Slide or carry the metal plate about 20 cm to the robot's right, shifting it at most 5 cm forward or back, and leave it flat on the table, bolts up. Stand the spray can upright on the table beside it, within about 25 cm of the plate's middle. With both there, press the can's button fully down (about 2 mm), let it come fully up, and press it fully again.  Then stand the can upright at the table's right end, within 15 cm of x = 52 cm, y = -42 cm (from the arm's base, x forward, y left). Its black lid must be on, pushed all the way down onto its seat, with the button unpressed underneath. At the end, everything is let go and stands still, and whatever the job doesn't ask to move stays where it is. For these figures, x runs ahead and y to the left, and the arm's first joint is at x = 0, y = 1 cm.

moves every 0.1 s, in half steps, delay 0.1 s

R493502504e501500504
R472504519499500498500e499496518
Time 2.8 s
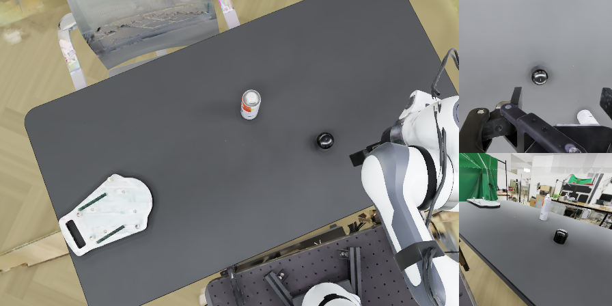C581 R580732286492600500407492464088e577632172

R435510537499502496500e494494542
R391518559500504494500e488490569
R344526577500506492500e473488596
R298538584498506491500e456490619
R255550580498508491500e435494635
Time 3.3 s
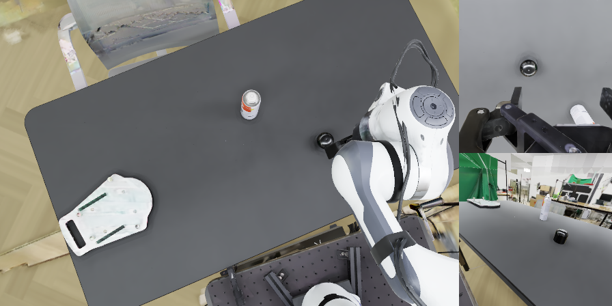C581 R564734292495600500407495464088e576631178

R219564562500508492500e412502641
R293552545500506494500e424504607
R275562521500506494500e410514600
R249572494501508496500e392522591
R302552493501508498500e416520567
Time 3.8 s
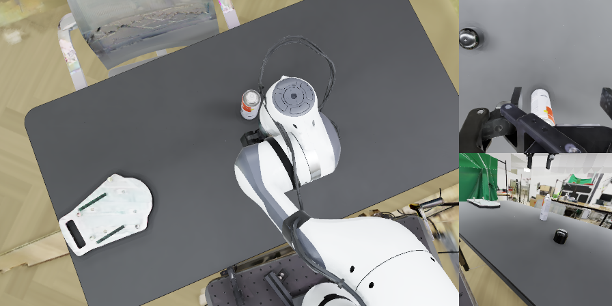C581 R519745297501600500406501465088e563631196

R264570459500506500500e396530563
R243584424499508502500e378538553
R299566438501508502500e399532537
R278582403502506501500e382542525
R281592379500506500500e375550513
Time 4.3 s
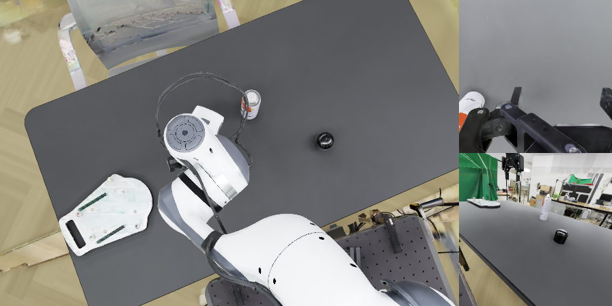C581 R472760281501600501406502466088e544636205

R277600350499508502500e370558503
R337576389499506502500e400546499
R357574384499506502500e409548492
R381566394497508503500e420544489
R395558398497508503500e431540486
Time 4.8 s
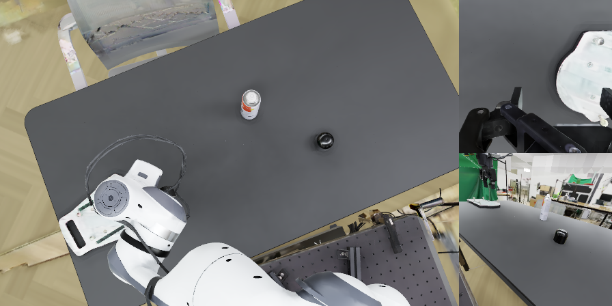C581 R443774257502600501406502466088e527643204

R416546417497506503500e445534488
R447528455499506504500e464522494
R469512486499506504500
R484502506499506502500
R488496507498506501500
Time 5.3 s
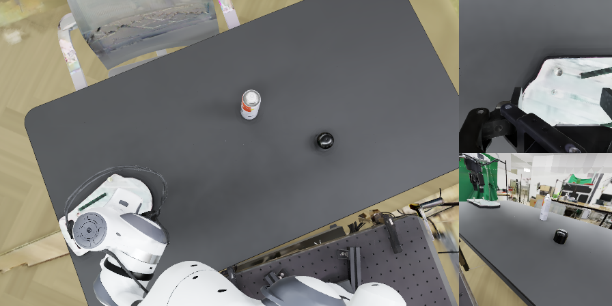C581 R432781244501600501405501467088e519647202

R489498507
R492498506
R494500505
R497502503
hold
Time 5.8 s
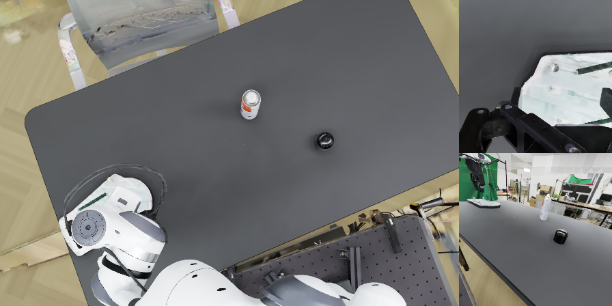C581 R431781245500600500405500469088e519648202

hold
hold
R502498499
R502496499
hold
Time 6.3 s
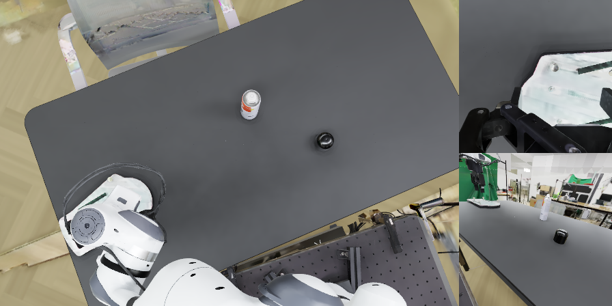C581 R431781245500600500405500470088e518648203

hold
hold
R502522494500500500484
R503544490500500500484
R504562487502500501465
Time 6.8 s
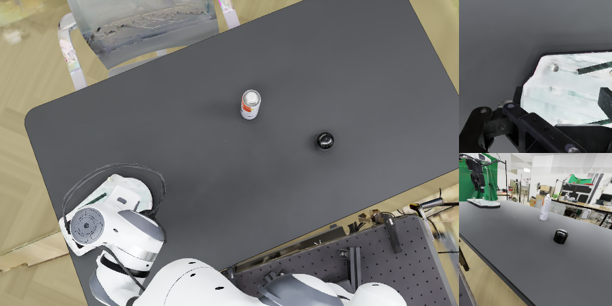C581 R431782245501600499405501470075e517649203

R502568486501498502474
R496562486503498505477
R496552486503498505485
R496540486503498505494
R495526488502500507500
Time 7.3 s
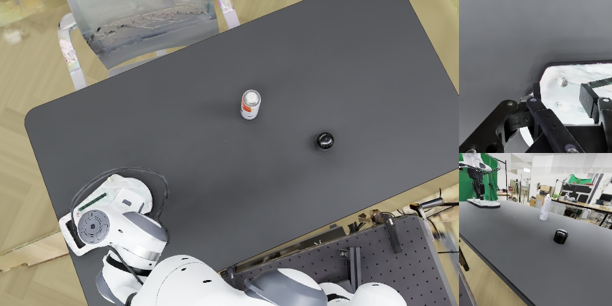C581 R432792244503600499405502470049e514653204

R493520489502500507489
R495518488502500507489
R495520488503498505493
R498524487
R498526487
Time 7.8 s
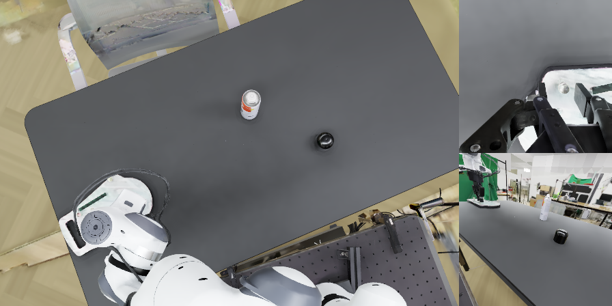C581 R432795243503600499405502470038e512654205

R495522488503500505500
R495516490503500505500
R494510492502500507500
R494506492502498507500
R494504492502498507500
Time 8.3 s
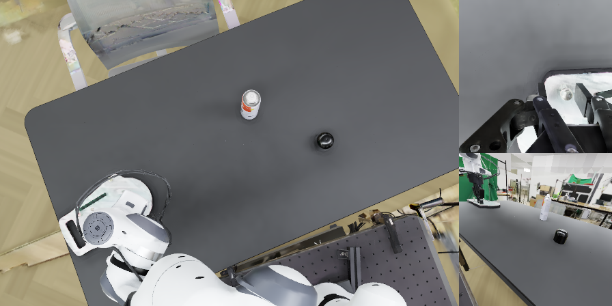C581 R433797243503600499405502470038e511655205

R495504490503498505500
R498504491
R502504494501500502462
R501502496499500502462
R502500499500500500466
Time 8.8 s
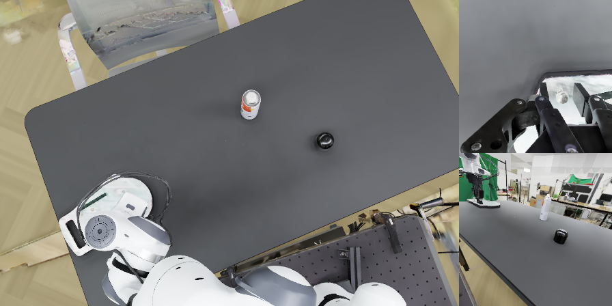C581 R432798242500600500405500469030e511655205

R500498500500500500476
R502496501500500500485
R502496501500500500486
R502496501500500500486
R502496501500500500486
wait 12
R502472501
R502448501
R526448512
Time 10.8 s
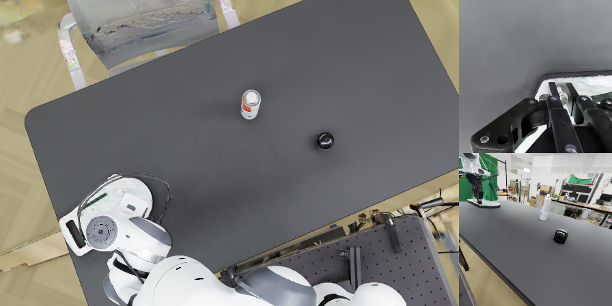C581 R432798241500600500405500470014e511655204

R549452525
R573458536
R589466545
R575470543
R574472545
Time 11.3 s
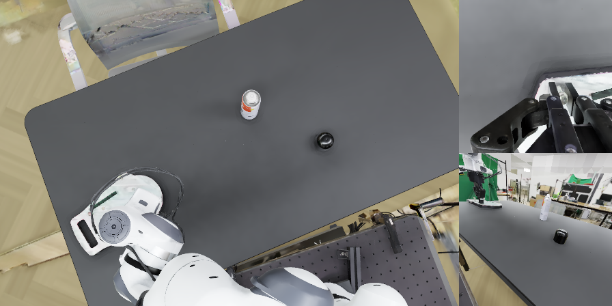C581 R442796245501600499405501470014e516651205

R572474544
R557474540
R563474542
R568474545
R556472542
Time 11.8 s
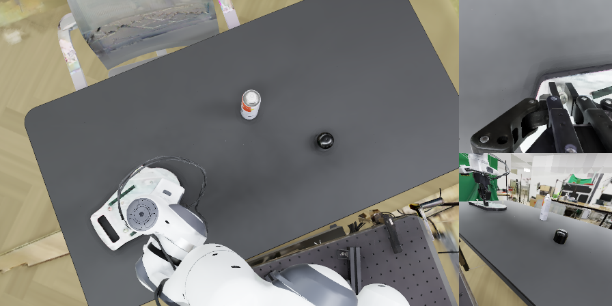C581 R456796250502600499405502470014e522647207

R562472545
R567472549
R556472544
R559472547
R557472546
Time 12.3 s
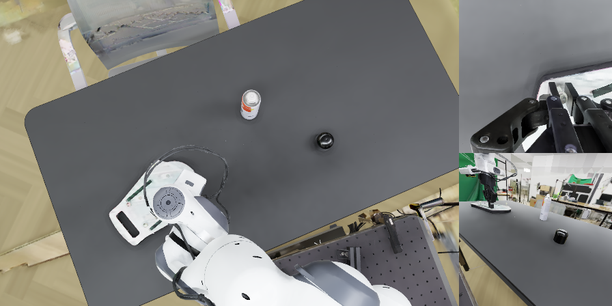C581 R471797256502600499405502470014e527644209

R553472547503498505490
R547474545
R538472541503500505490
R527474537503500505490
R514472531505500506490
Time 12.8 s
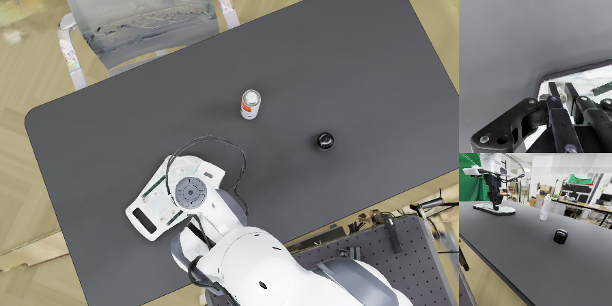C581 R481797261503600498405502470014e531643210

R500478527505498506490
R493482523505498506490
R491488522503498505490
R489492522503498505490
R489496522503498505490
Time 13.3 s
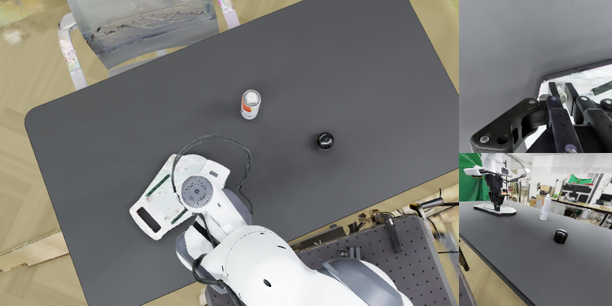C581 R483797261502600499405502470014e532642211

R489500524503498505490
R489502524
R487504523
R487504523
R487506523
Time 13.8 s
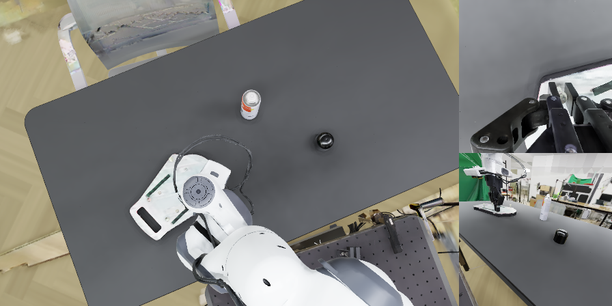C581 R483797261502600499405501470014e532642211

R487506523
R487506523
R487506523
R487506523
R487506523
R487506523
R487506523
R487506523
R494502513
R500500500
R500500500503498503528
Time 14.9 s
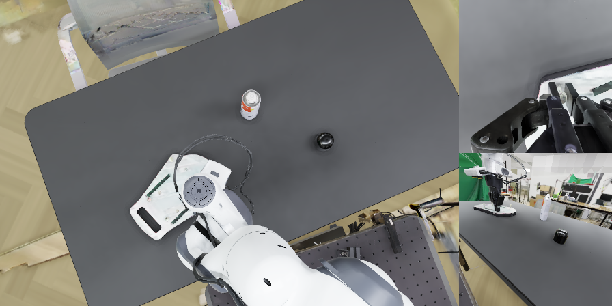C581 R483797261501600499405501470014e532642211

R500500500501498502528
R500500500500498500527
R498500501500498500518
R498502501500498500509
hold
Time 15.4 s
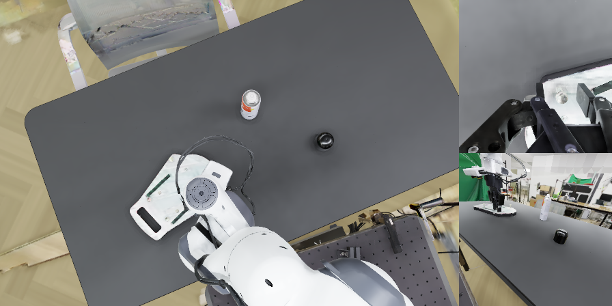C581 R483797261500600500405500470043e533642210

hold
hold
hold
hold
hold
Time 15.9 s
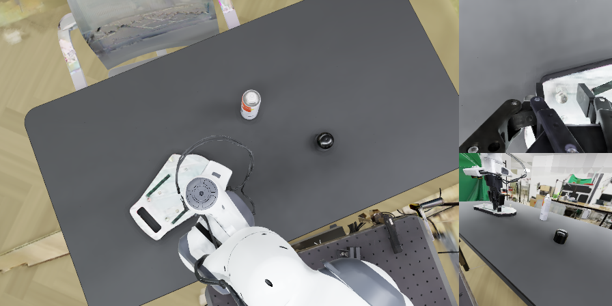C581 R483797261500600500405500470043e534641210

hold
R498472501500500500505
R498440501500500500505
R506398516500500500512
R517362528499500498509
R537356559499502498515
R548364585499502498509
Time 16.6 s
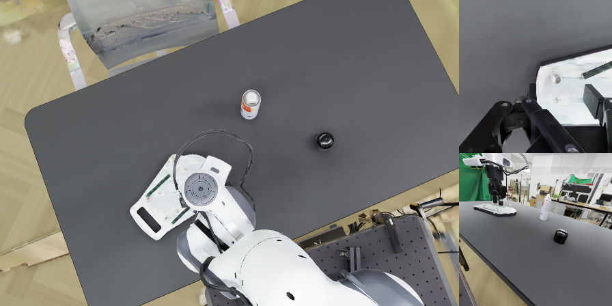C581 R483786264499600500405499469058e539638207

R554396591499502496514
R552424591499500496508
R548444585498500493505
R534464560498498493500
R531468564498498493509
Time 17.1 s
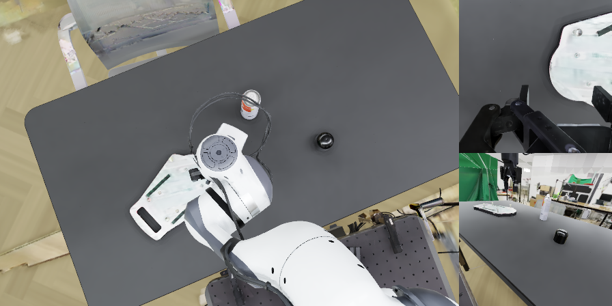C581 R491768280497600501405498470074e550634204

R532468568498498493509
R537466580498498493506
R531474570498500493500
R532480574496500493506
R533484579496500493506
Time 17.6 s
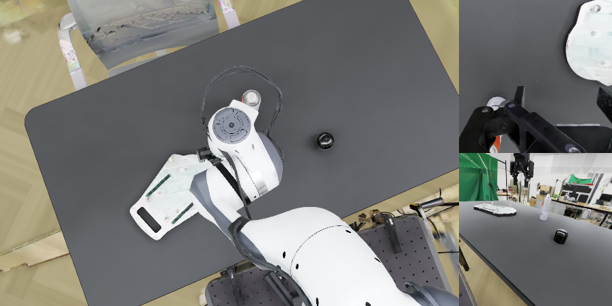C581 R497761293497600502405498470084e551634206

R536486590496500493500
R528490575495500494500
R527494577495500496500
R527498579495500496500
R530498588495500496500
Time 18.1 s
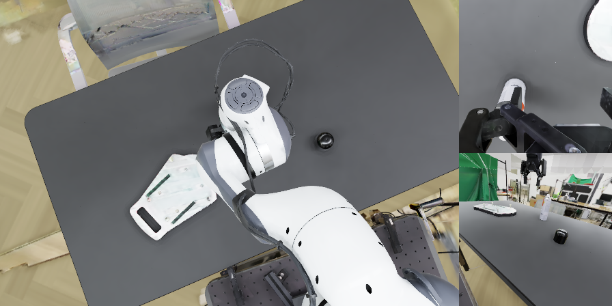C581 R503759307498600502405499469088e549636211

R524500574495502496500
R524502574495502496500
R521506571495500496500
R517506568495500496500
R517506561495500496500
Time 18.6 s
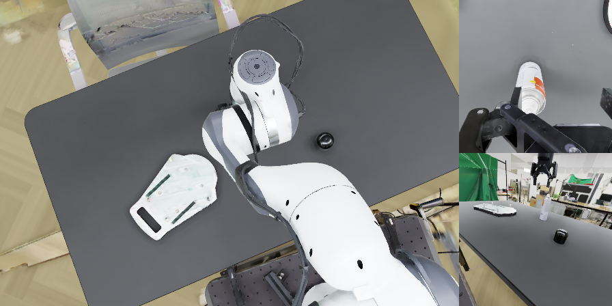C581 R508758318498600502405499469088e547639217

R514506552495500496500
R508504538495500496500
R505504533
R504502528
R505502526
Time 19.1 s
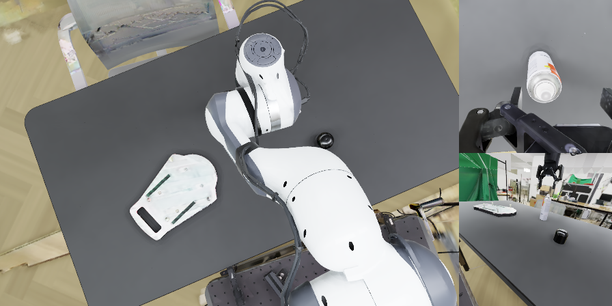C581 R511759326499600502405500469088e545642222

R505502525
R505502525
R505504525
R504502522
R503502518
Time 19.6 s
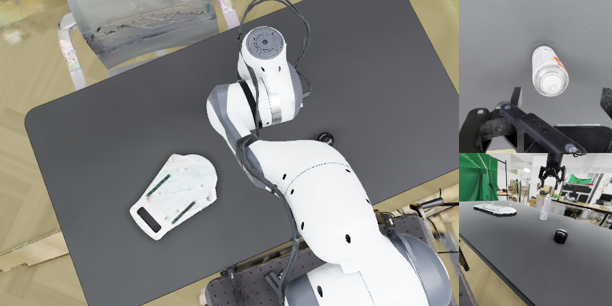C581 R512760329499600502405500469088e544643224

R501502511
R500500508
R498500506
R498500506
R498500506
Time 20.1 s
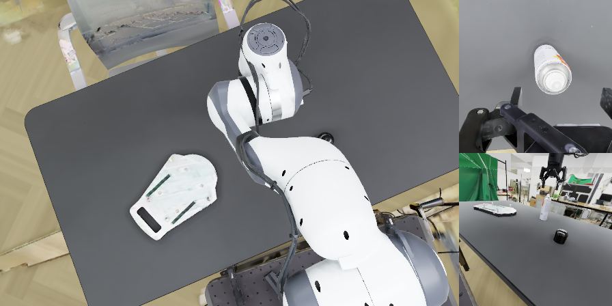C581 R513760330499600501405500469088e544644225

R496502505
R498502501
hold
hold
hold
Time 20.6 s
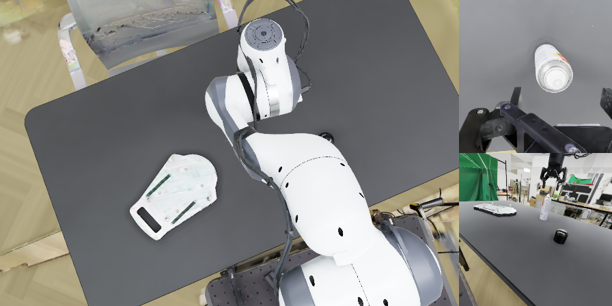C581 R513760331500600500405500469088e543645226

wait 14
R501522496
R501544496
R501562496500500500495
R499568504502500501495
R497568510
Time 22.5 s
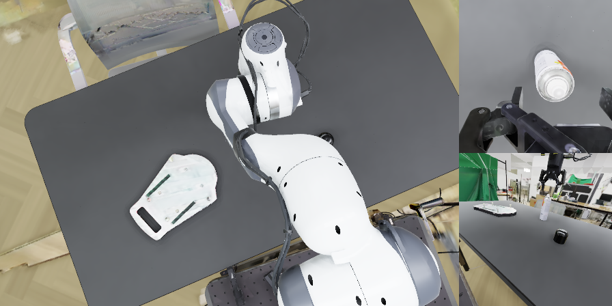C581 R514765329500600497404500470083e542646227

R497560512
R496550513506498502500
R495534515506498502500
R495528515506496502500
R496528513506496502500
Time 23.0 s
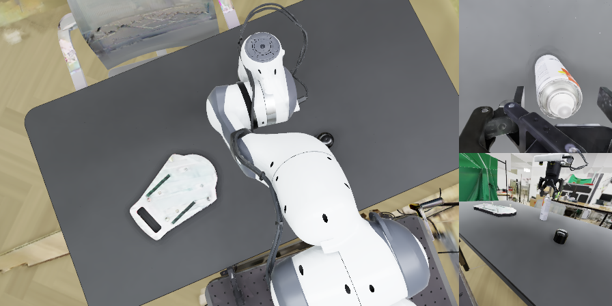C581 R514772328501600498404500471083e540648229

R496530513506496502500
R498534512
R498536514
R498530514
R498524514
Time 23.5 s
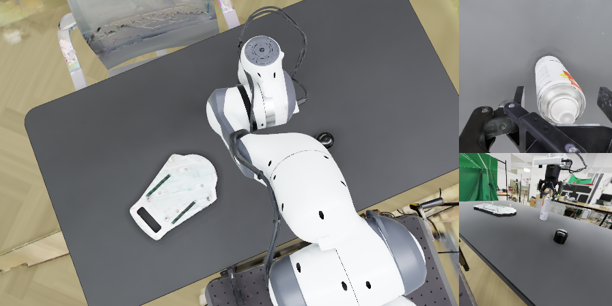C581 R514775328501600498404500471083e539649230

R496518513
R495514515
R495514515
R496514513
R498514512
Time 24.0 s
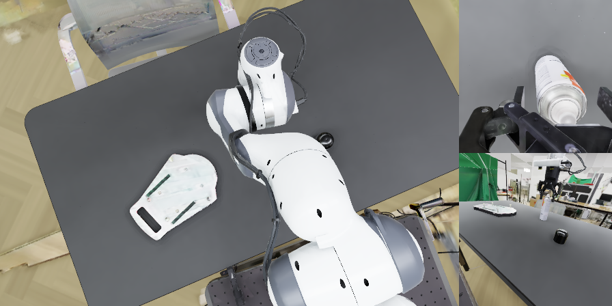C581 R513776329501600499405500470083e539649230

R500510508502500501460
R501506504500500500460
R499500504500500500460
R497496503500500500460
R497496503500500500460
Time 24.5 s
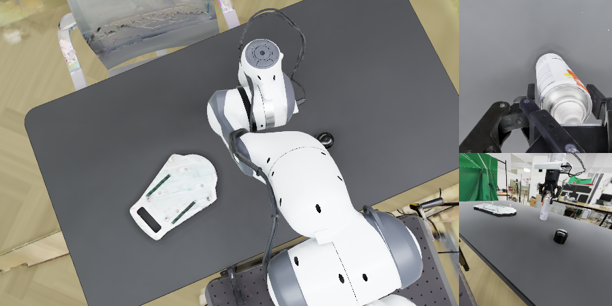C581 R514778330500600500405500470057e539650231

R499496502500500500460
R499496502500500500460
R499496502500500500460
R499496502
R499496502
R499496502
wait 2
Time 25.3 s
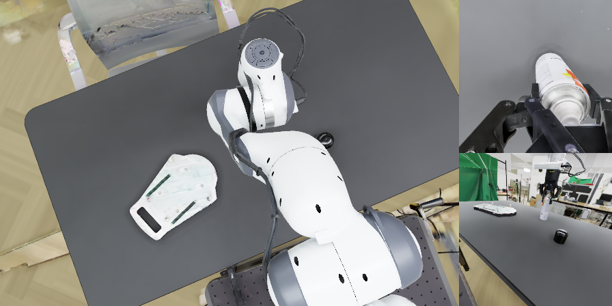C581 R513777330500600500405500469052e539650231

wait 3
R497474495
R494448492
R472424467
R453408440
R438426419
R436450406
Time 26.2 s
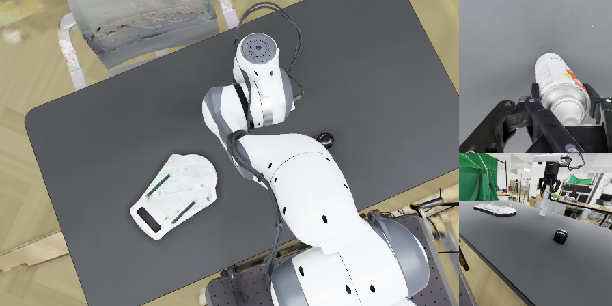C581 R506767328498600501405498468052e540647227

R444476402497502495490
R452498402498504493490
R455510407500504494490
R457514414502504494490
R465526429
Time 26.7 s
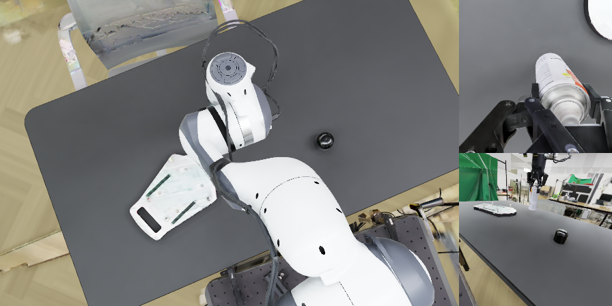C581 R494765314499600498405498468049e539643220

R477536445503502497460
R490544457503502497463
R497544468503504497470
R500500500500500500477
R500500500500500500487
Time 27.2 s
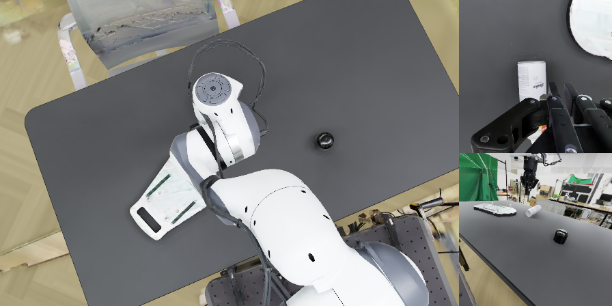C581 R489770307499600498405498468009e538643218

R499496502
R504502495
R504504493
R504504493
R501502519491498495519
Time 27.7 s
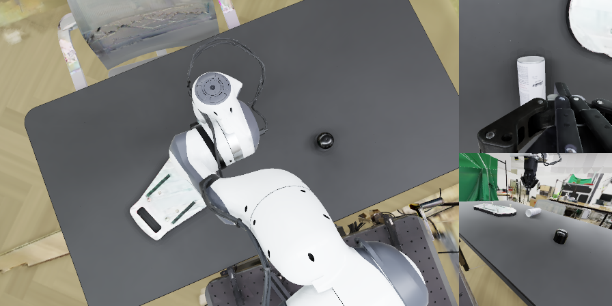C581 R488769308498600499405498468000e537644220

R499500546481496492519
R495498574474496488540
R490504595470496487537
R484510602470494487528
R479522606469494485540
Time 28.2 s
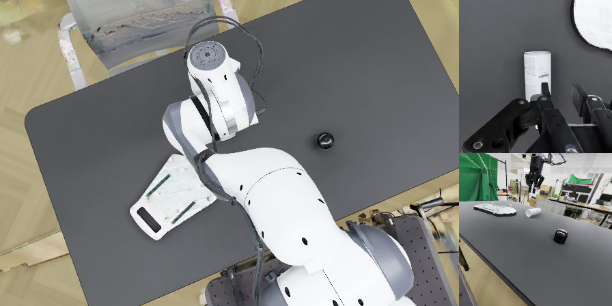C581 R489766318504599485406499466040e534652228

R476530603467494484540
R478532581475494486533
R475530576482494490524
R475538562488496492521
R480546546491498495512
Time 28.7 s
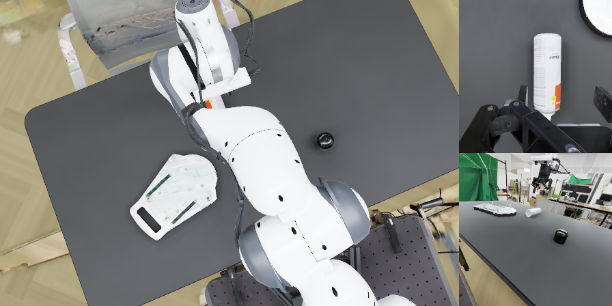C581 R488769329511595471407499464081e528670244

R487556538493498496500
R490556528495500496500
R491546522
R494538515
R493530508
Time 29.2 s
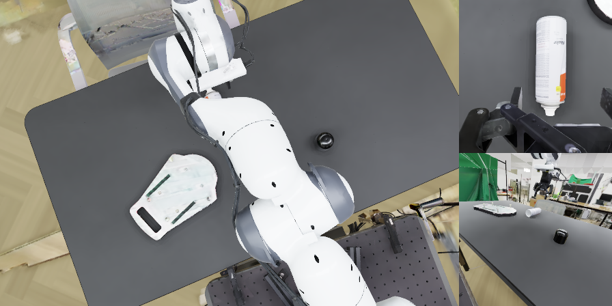C581 R487776335512594468407499463088e527684251

R495526503
R496524499
R496526499
R496526499
R496522501
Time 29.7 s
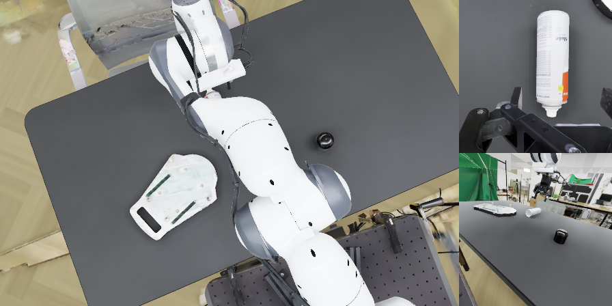C581 R486780335513594467407499463088e527687252

R495518503
R495514503
R494512505
R494512505
R494512505
R494512505
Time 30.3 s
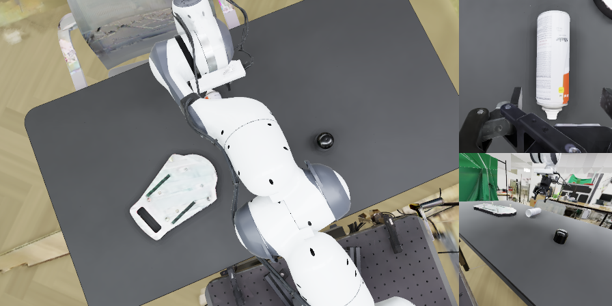C581 R487781335513593466407499463088e527688252

R494510505
R496506505
R497502503
hold
hold
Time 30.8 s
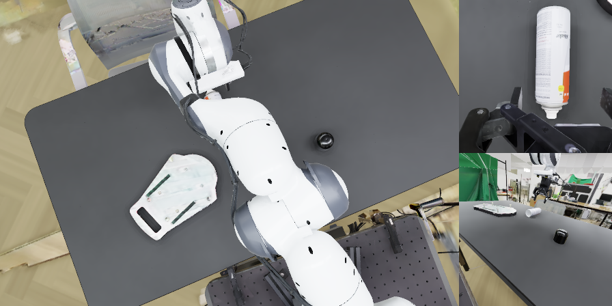C581 R486783335513594467407500462088e527690253

hold
hold
hold
hold
R502524492
R506550485
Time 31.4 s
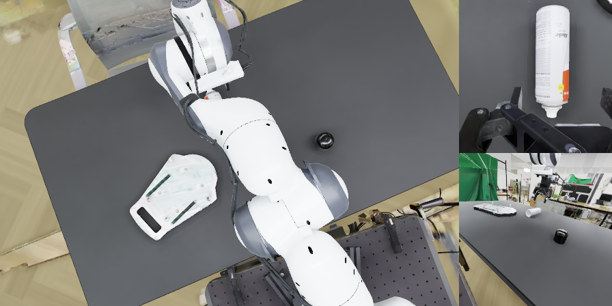C581 R486783336513594467407500463088e526690253

R508568479
R512572474
R512564474
R511548476
R509536478
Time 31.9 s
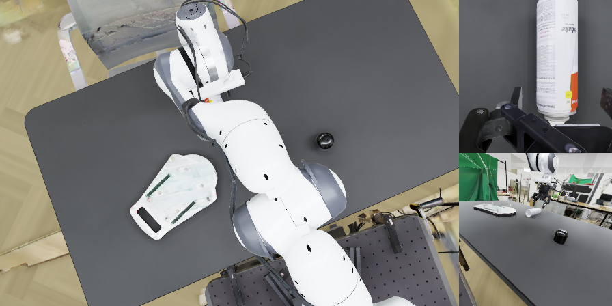C581 R487795334512594467407500464088e526691253

R506520481
R505516483
R505514483
R507518483
R507520483
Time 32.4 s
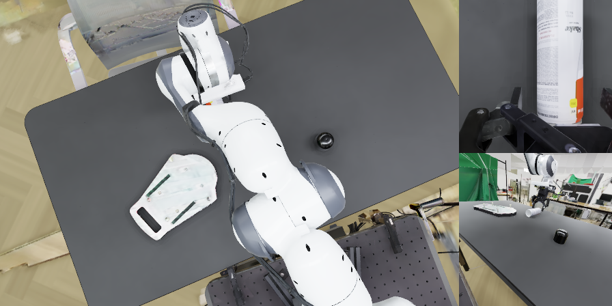C581 R487798333512594467407500464088e526692253

R507520483
R507518483
R506512485
R506508487
R505504489
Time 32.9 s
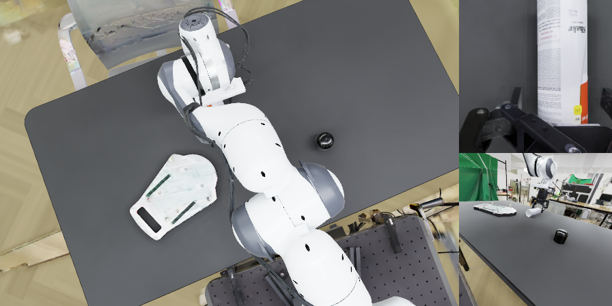C581 R487801332512594467406500465088e525692253

R505502489
R505502489
R505502489
R505500489500496500460
R505498491500496500460
R506494493500498500460
R505490497501498498460
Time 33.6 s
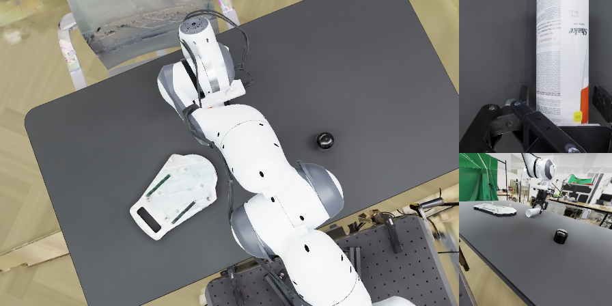C581 R487803331513594467407500464070e525692252

R504490499501500498460
R504494501500500500460
R502496501500500500460
R500498500500500500460
R499498502500500500460
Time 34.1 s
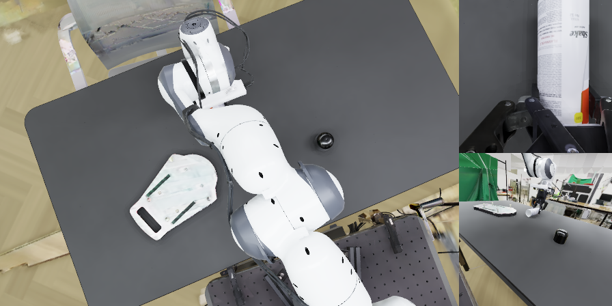C581 R488802330513594467407500463052e525690252

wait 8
R498468499
R499438498
R498416491508498507490
R503406482516494511490
R507414471524490518490
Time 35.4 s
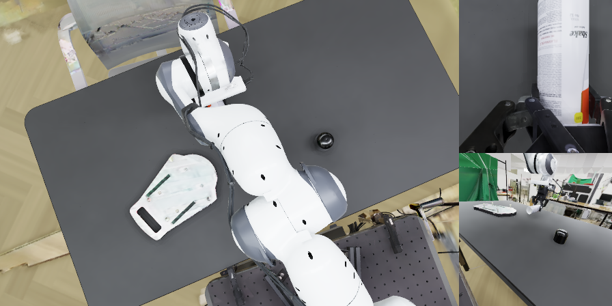C581 R487795332511595471407499463052e526685250

R509426461531488524490
R513438450536488527490
R515444442537486530490
R517446436537486530490
R515444436537486530490
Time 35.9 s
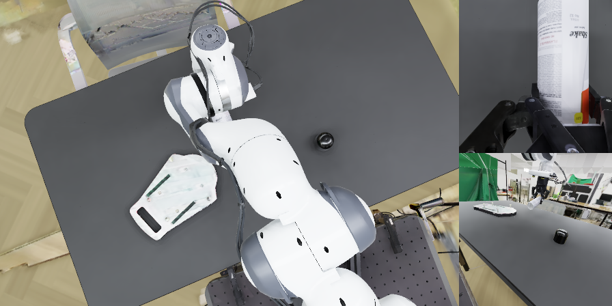C581 R486782332497600493411494456052e530663238

R509444436539484530490
R504444438538484532490
R503448440540484533490
R505452447541484531490
R508458452541484529490
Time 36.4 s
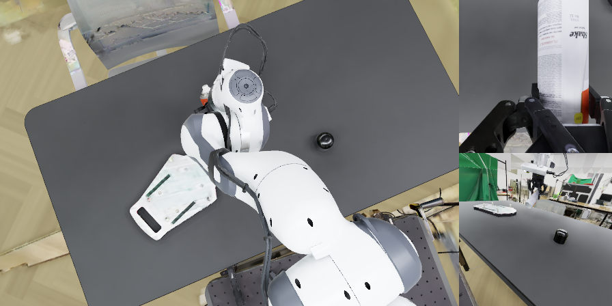C581 R486774325476596517416488447052e539647227

R508464461538484526490
R509470469530486517490
R507476483528488512490
R502478488526490512490
R502482494522490511490
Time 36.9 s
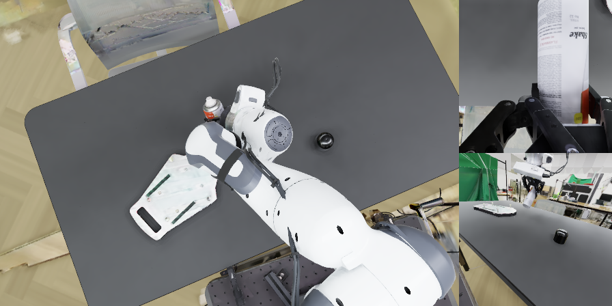C581 R488770317460585534422488439052e549642224

R497486497519490512490
R488484505519492512490
R481488509523492515490e496502501
R475486515525492516490e487500494
R472486510531488522490
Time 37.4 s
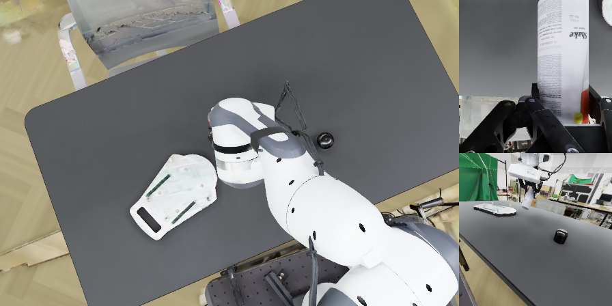C581 R490771312454579540425489435052e553642225

R476486503540486527490
R481488492545484530490
R492498479547486531490
R498504470545486530490
R498508466544486528490e449502481
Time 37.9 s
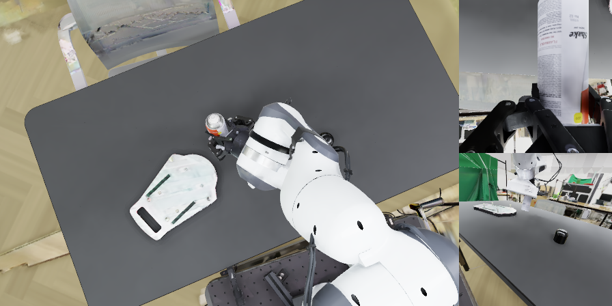C581 R487774311438559552432492427052e551641224

R494510465542486527490
R484502470532488520490e407514475
R478508475526488516490e407522483
R478516481520490510490
R484520491513492506490
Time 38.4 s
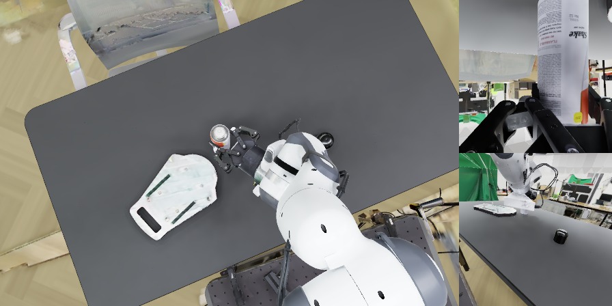C581 R488776305429539558436497423052e542643221

R489520501510496503490
R492520506508496502490
R492518506506498502490
R490520505e450526500
R488520505e447526497
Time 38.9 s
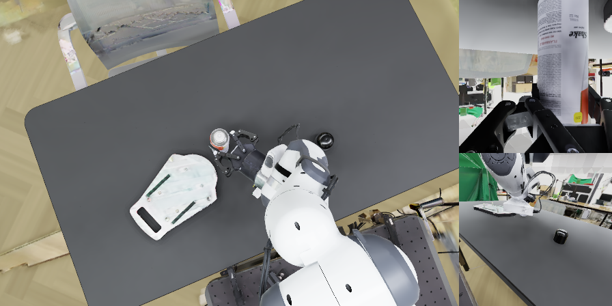C581 R488780305427536558437498422052e535646222

R485516502
R484512499
R487506502
R489506503
R489506503
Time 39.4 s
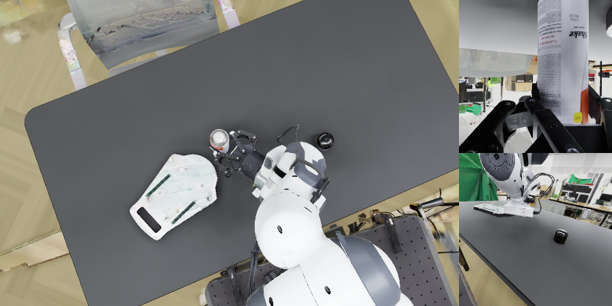C581 R488781305427535559437501422052e530648221

R489506503
R489506503
R491506503
R493506502
R496506501
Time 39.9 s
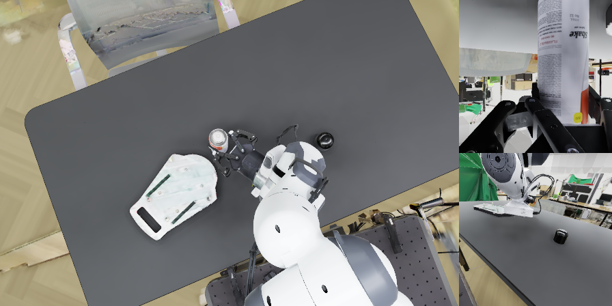C581 R487781305427534559438500422052e530649221

R498508499
R501508498
R502508499
R503508497
R503508497
R503508497499498498537
R503508497499498498537
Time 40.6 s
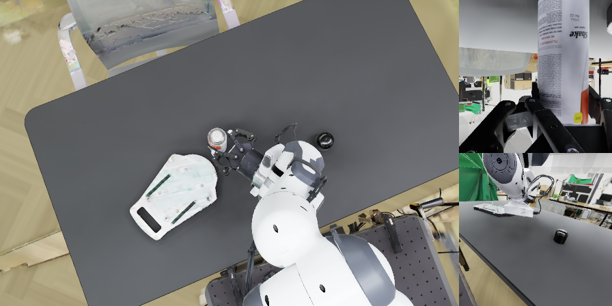C581 R486781305426534558438499422052e529649222

R503506497499498498537
R500502500499498498528
R496492501500498500519
R495488503502500501510
R498488501
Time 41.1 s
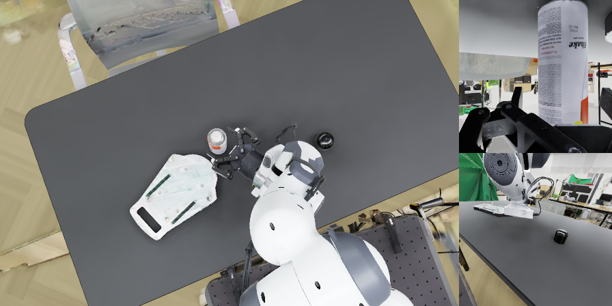C581 R487783305426535558438499421088e528650222

R500490500
R501492498
R501492498
R501492498
R502494499
R503496497
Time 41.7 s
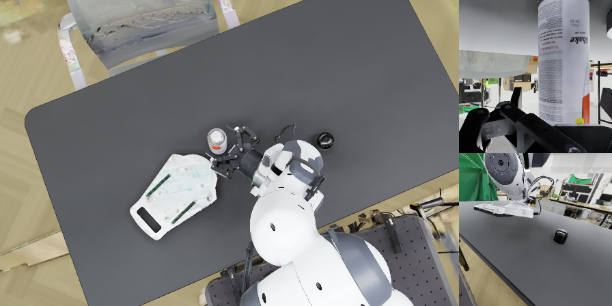C581 R486782305426535558438500421088e529650222

R503498497
R525490478
R547480460
R546480464
R557454454498500499500e547452454
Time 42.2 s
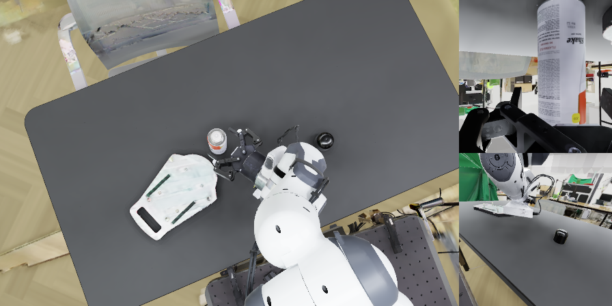C581 R489782303427536558438499422088e531647220

R561434449496500499500e580436436
R547432455484506491500
R529434465473514486500
R506434479466518482500
R495432488464518481500
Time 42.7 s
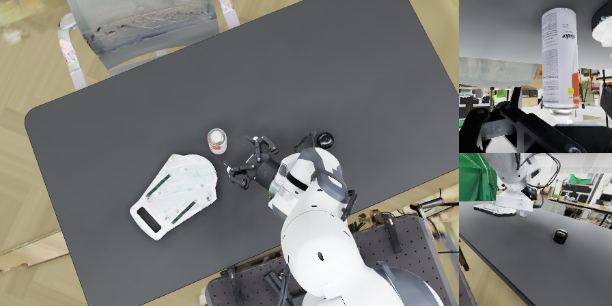C581 R500775297434548558434498425088e542638211

R489434503462520480500
R485436514463520478500
R481442522463520477500
R479452521465518477500
R479466523474516482500
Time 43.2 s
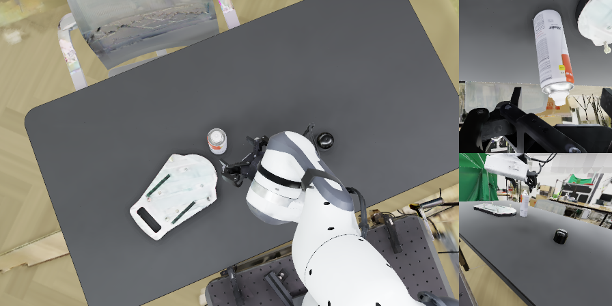C581 R500764295449571549425491435088e555633202

R482478520477514485500
R482484518481514486500
R490490518483512489500
R490494512483512489500
R484498497482512490500
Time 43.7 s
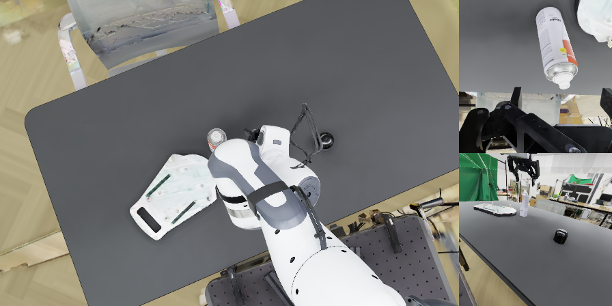C581 R498757299460581543419491442088e554632200

R487500496483510493500
R484498491483508493500
R489502482481510492500
R492502485478510491500
R503506482472514488500
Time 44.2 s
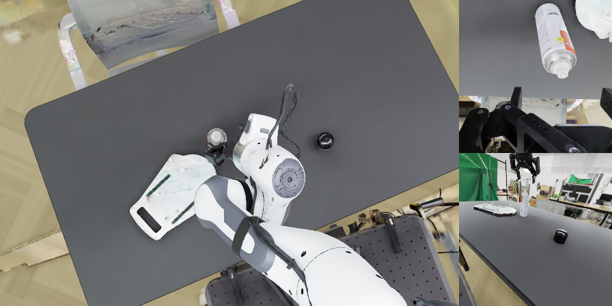C581 R494754301467586539416493446088e556632200

R503512484464518481500
R502514492455522474500
R496518505453526469500
R491522516453526467500
R494530519463520470500
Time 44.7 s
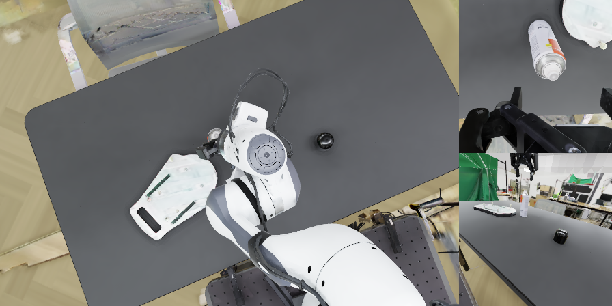C581 R492752299478594524411491455088e559632200

R496542522469516472500
R499550518473514473500
R500550515473514473500
R498546512472514475500
R499540510477512481500
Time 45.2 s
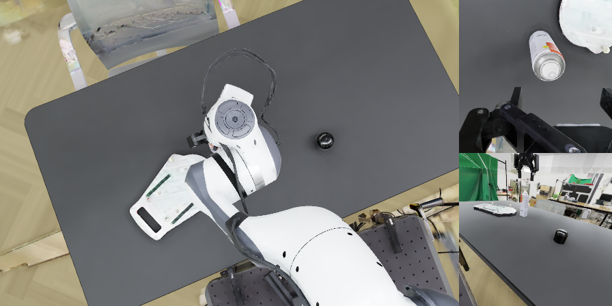C581 R489753302489599512408495462088e551634205

R499540510477512481500
R498540506476514482500
R499536502477512485500
R500534500483510489460
R503532497484508489460
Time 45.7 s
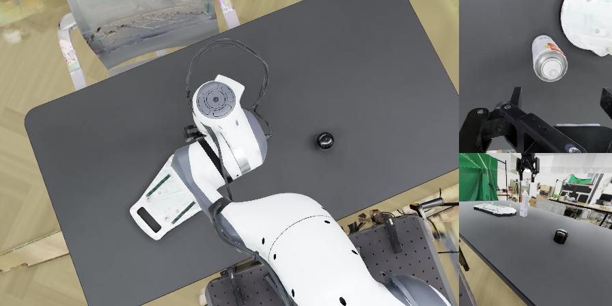C581 R488755304496600506406498466087e544637208

R506530493486508492460
R507528490486506492460
R507526490486506492460
R505524491490506493460
R504518495493504496460
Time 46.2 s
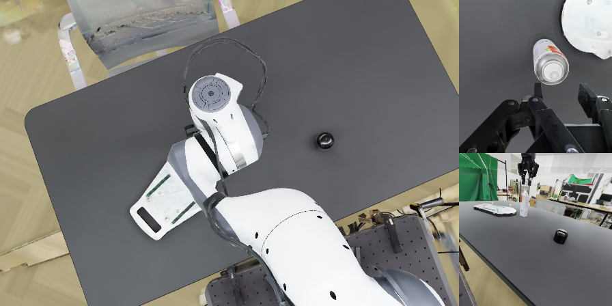C581 R488757304499600502405499468041e542638210

R501510496497502497464
R501504498498500499473
R501498498500500500483
R501494498500500500493
R501496498
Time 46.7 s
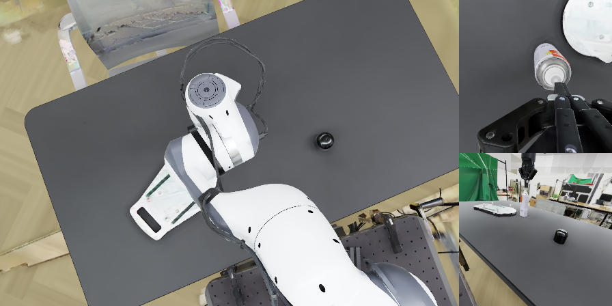C581 R488759304501600499405501470000e540639212

R502496499
R502498499
R503498497
R503498497
R503498497
R503498497
R503498497
R503498497
R503498497
R503498497
R503500497
R503500497
R503502497
hold
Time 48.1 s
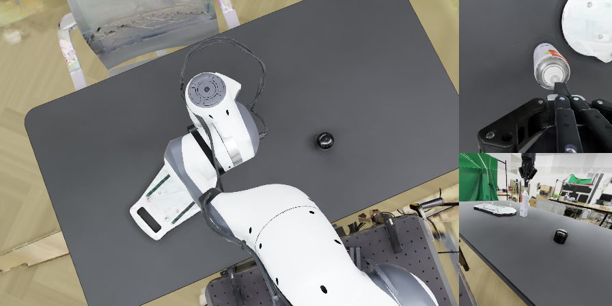C581 R488759304501600499405500470000e540639211

hold
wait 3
R506502495
R509504490
R509504490
R506502495
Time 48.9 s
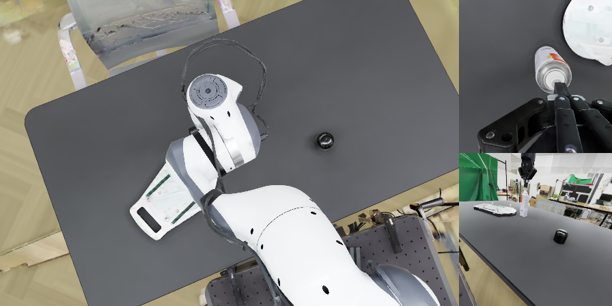C581 R489759303501600498405501469000e541639211

hold
hold
R497516503
R497530503
R499540504
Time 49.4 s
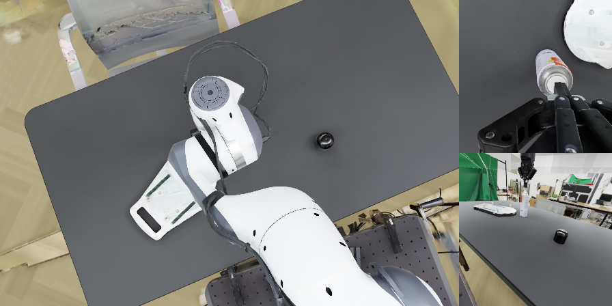C581 R490760301501600498405500469000e541638211

R499544504
R496544505
R493536508
R493534508
R494540507
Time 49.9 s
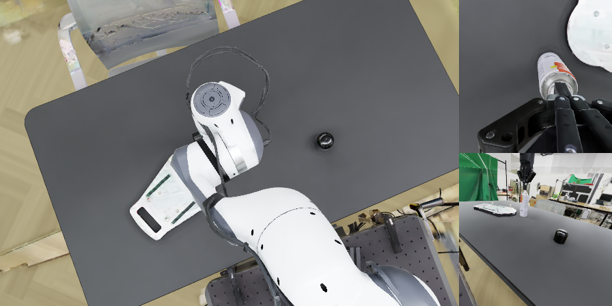C581 R491763301502600499405501469000e541639211

R494546505
R495550503
R496554501
R498554499
R498554499
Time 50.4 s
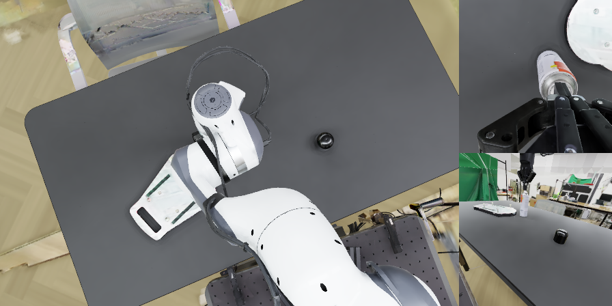C581 R490764301501600500405501470000e541639211

R499554498
R501554498
R501554498
R501554498
R501554498
R501554498
R498530501
R494504505
R494490507
R493476508
R494480507
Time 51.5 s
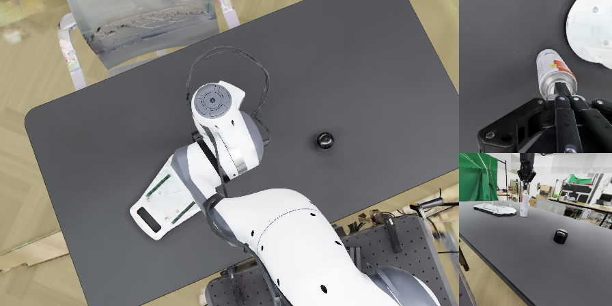C581 R490763301500600500405501470000e541639211

R494484507
R494490507
R496494505
R496496507
R496500505
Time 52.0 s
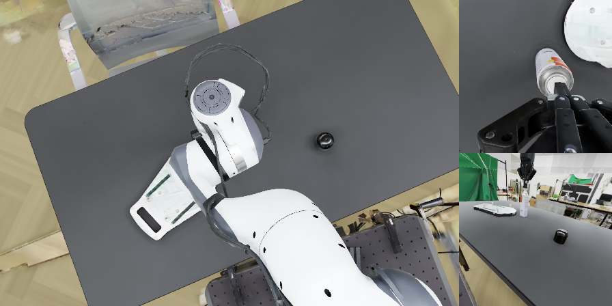C581 R490760301500600500405500470000e541638210

R498502506
R499506504
R499506504
R499506504
R499504502
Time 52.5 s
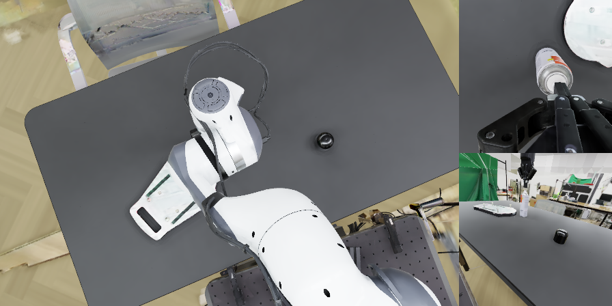C581 R490760302501600499405501470000e541638210

hold
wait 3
R498510499
R498520501
R498532499
R499538498
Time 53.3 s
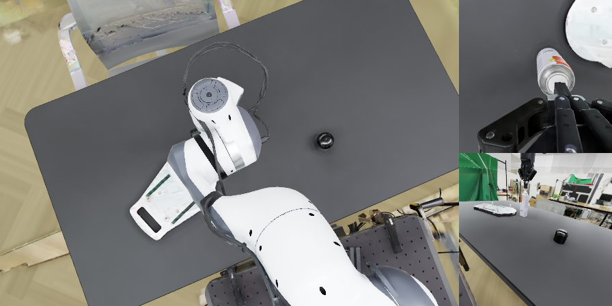C581 R490762302502600499405502470000e540639211

R498538499
R496530499503500505500
R499532498503500505500
R501538496
R502544492
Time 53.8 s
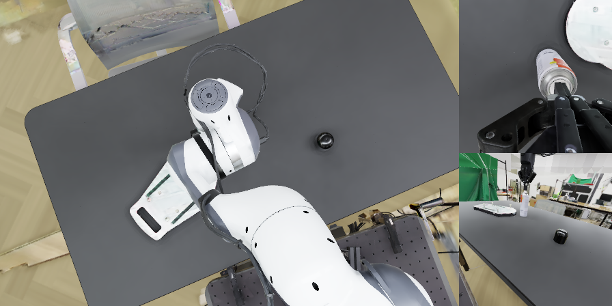C581 R490763302501600499405501470000e539640211

R505550491
R507554490
R508554488
R510554488
R510554486
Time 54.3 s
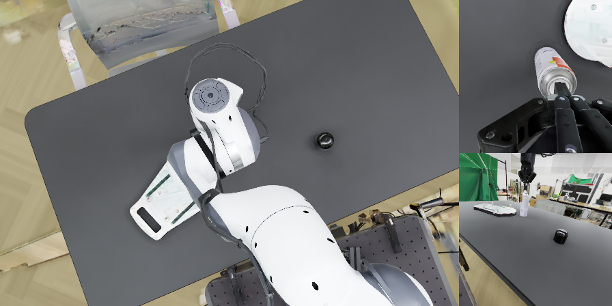C581 R489763303500600499405500469000e538640211

R510554486
R510554486
R510554486
R510554486
R510554486
R507530490
R506504493
R504490495
R503476497
R502478494500500500540
R504482493500500500540
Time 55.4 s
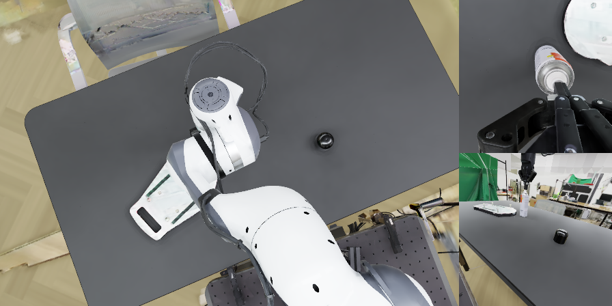C581 R489762303500600500405500470002e539640211

R505488491500500500540
R507490492500500500540
R507490492500500500533
R507490492500500500524
R507492492500500500515
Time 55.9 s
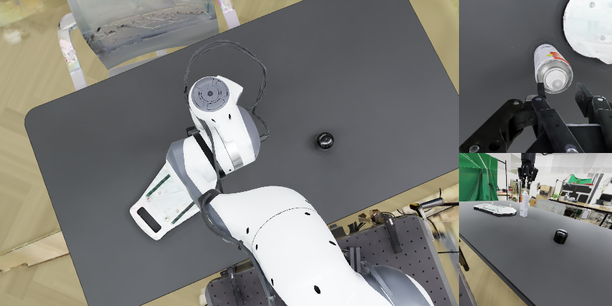C581 R489761303500600500405500469045e539639211

R505494491500500500506
R505498491
R504502493
R502504494
R501504498
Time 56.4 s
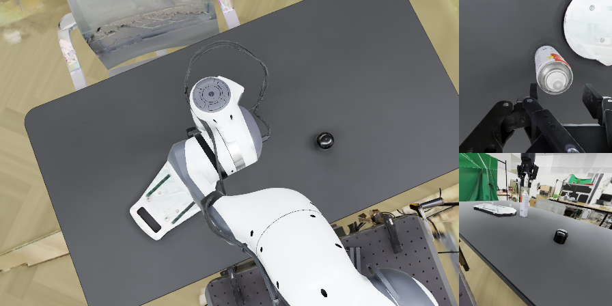C581 R490760302500600499405500469055e540639210

hold
hold
hold
R497522503500500500525
R498546501500500500525
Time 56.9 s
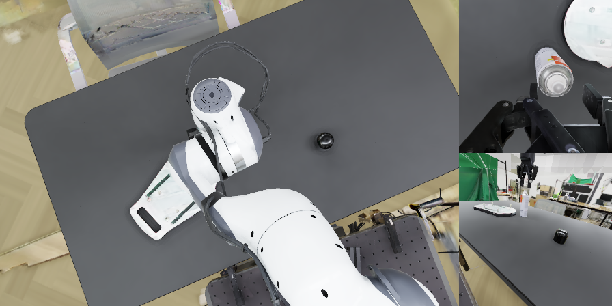C581 R490760302500600499405500469059e540639210

R497544503500500500521
R494556507502500501512
R489558509
R487558509
R487554509
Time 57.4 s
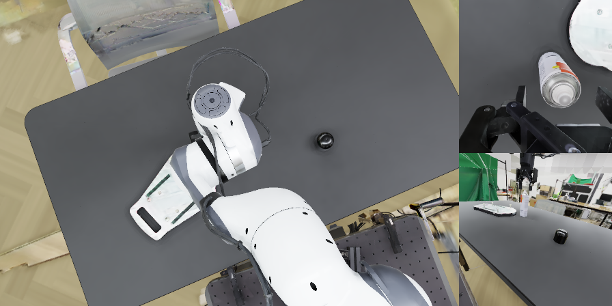C581 R491767301502600499405502470080e538640211

R486548511
R488536511
R488532511
R488530511500498506500
R488530511500498506500
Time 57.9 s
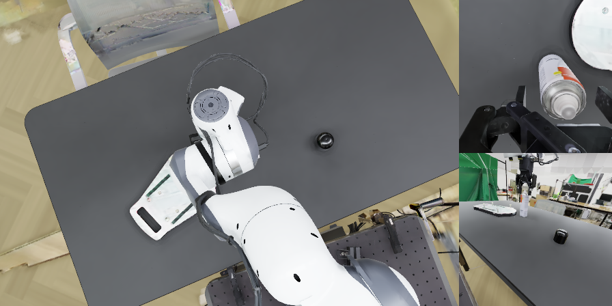C581 R491772301502600499404502471080e535642213

R489534509
R491534510
R491530510
R492524512
R492518512
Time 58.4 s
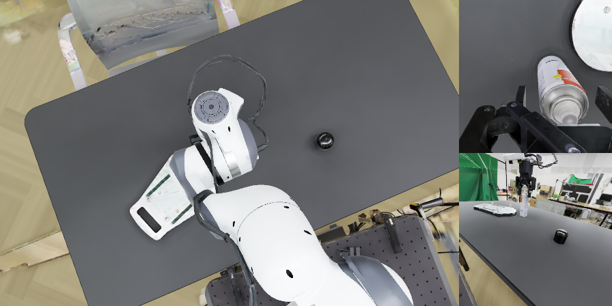C581 R490775301502600499404502471080e533643213

R492514512
R492514512
R492514512
R495514511501496502460
R497510510499498502460
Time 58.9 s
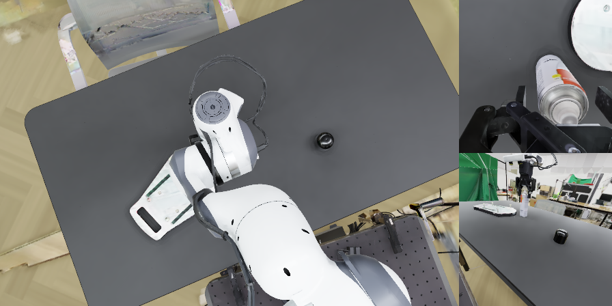C581 R490777301500600500405500470076e532643214

R496506507500498500460
R496500507500500500460
R494496505500500500460e507500506
R497496503500500500460
R499496502500500500460
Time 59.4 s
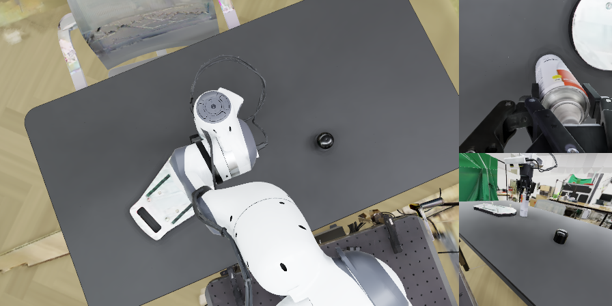C581 R489778302500600499405499469052e532644215

R504496501501500498460
R502496499
R502498499
R502496499
R502496499
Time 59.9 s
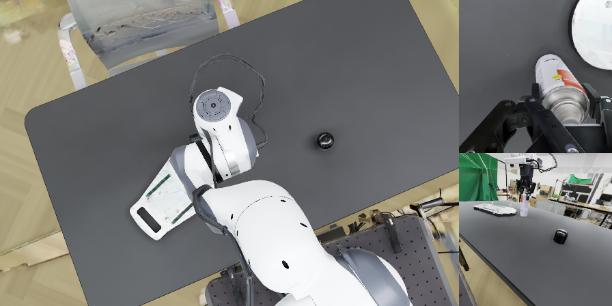C581 R489778302500600500405500468052e532644216

R502496499
hold
R501496498
R499496498
R499496498
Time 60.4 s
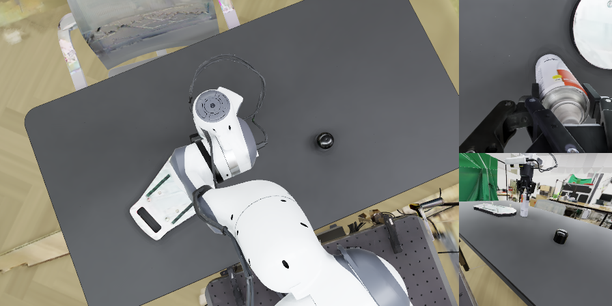C581 R490778302500600500405500469052e532644216

R499496498
R501496498
hold
hold
hold
hold
R501502496
R501502496
R501502496
R501502496
R501502496
R501502496
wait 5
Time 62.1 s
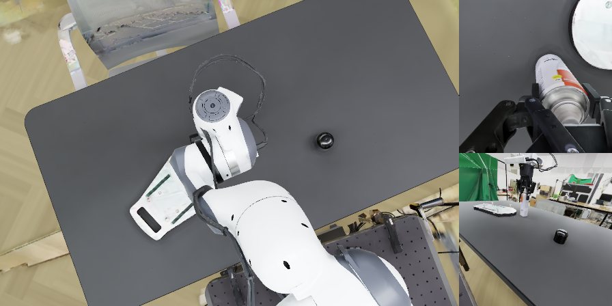C581 R489777302500600500405500469052e533644215

hold
R504470501
R506440502
R527400508
R545370516
R567380522
R577402523
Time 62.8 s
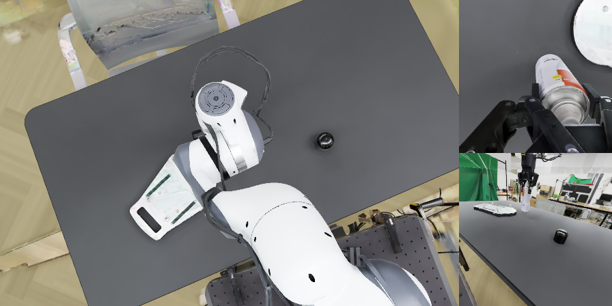C581 R493765303501600499405501468052e539640212

R581430522
R561462514
R565480513
R570490517
R584492521
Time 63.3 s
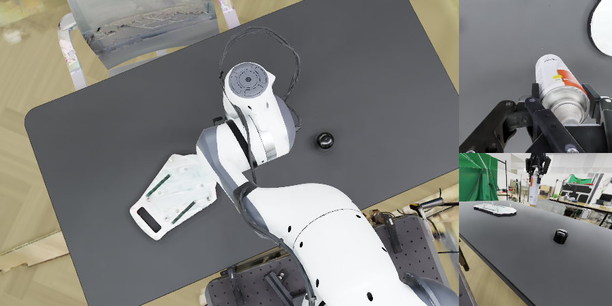C581 R507753307500600500404500471052e549635209

R570494519
R572494519
R575494520
R583496523
R567496520
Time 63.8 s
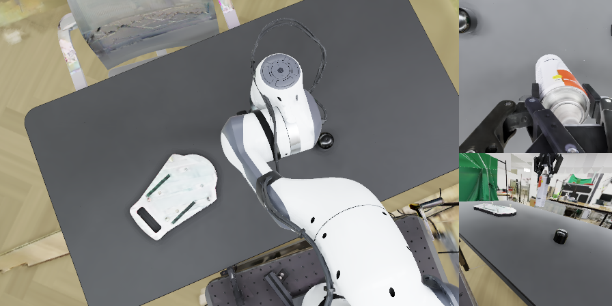C581 R521753311501600499404500471052e553635209

R571496521
R573496522
R584498525
R568498522
R570498523
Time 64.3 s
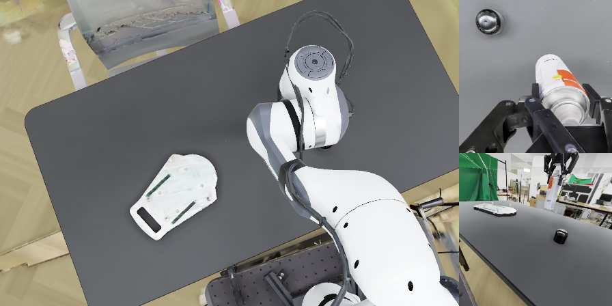C581 R536753315501600499404500471052e556635210

R572498525
R579498530
R565500528
R566500530
R569500535
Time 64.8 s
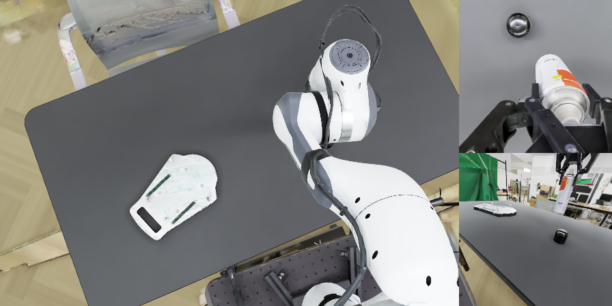C581 R551753318501600499404501470052e559635211

R578502540
R563502540
R566500545
R569500548
R579500551
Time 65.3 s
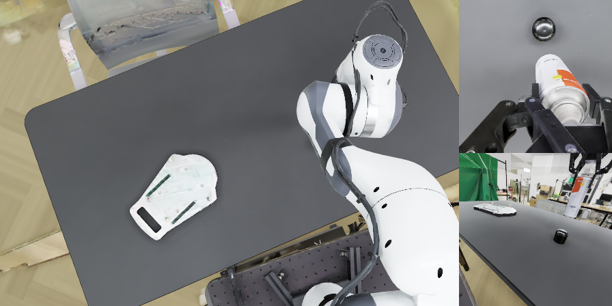C581 R565753320500600499404500470052e560635213

R565500547
R569500548
R573500549
R583500552
R569502548
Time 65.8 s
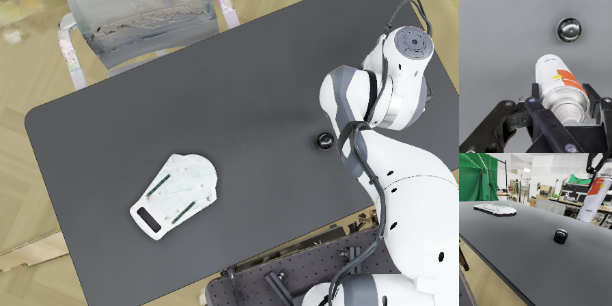C581 R579753324500600499404500470052e560637218

R573502549
R574502551
R584500554
R569500550
R573506551
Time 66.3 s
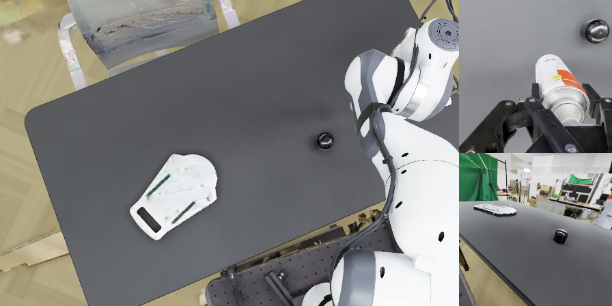C581 R593753328500600499404499471052e561640224

R574514553
R582518556
R566518551
R562534552
R556548552
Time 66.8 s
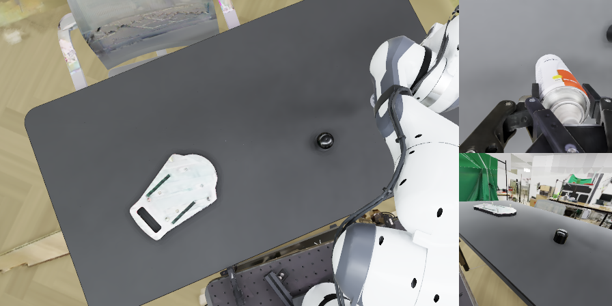C581 R608755331500600499404500471052e562644231

R559562553
R548552550
R538560547
R526562545504496499490
R520562544504496499490
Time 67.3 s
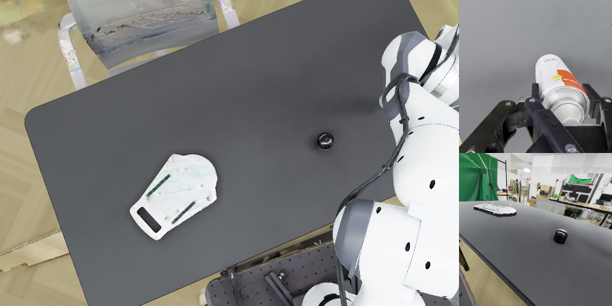C581 R617765334499600497404498471052e564651240

R519558543507496498490
R519550543507496498490
R517536542509496497490
R513530541509496497490
R509526538509496498490
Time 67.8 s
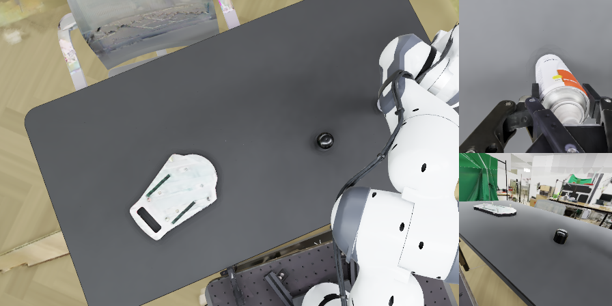C581 R619773334499600496404498471052e565655244

R508526538509496498490
R508526536509496498490
R510528536509496498490
R510528536507496498490
R510522536507496498490
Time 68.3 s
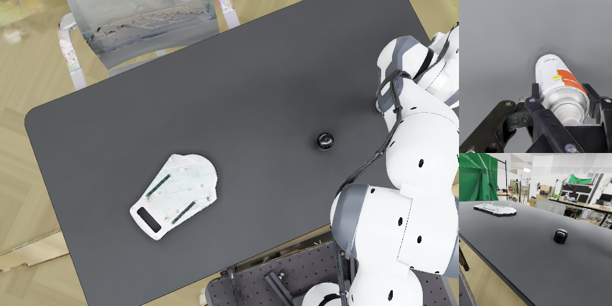C581 R619776335499600496404498471052e565657245

R510516536509496497490
R508512536509496497490
R506510535509496498490
R507510533509496498490
R507510533509496498490
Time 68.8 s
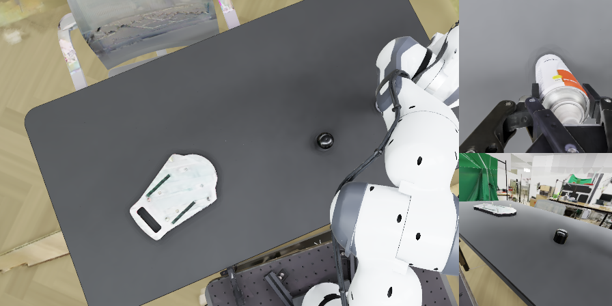C581 R619777336499600496404498471052e565658246

R507510527507496498490
R505510518
R503508509
R503508503
R502508499
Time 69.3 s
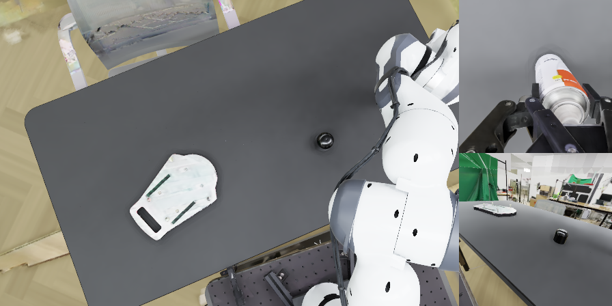C581 R620778340500600500405500469051e565659248

R501508496
R501508496
R499508496
R499508496498500499525
R499508496498500499525
R499508496498500499525
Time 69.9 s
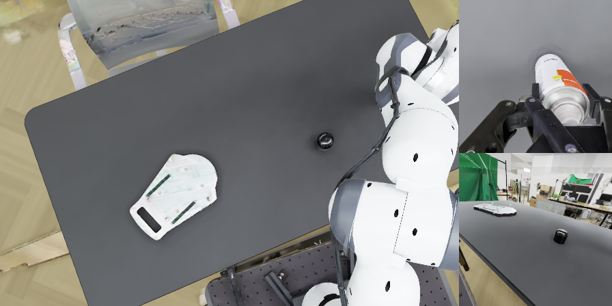C581 R620778340500600500405500469055e565659248

R499504498498500499517
R498496499500500500508
R499488502
R499488502
R498488499
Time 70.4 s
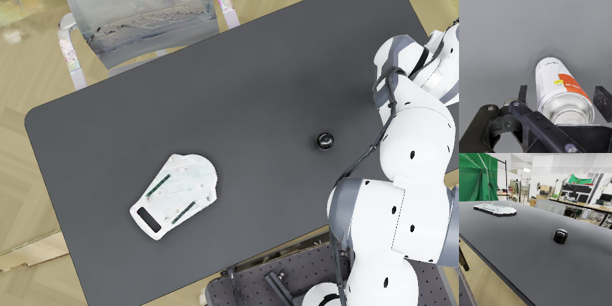C581 R620780339501600499405500469076e565660249

R499492498
R497492495
R497494495
R497496495
R498466493
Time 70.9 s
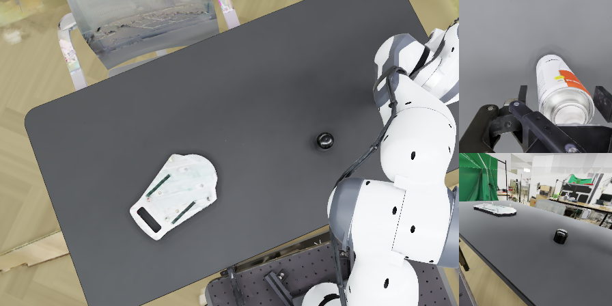C581 R620779340501600500405500469076e565660248

R498438493
R497394491498502501507
R494360486496500501507
R469376470496502499507
R445408454
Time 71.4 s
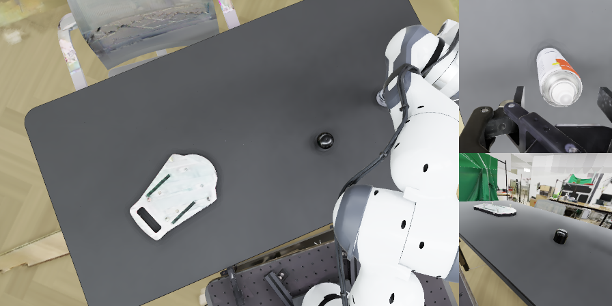C581 R620765341499600502405500469084e565655243

R426444440494502498500
R413480426492502498500
R411500421492502498500
R413510420495502496500
R437510438
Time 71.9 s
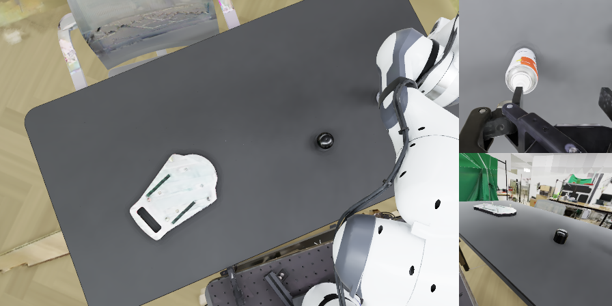C581 R607754333498600500405498469086e563645232

R439514438
R439518438
R430522433
R442518443
R441524445
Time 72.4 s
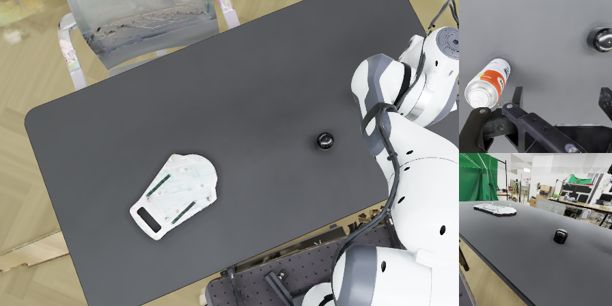C581 R593758323499600499405498469086e561639223

R441530445
R436538441
R448532449
R448536451
R448542451
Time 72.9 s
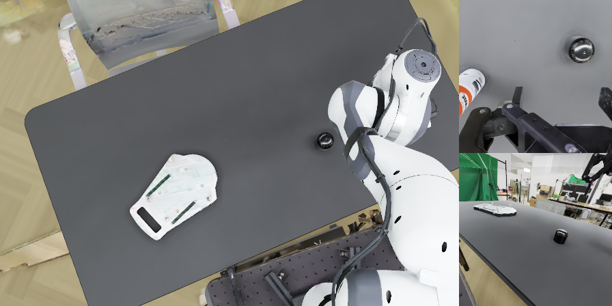C581 R583763316499600498405498469086e561637217

R442550449
R450542458
R458548465
R467550471
R473552477
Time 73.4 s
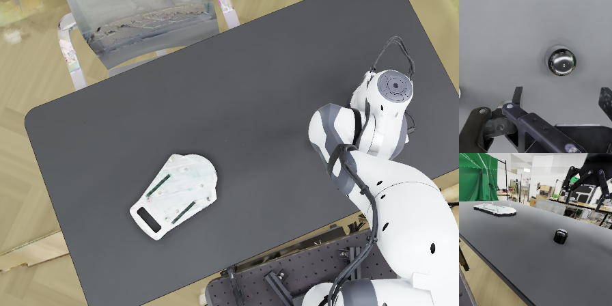C581 R574772309499600498405499468086e560636216

R477552481
R481550486
R490540493
R496536499
R500532500
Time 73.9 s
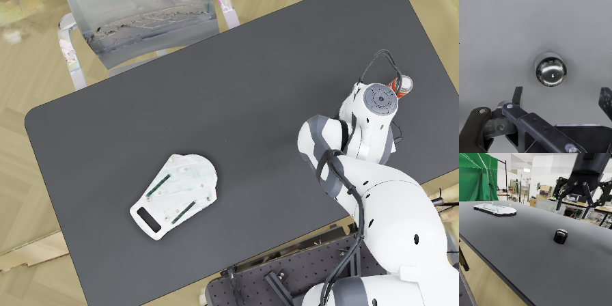C581 R570778305499600499405499470086e557637217

R502532501
R504532501
R504534501
R506534502
R508530502
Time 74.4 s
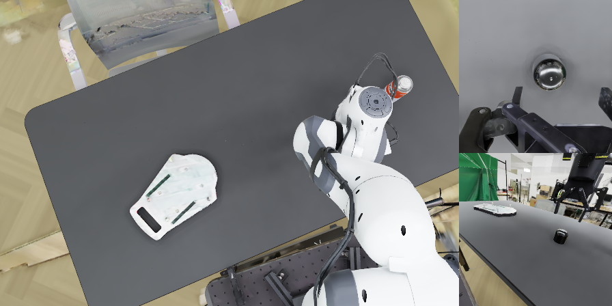C581 R569782305499600499405499470086e555638220

R508522502
R508516502
R507512504
R507512504
R507512504
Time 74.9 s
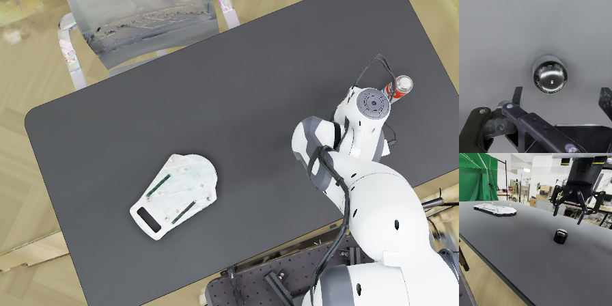C581 R569784305499600499405499470086e554639221

R506510502
R504508501
R502504501
hold
hold
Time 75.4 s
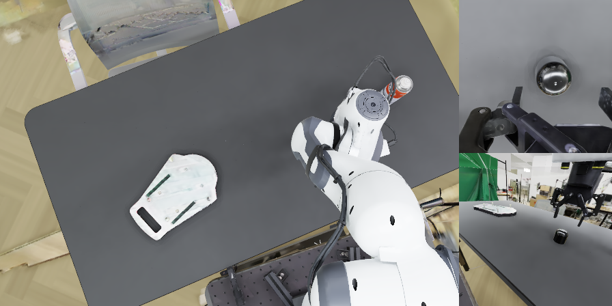C581 R570785305500600499405500469086e553640223

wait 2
R499520502
R499542502
R502542501
R504550501
R503550503
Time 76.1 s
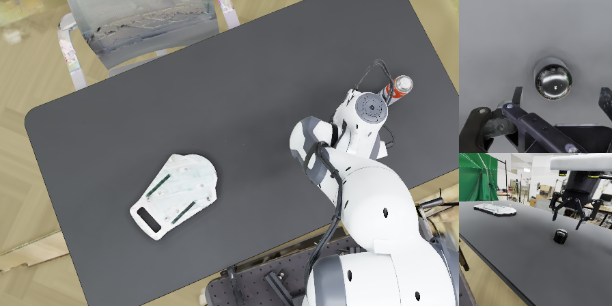C581 R570789305499600500405499470086e553642225

R502548507
R503542509
R503536509
R503524511
R501520511
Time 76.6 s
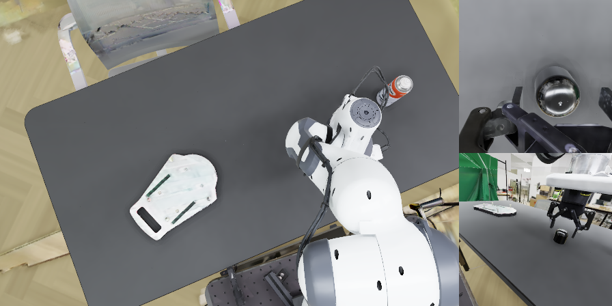C581 R570798304500600499405500470086e550646231

R501518511
R499518510
R502520509
R502520509
R502516509
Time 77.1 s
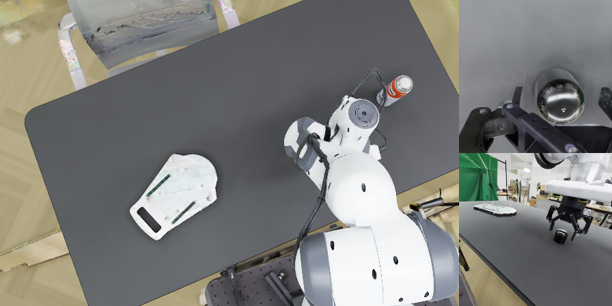C581 R570800304500600499405500470086e550648233

R500510508
R499504510
R499502510
R500500508
R500502508
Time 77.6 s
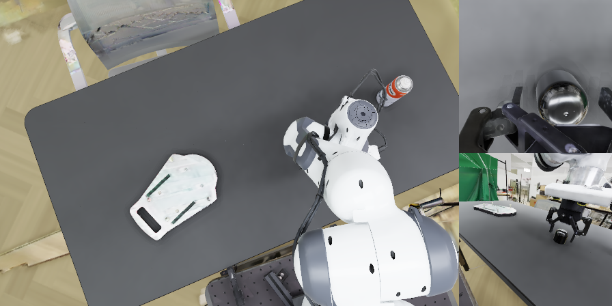C581 R570802305500600499405500470086e549649234

R500502506500500500460
R499502504500500500460
R499502502500500500460
R500500500500500500460
R500500500500500500460
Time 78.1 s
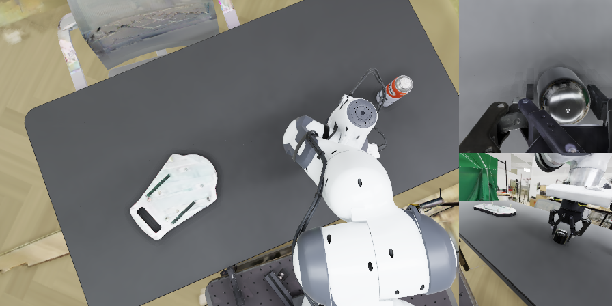C581 R570802305500600500405500470058e549649235

R500498500500500500460
R501500498500500500460
R501500498500500500460
R501500498500500500460
hold
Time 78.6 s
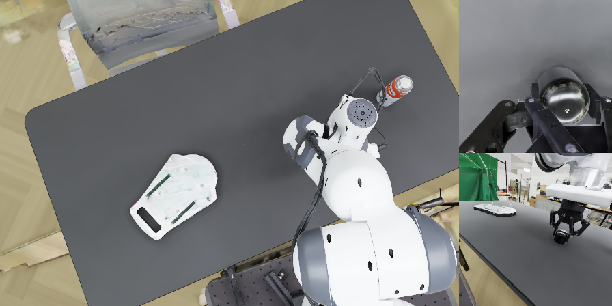C581 R570802306500600500405500470052e550649234

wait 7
R501470498
R501442498
R511400505
R517364507
R533350516
R547352524496504505490
R565364534494504505490
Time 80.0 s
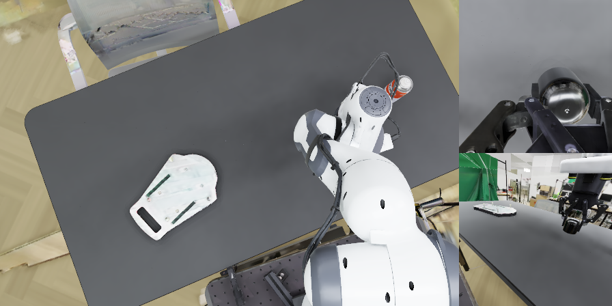C581 R575786311501600502405502468052e553643227

R579378542495504503490
R588388549494502500490
R592394555494502498490
R589410551493500496490
R584424548493498496490
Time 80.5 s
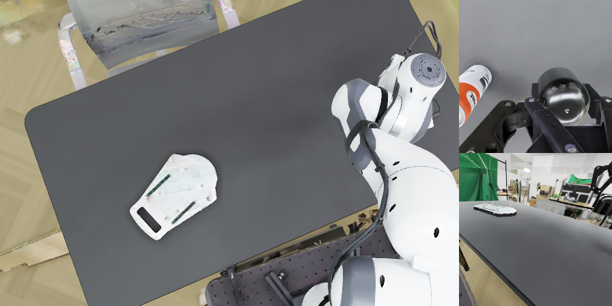C581 R591763322498600503405499470052e561639222

R579438544491498495490
R560462530492498493490
R563476533492500493490
R565484540491500495490
R576484547491500495490
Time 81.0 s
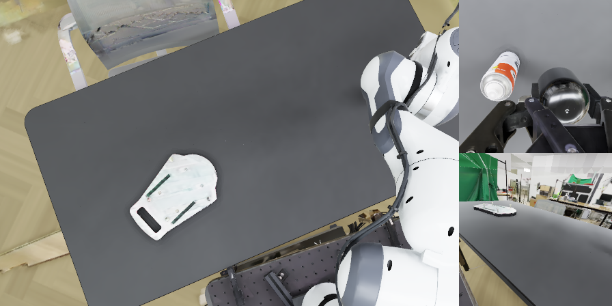C581 R601755329498600504405500469052e563640225

R559488540490500497490
R557496540492500498490
R547502539492500498490
R545504538494500498490
R540504535494500500490
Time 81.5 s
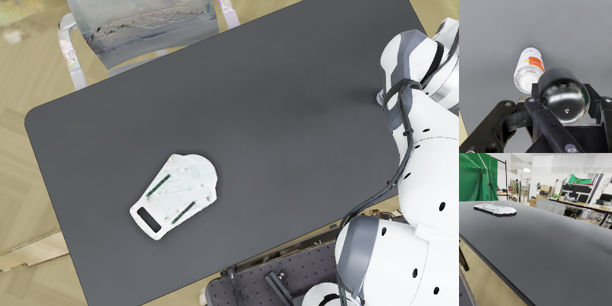C581 R613753336500600503405501469052e564645233

R535502531494500500490
R525500522494500500490
R514504517494500500490
R507508511494500500490
R503510509
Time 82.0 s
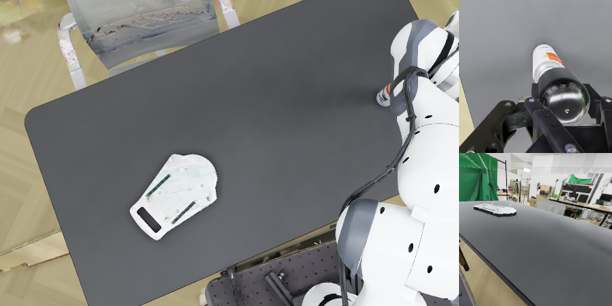C581 R619755340500600502405501469052e565650239

R504512507
R504512507
R505512506
R505506506
R503500505
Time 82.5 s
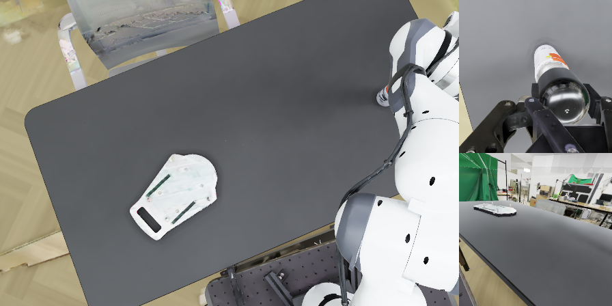C581 R619758341500600501405500469052e565652241

R501496504
R499492504
R499492504
R499494502
hold
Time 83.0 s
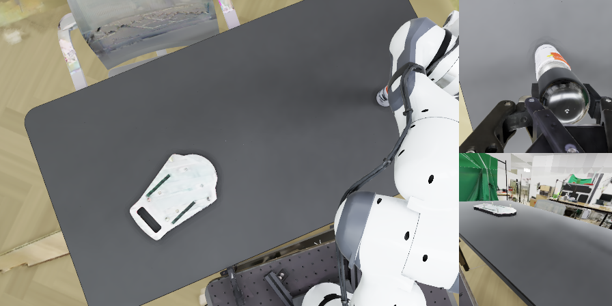C581 R619758341500600501405500469052e565653241

hold
hold
hold
hold
hold
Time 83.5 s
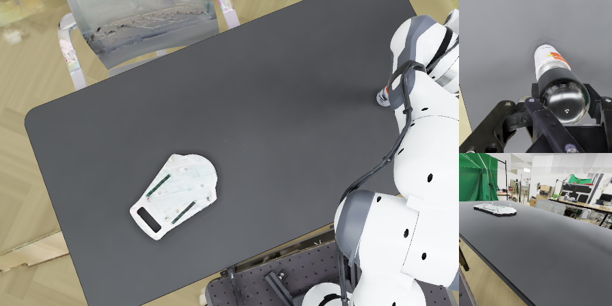C581 R619758341499600500405499469052e565653242

hold
R502514499
R502528501
R502532501
R501534502
R500532506
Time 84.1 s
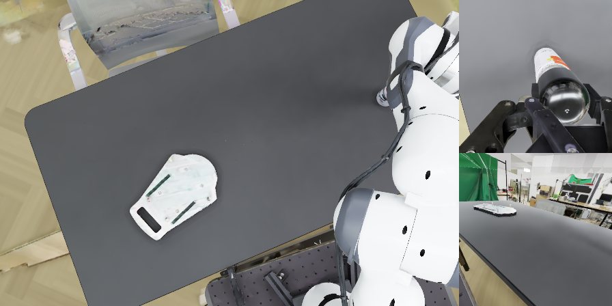C581 R620761340500600498405499469052e565654243

R502528509
R501524511506500500490
R502522509507500498490
R500522506507500498490
R499524504506500500490
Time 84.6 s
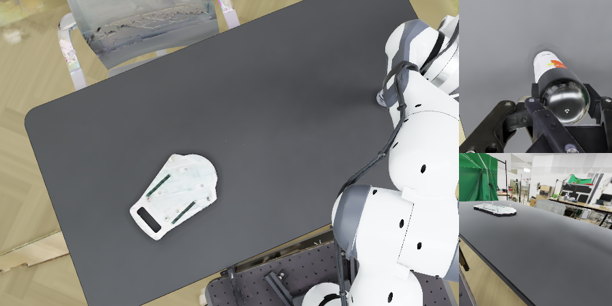C581 R620765340500600497405499470052e565656245

R499520504506500500490
R499514504506500500490
R499510502506500500490
R499508502506500500490
R499508502506500500490
R499508502506500500490
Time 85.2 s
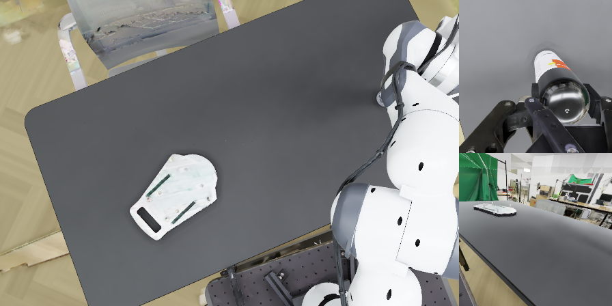C581 R620767341500600497405499470052e565657245

R498508499
R497508497
R496508493
R494508492
R494508492
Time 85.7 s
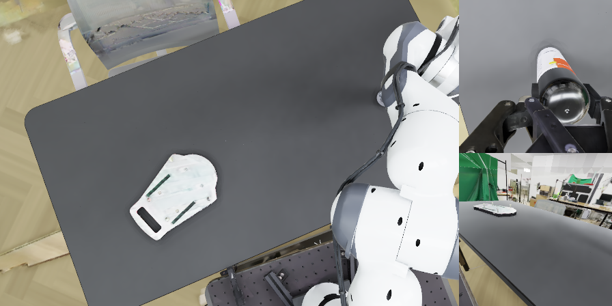C581 R620767342501600499404501471052e565657245

R494508492
R493516489
R493524489
R493532488
R493538488
R494546486
R496546486
R496546486
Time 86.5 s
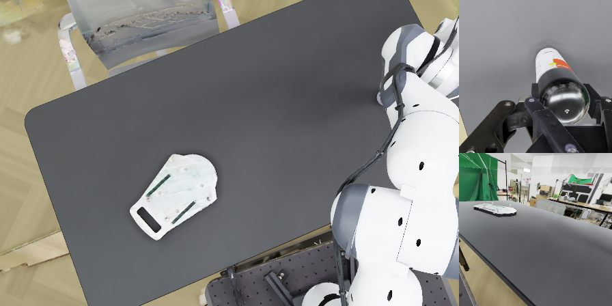C581 R620768341500600500404500471052e565656245

R496552486
R496558486
R494564484
R495568482
R495568482
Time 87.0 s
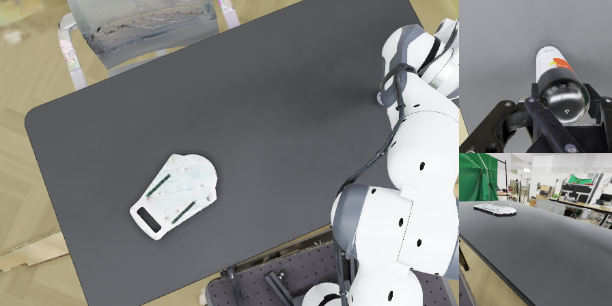C581 R620768342500600502404501471052e565656245

R496568480496496501490
R496568480494496500490
R496568478494496500490
R494568477494496500490
R494568477494496500490
R494568477494496500490
R494568477494496500490
R496550480494496500490
R497534482494498500490
R496518484494498500490
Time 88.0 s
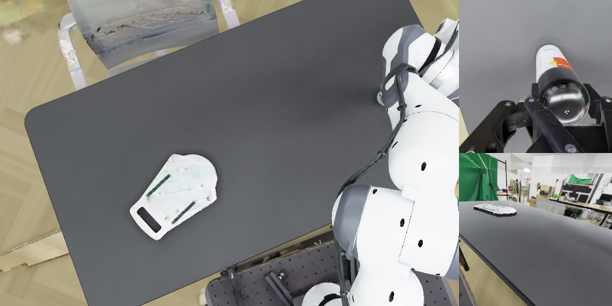C581 R620768342500600502404500471052e565656245

R498500487494498500490
R498502487494498500526
R498502487494498500526
R498502487494498500526
R498500487494498500518
R497496489494496498509
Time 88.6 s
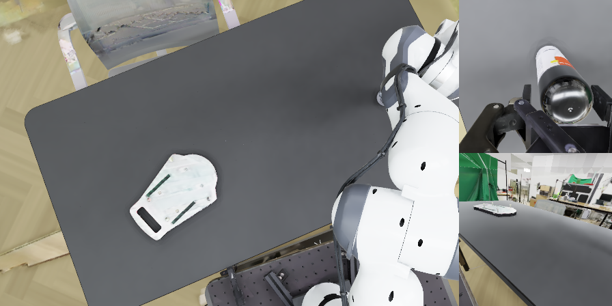C581 R620769342500600502404500471073e565656245

R498494491
R500494494
R499494498
R498492499
R498492501
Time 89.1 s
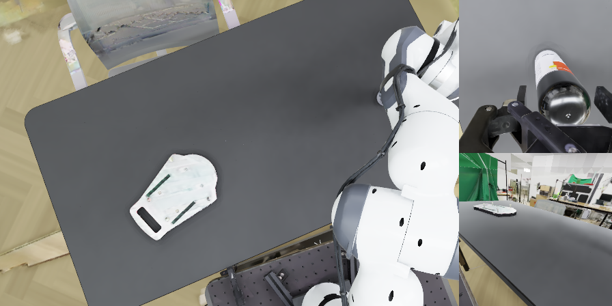C581 R620770340500600499405500469078e565656245

R499492502
R500494500
R502464501
R502436499
R502398501500502500508
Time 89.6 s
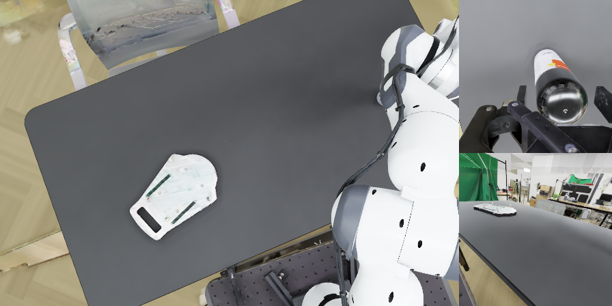C581 R620766341501600499405500468078e565655244

R498370499502504501508
R498380499501504502508
R496400499
R497444497
R498480499
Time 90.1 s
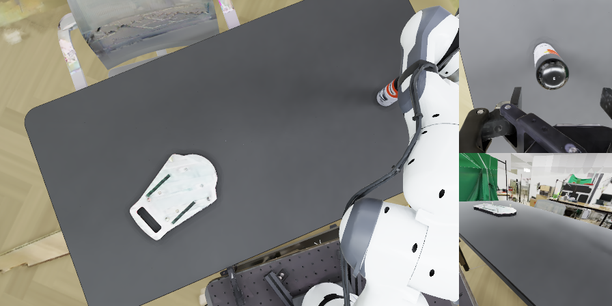C581 R620746341499600500405499468089e566649238

hold
R499510502
R499510504
R501510504
R501510504
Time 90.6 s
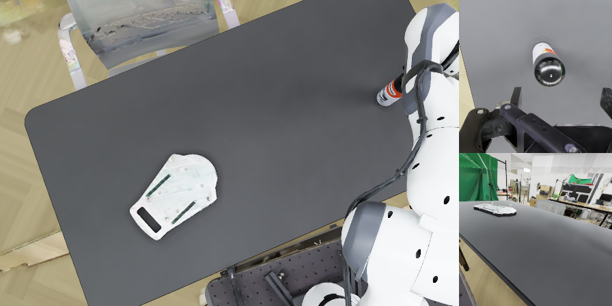C581 R619744340499600500405499469088e567648237

R503508503
R503504503
R505500504
R505498506
R503498505
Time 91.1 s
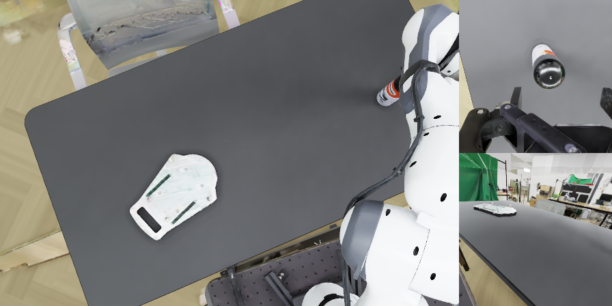C581 R619745340499600499405499470088e566649237

R503498505
R501500504
hold
hold
hold
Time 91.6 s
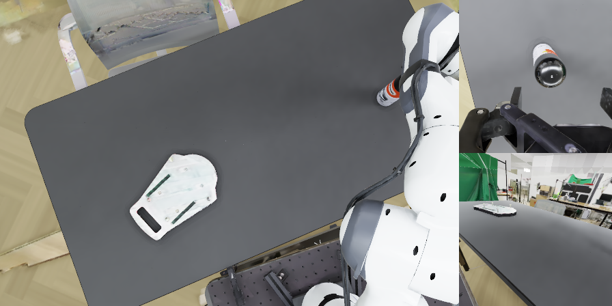C581 R619745340499600499405499469088e566649237

hold
hold
hold
hold
hold
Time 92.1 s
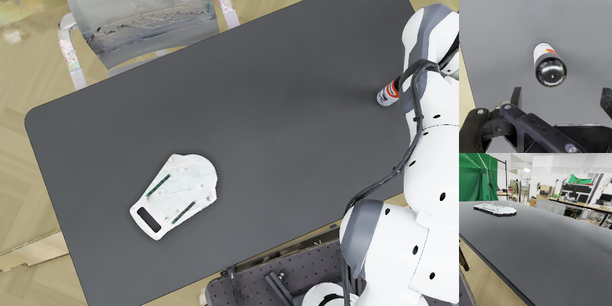C581 R620745341500600499405500469088e566649238

hold
hold
hold
hold
hold
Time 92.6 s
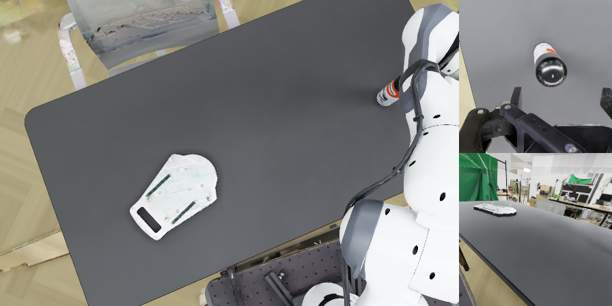C581 R620745341500600499405500469088e566649238

done
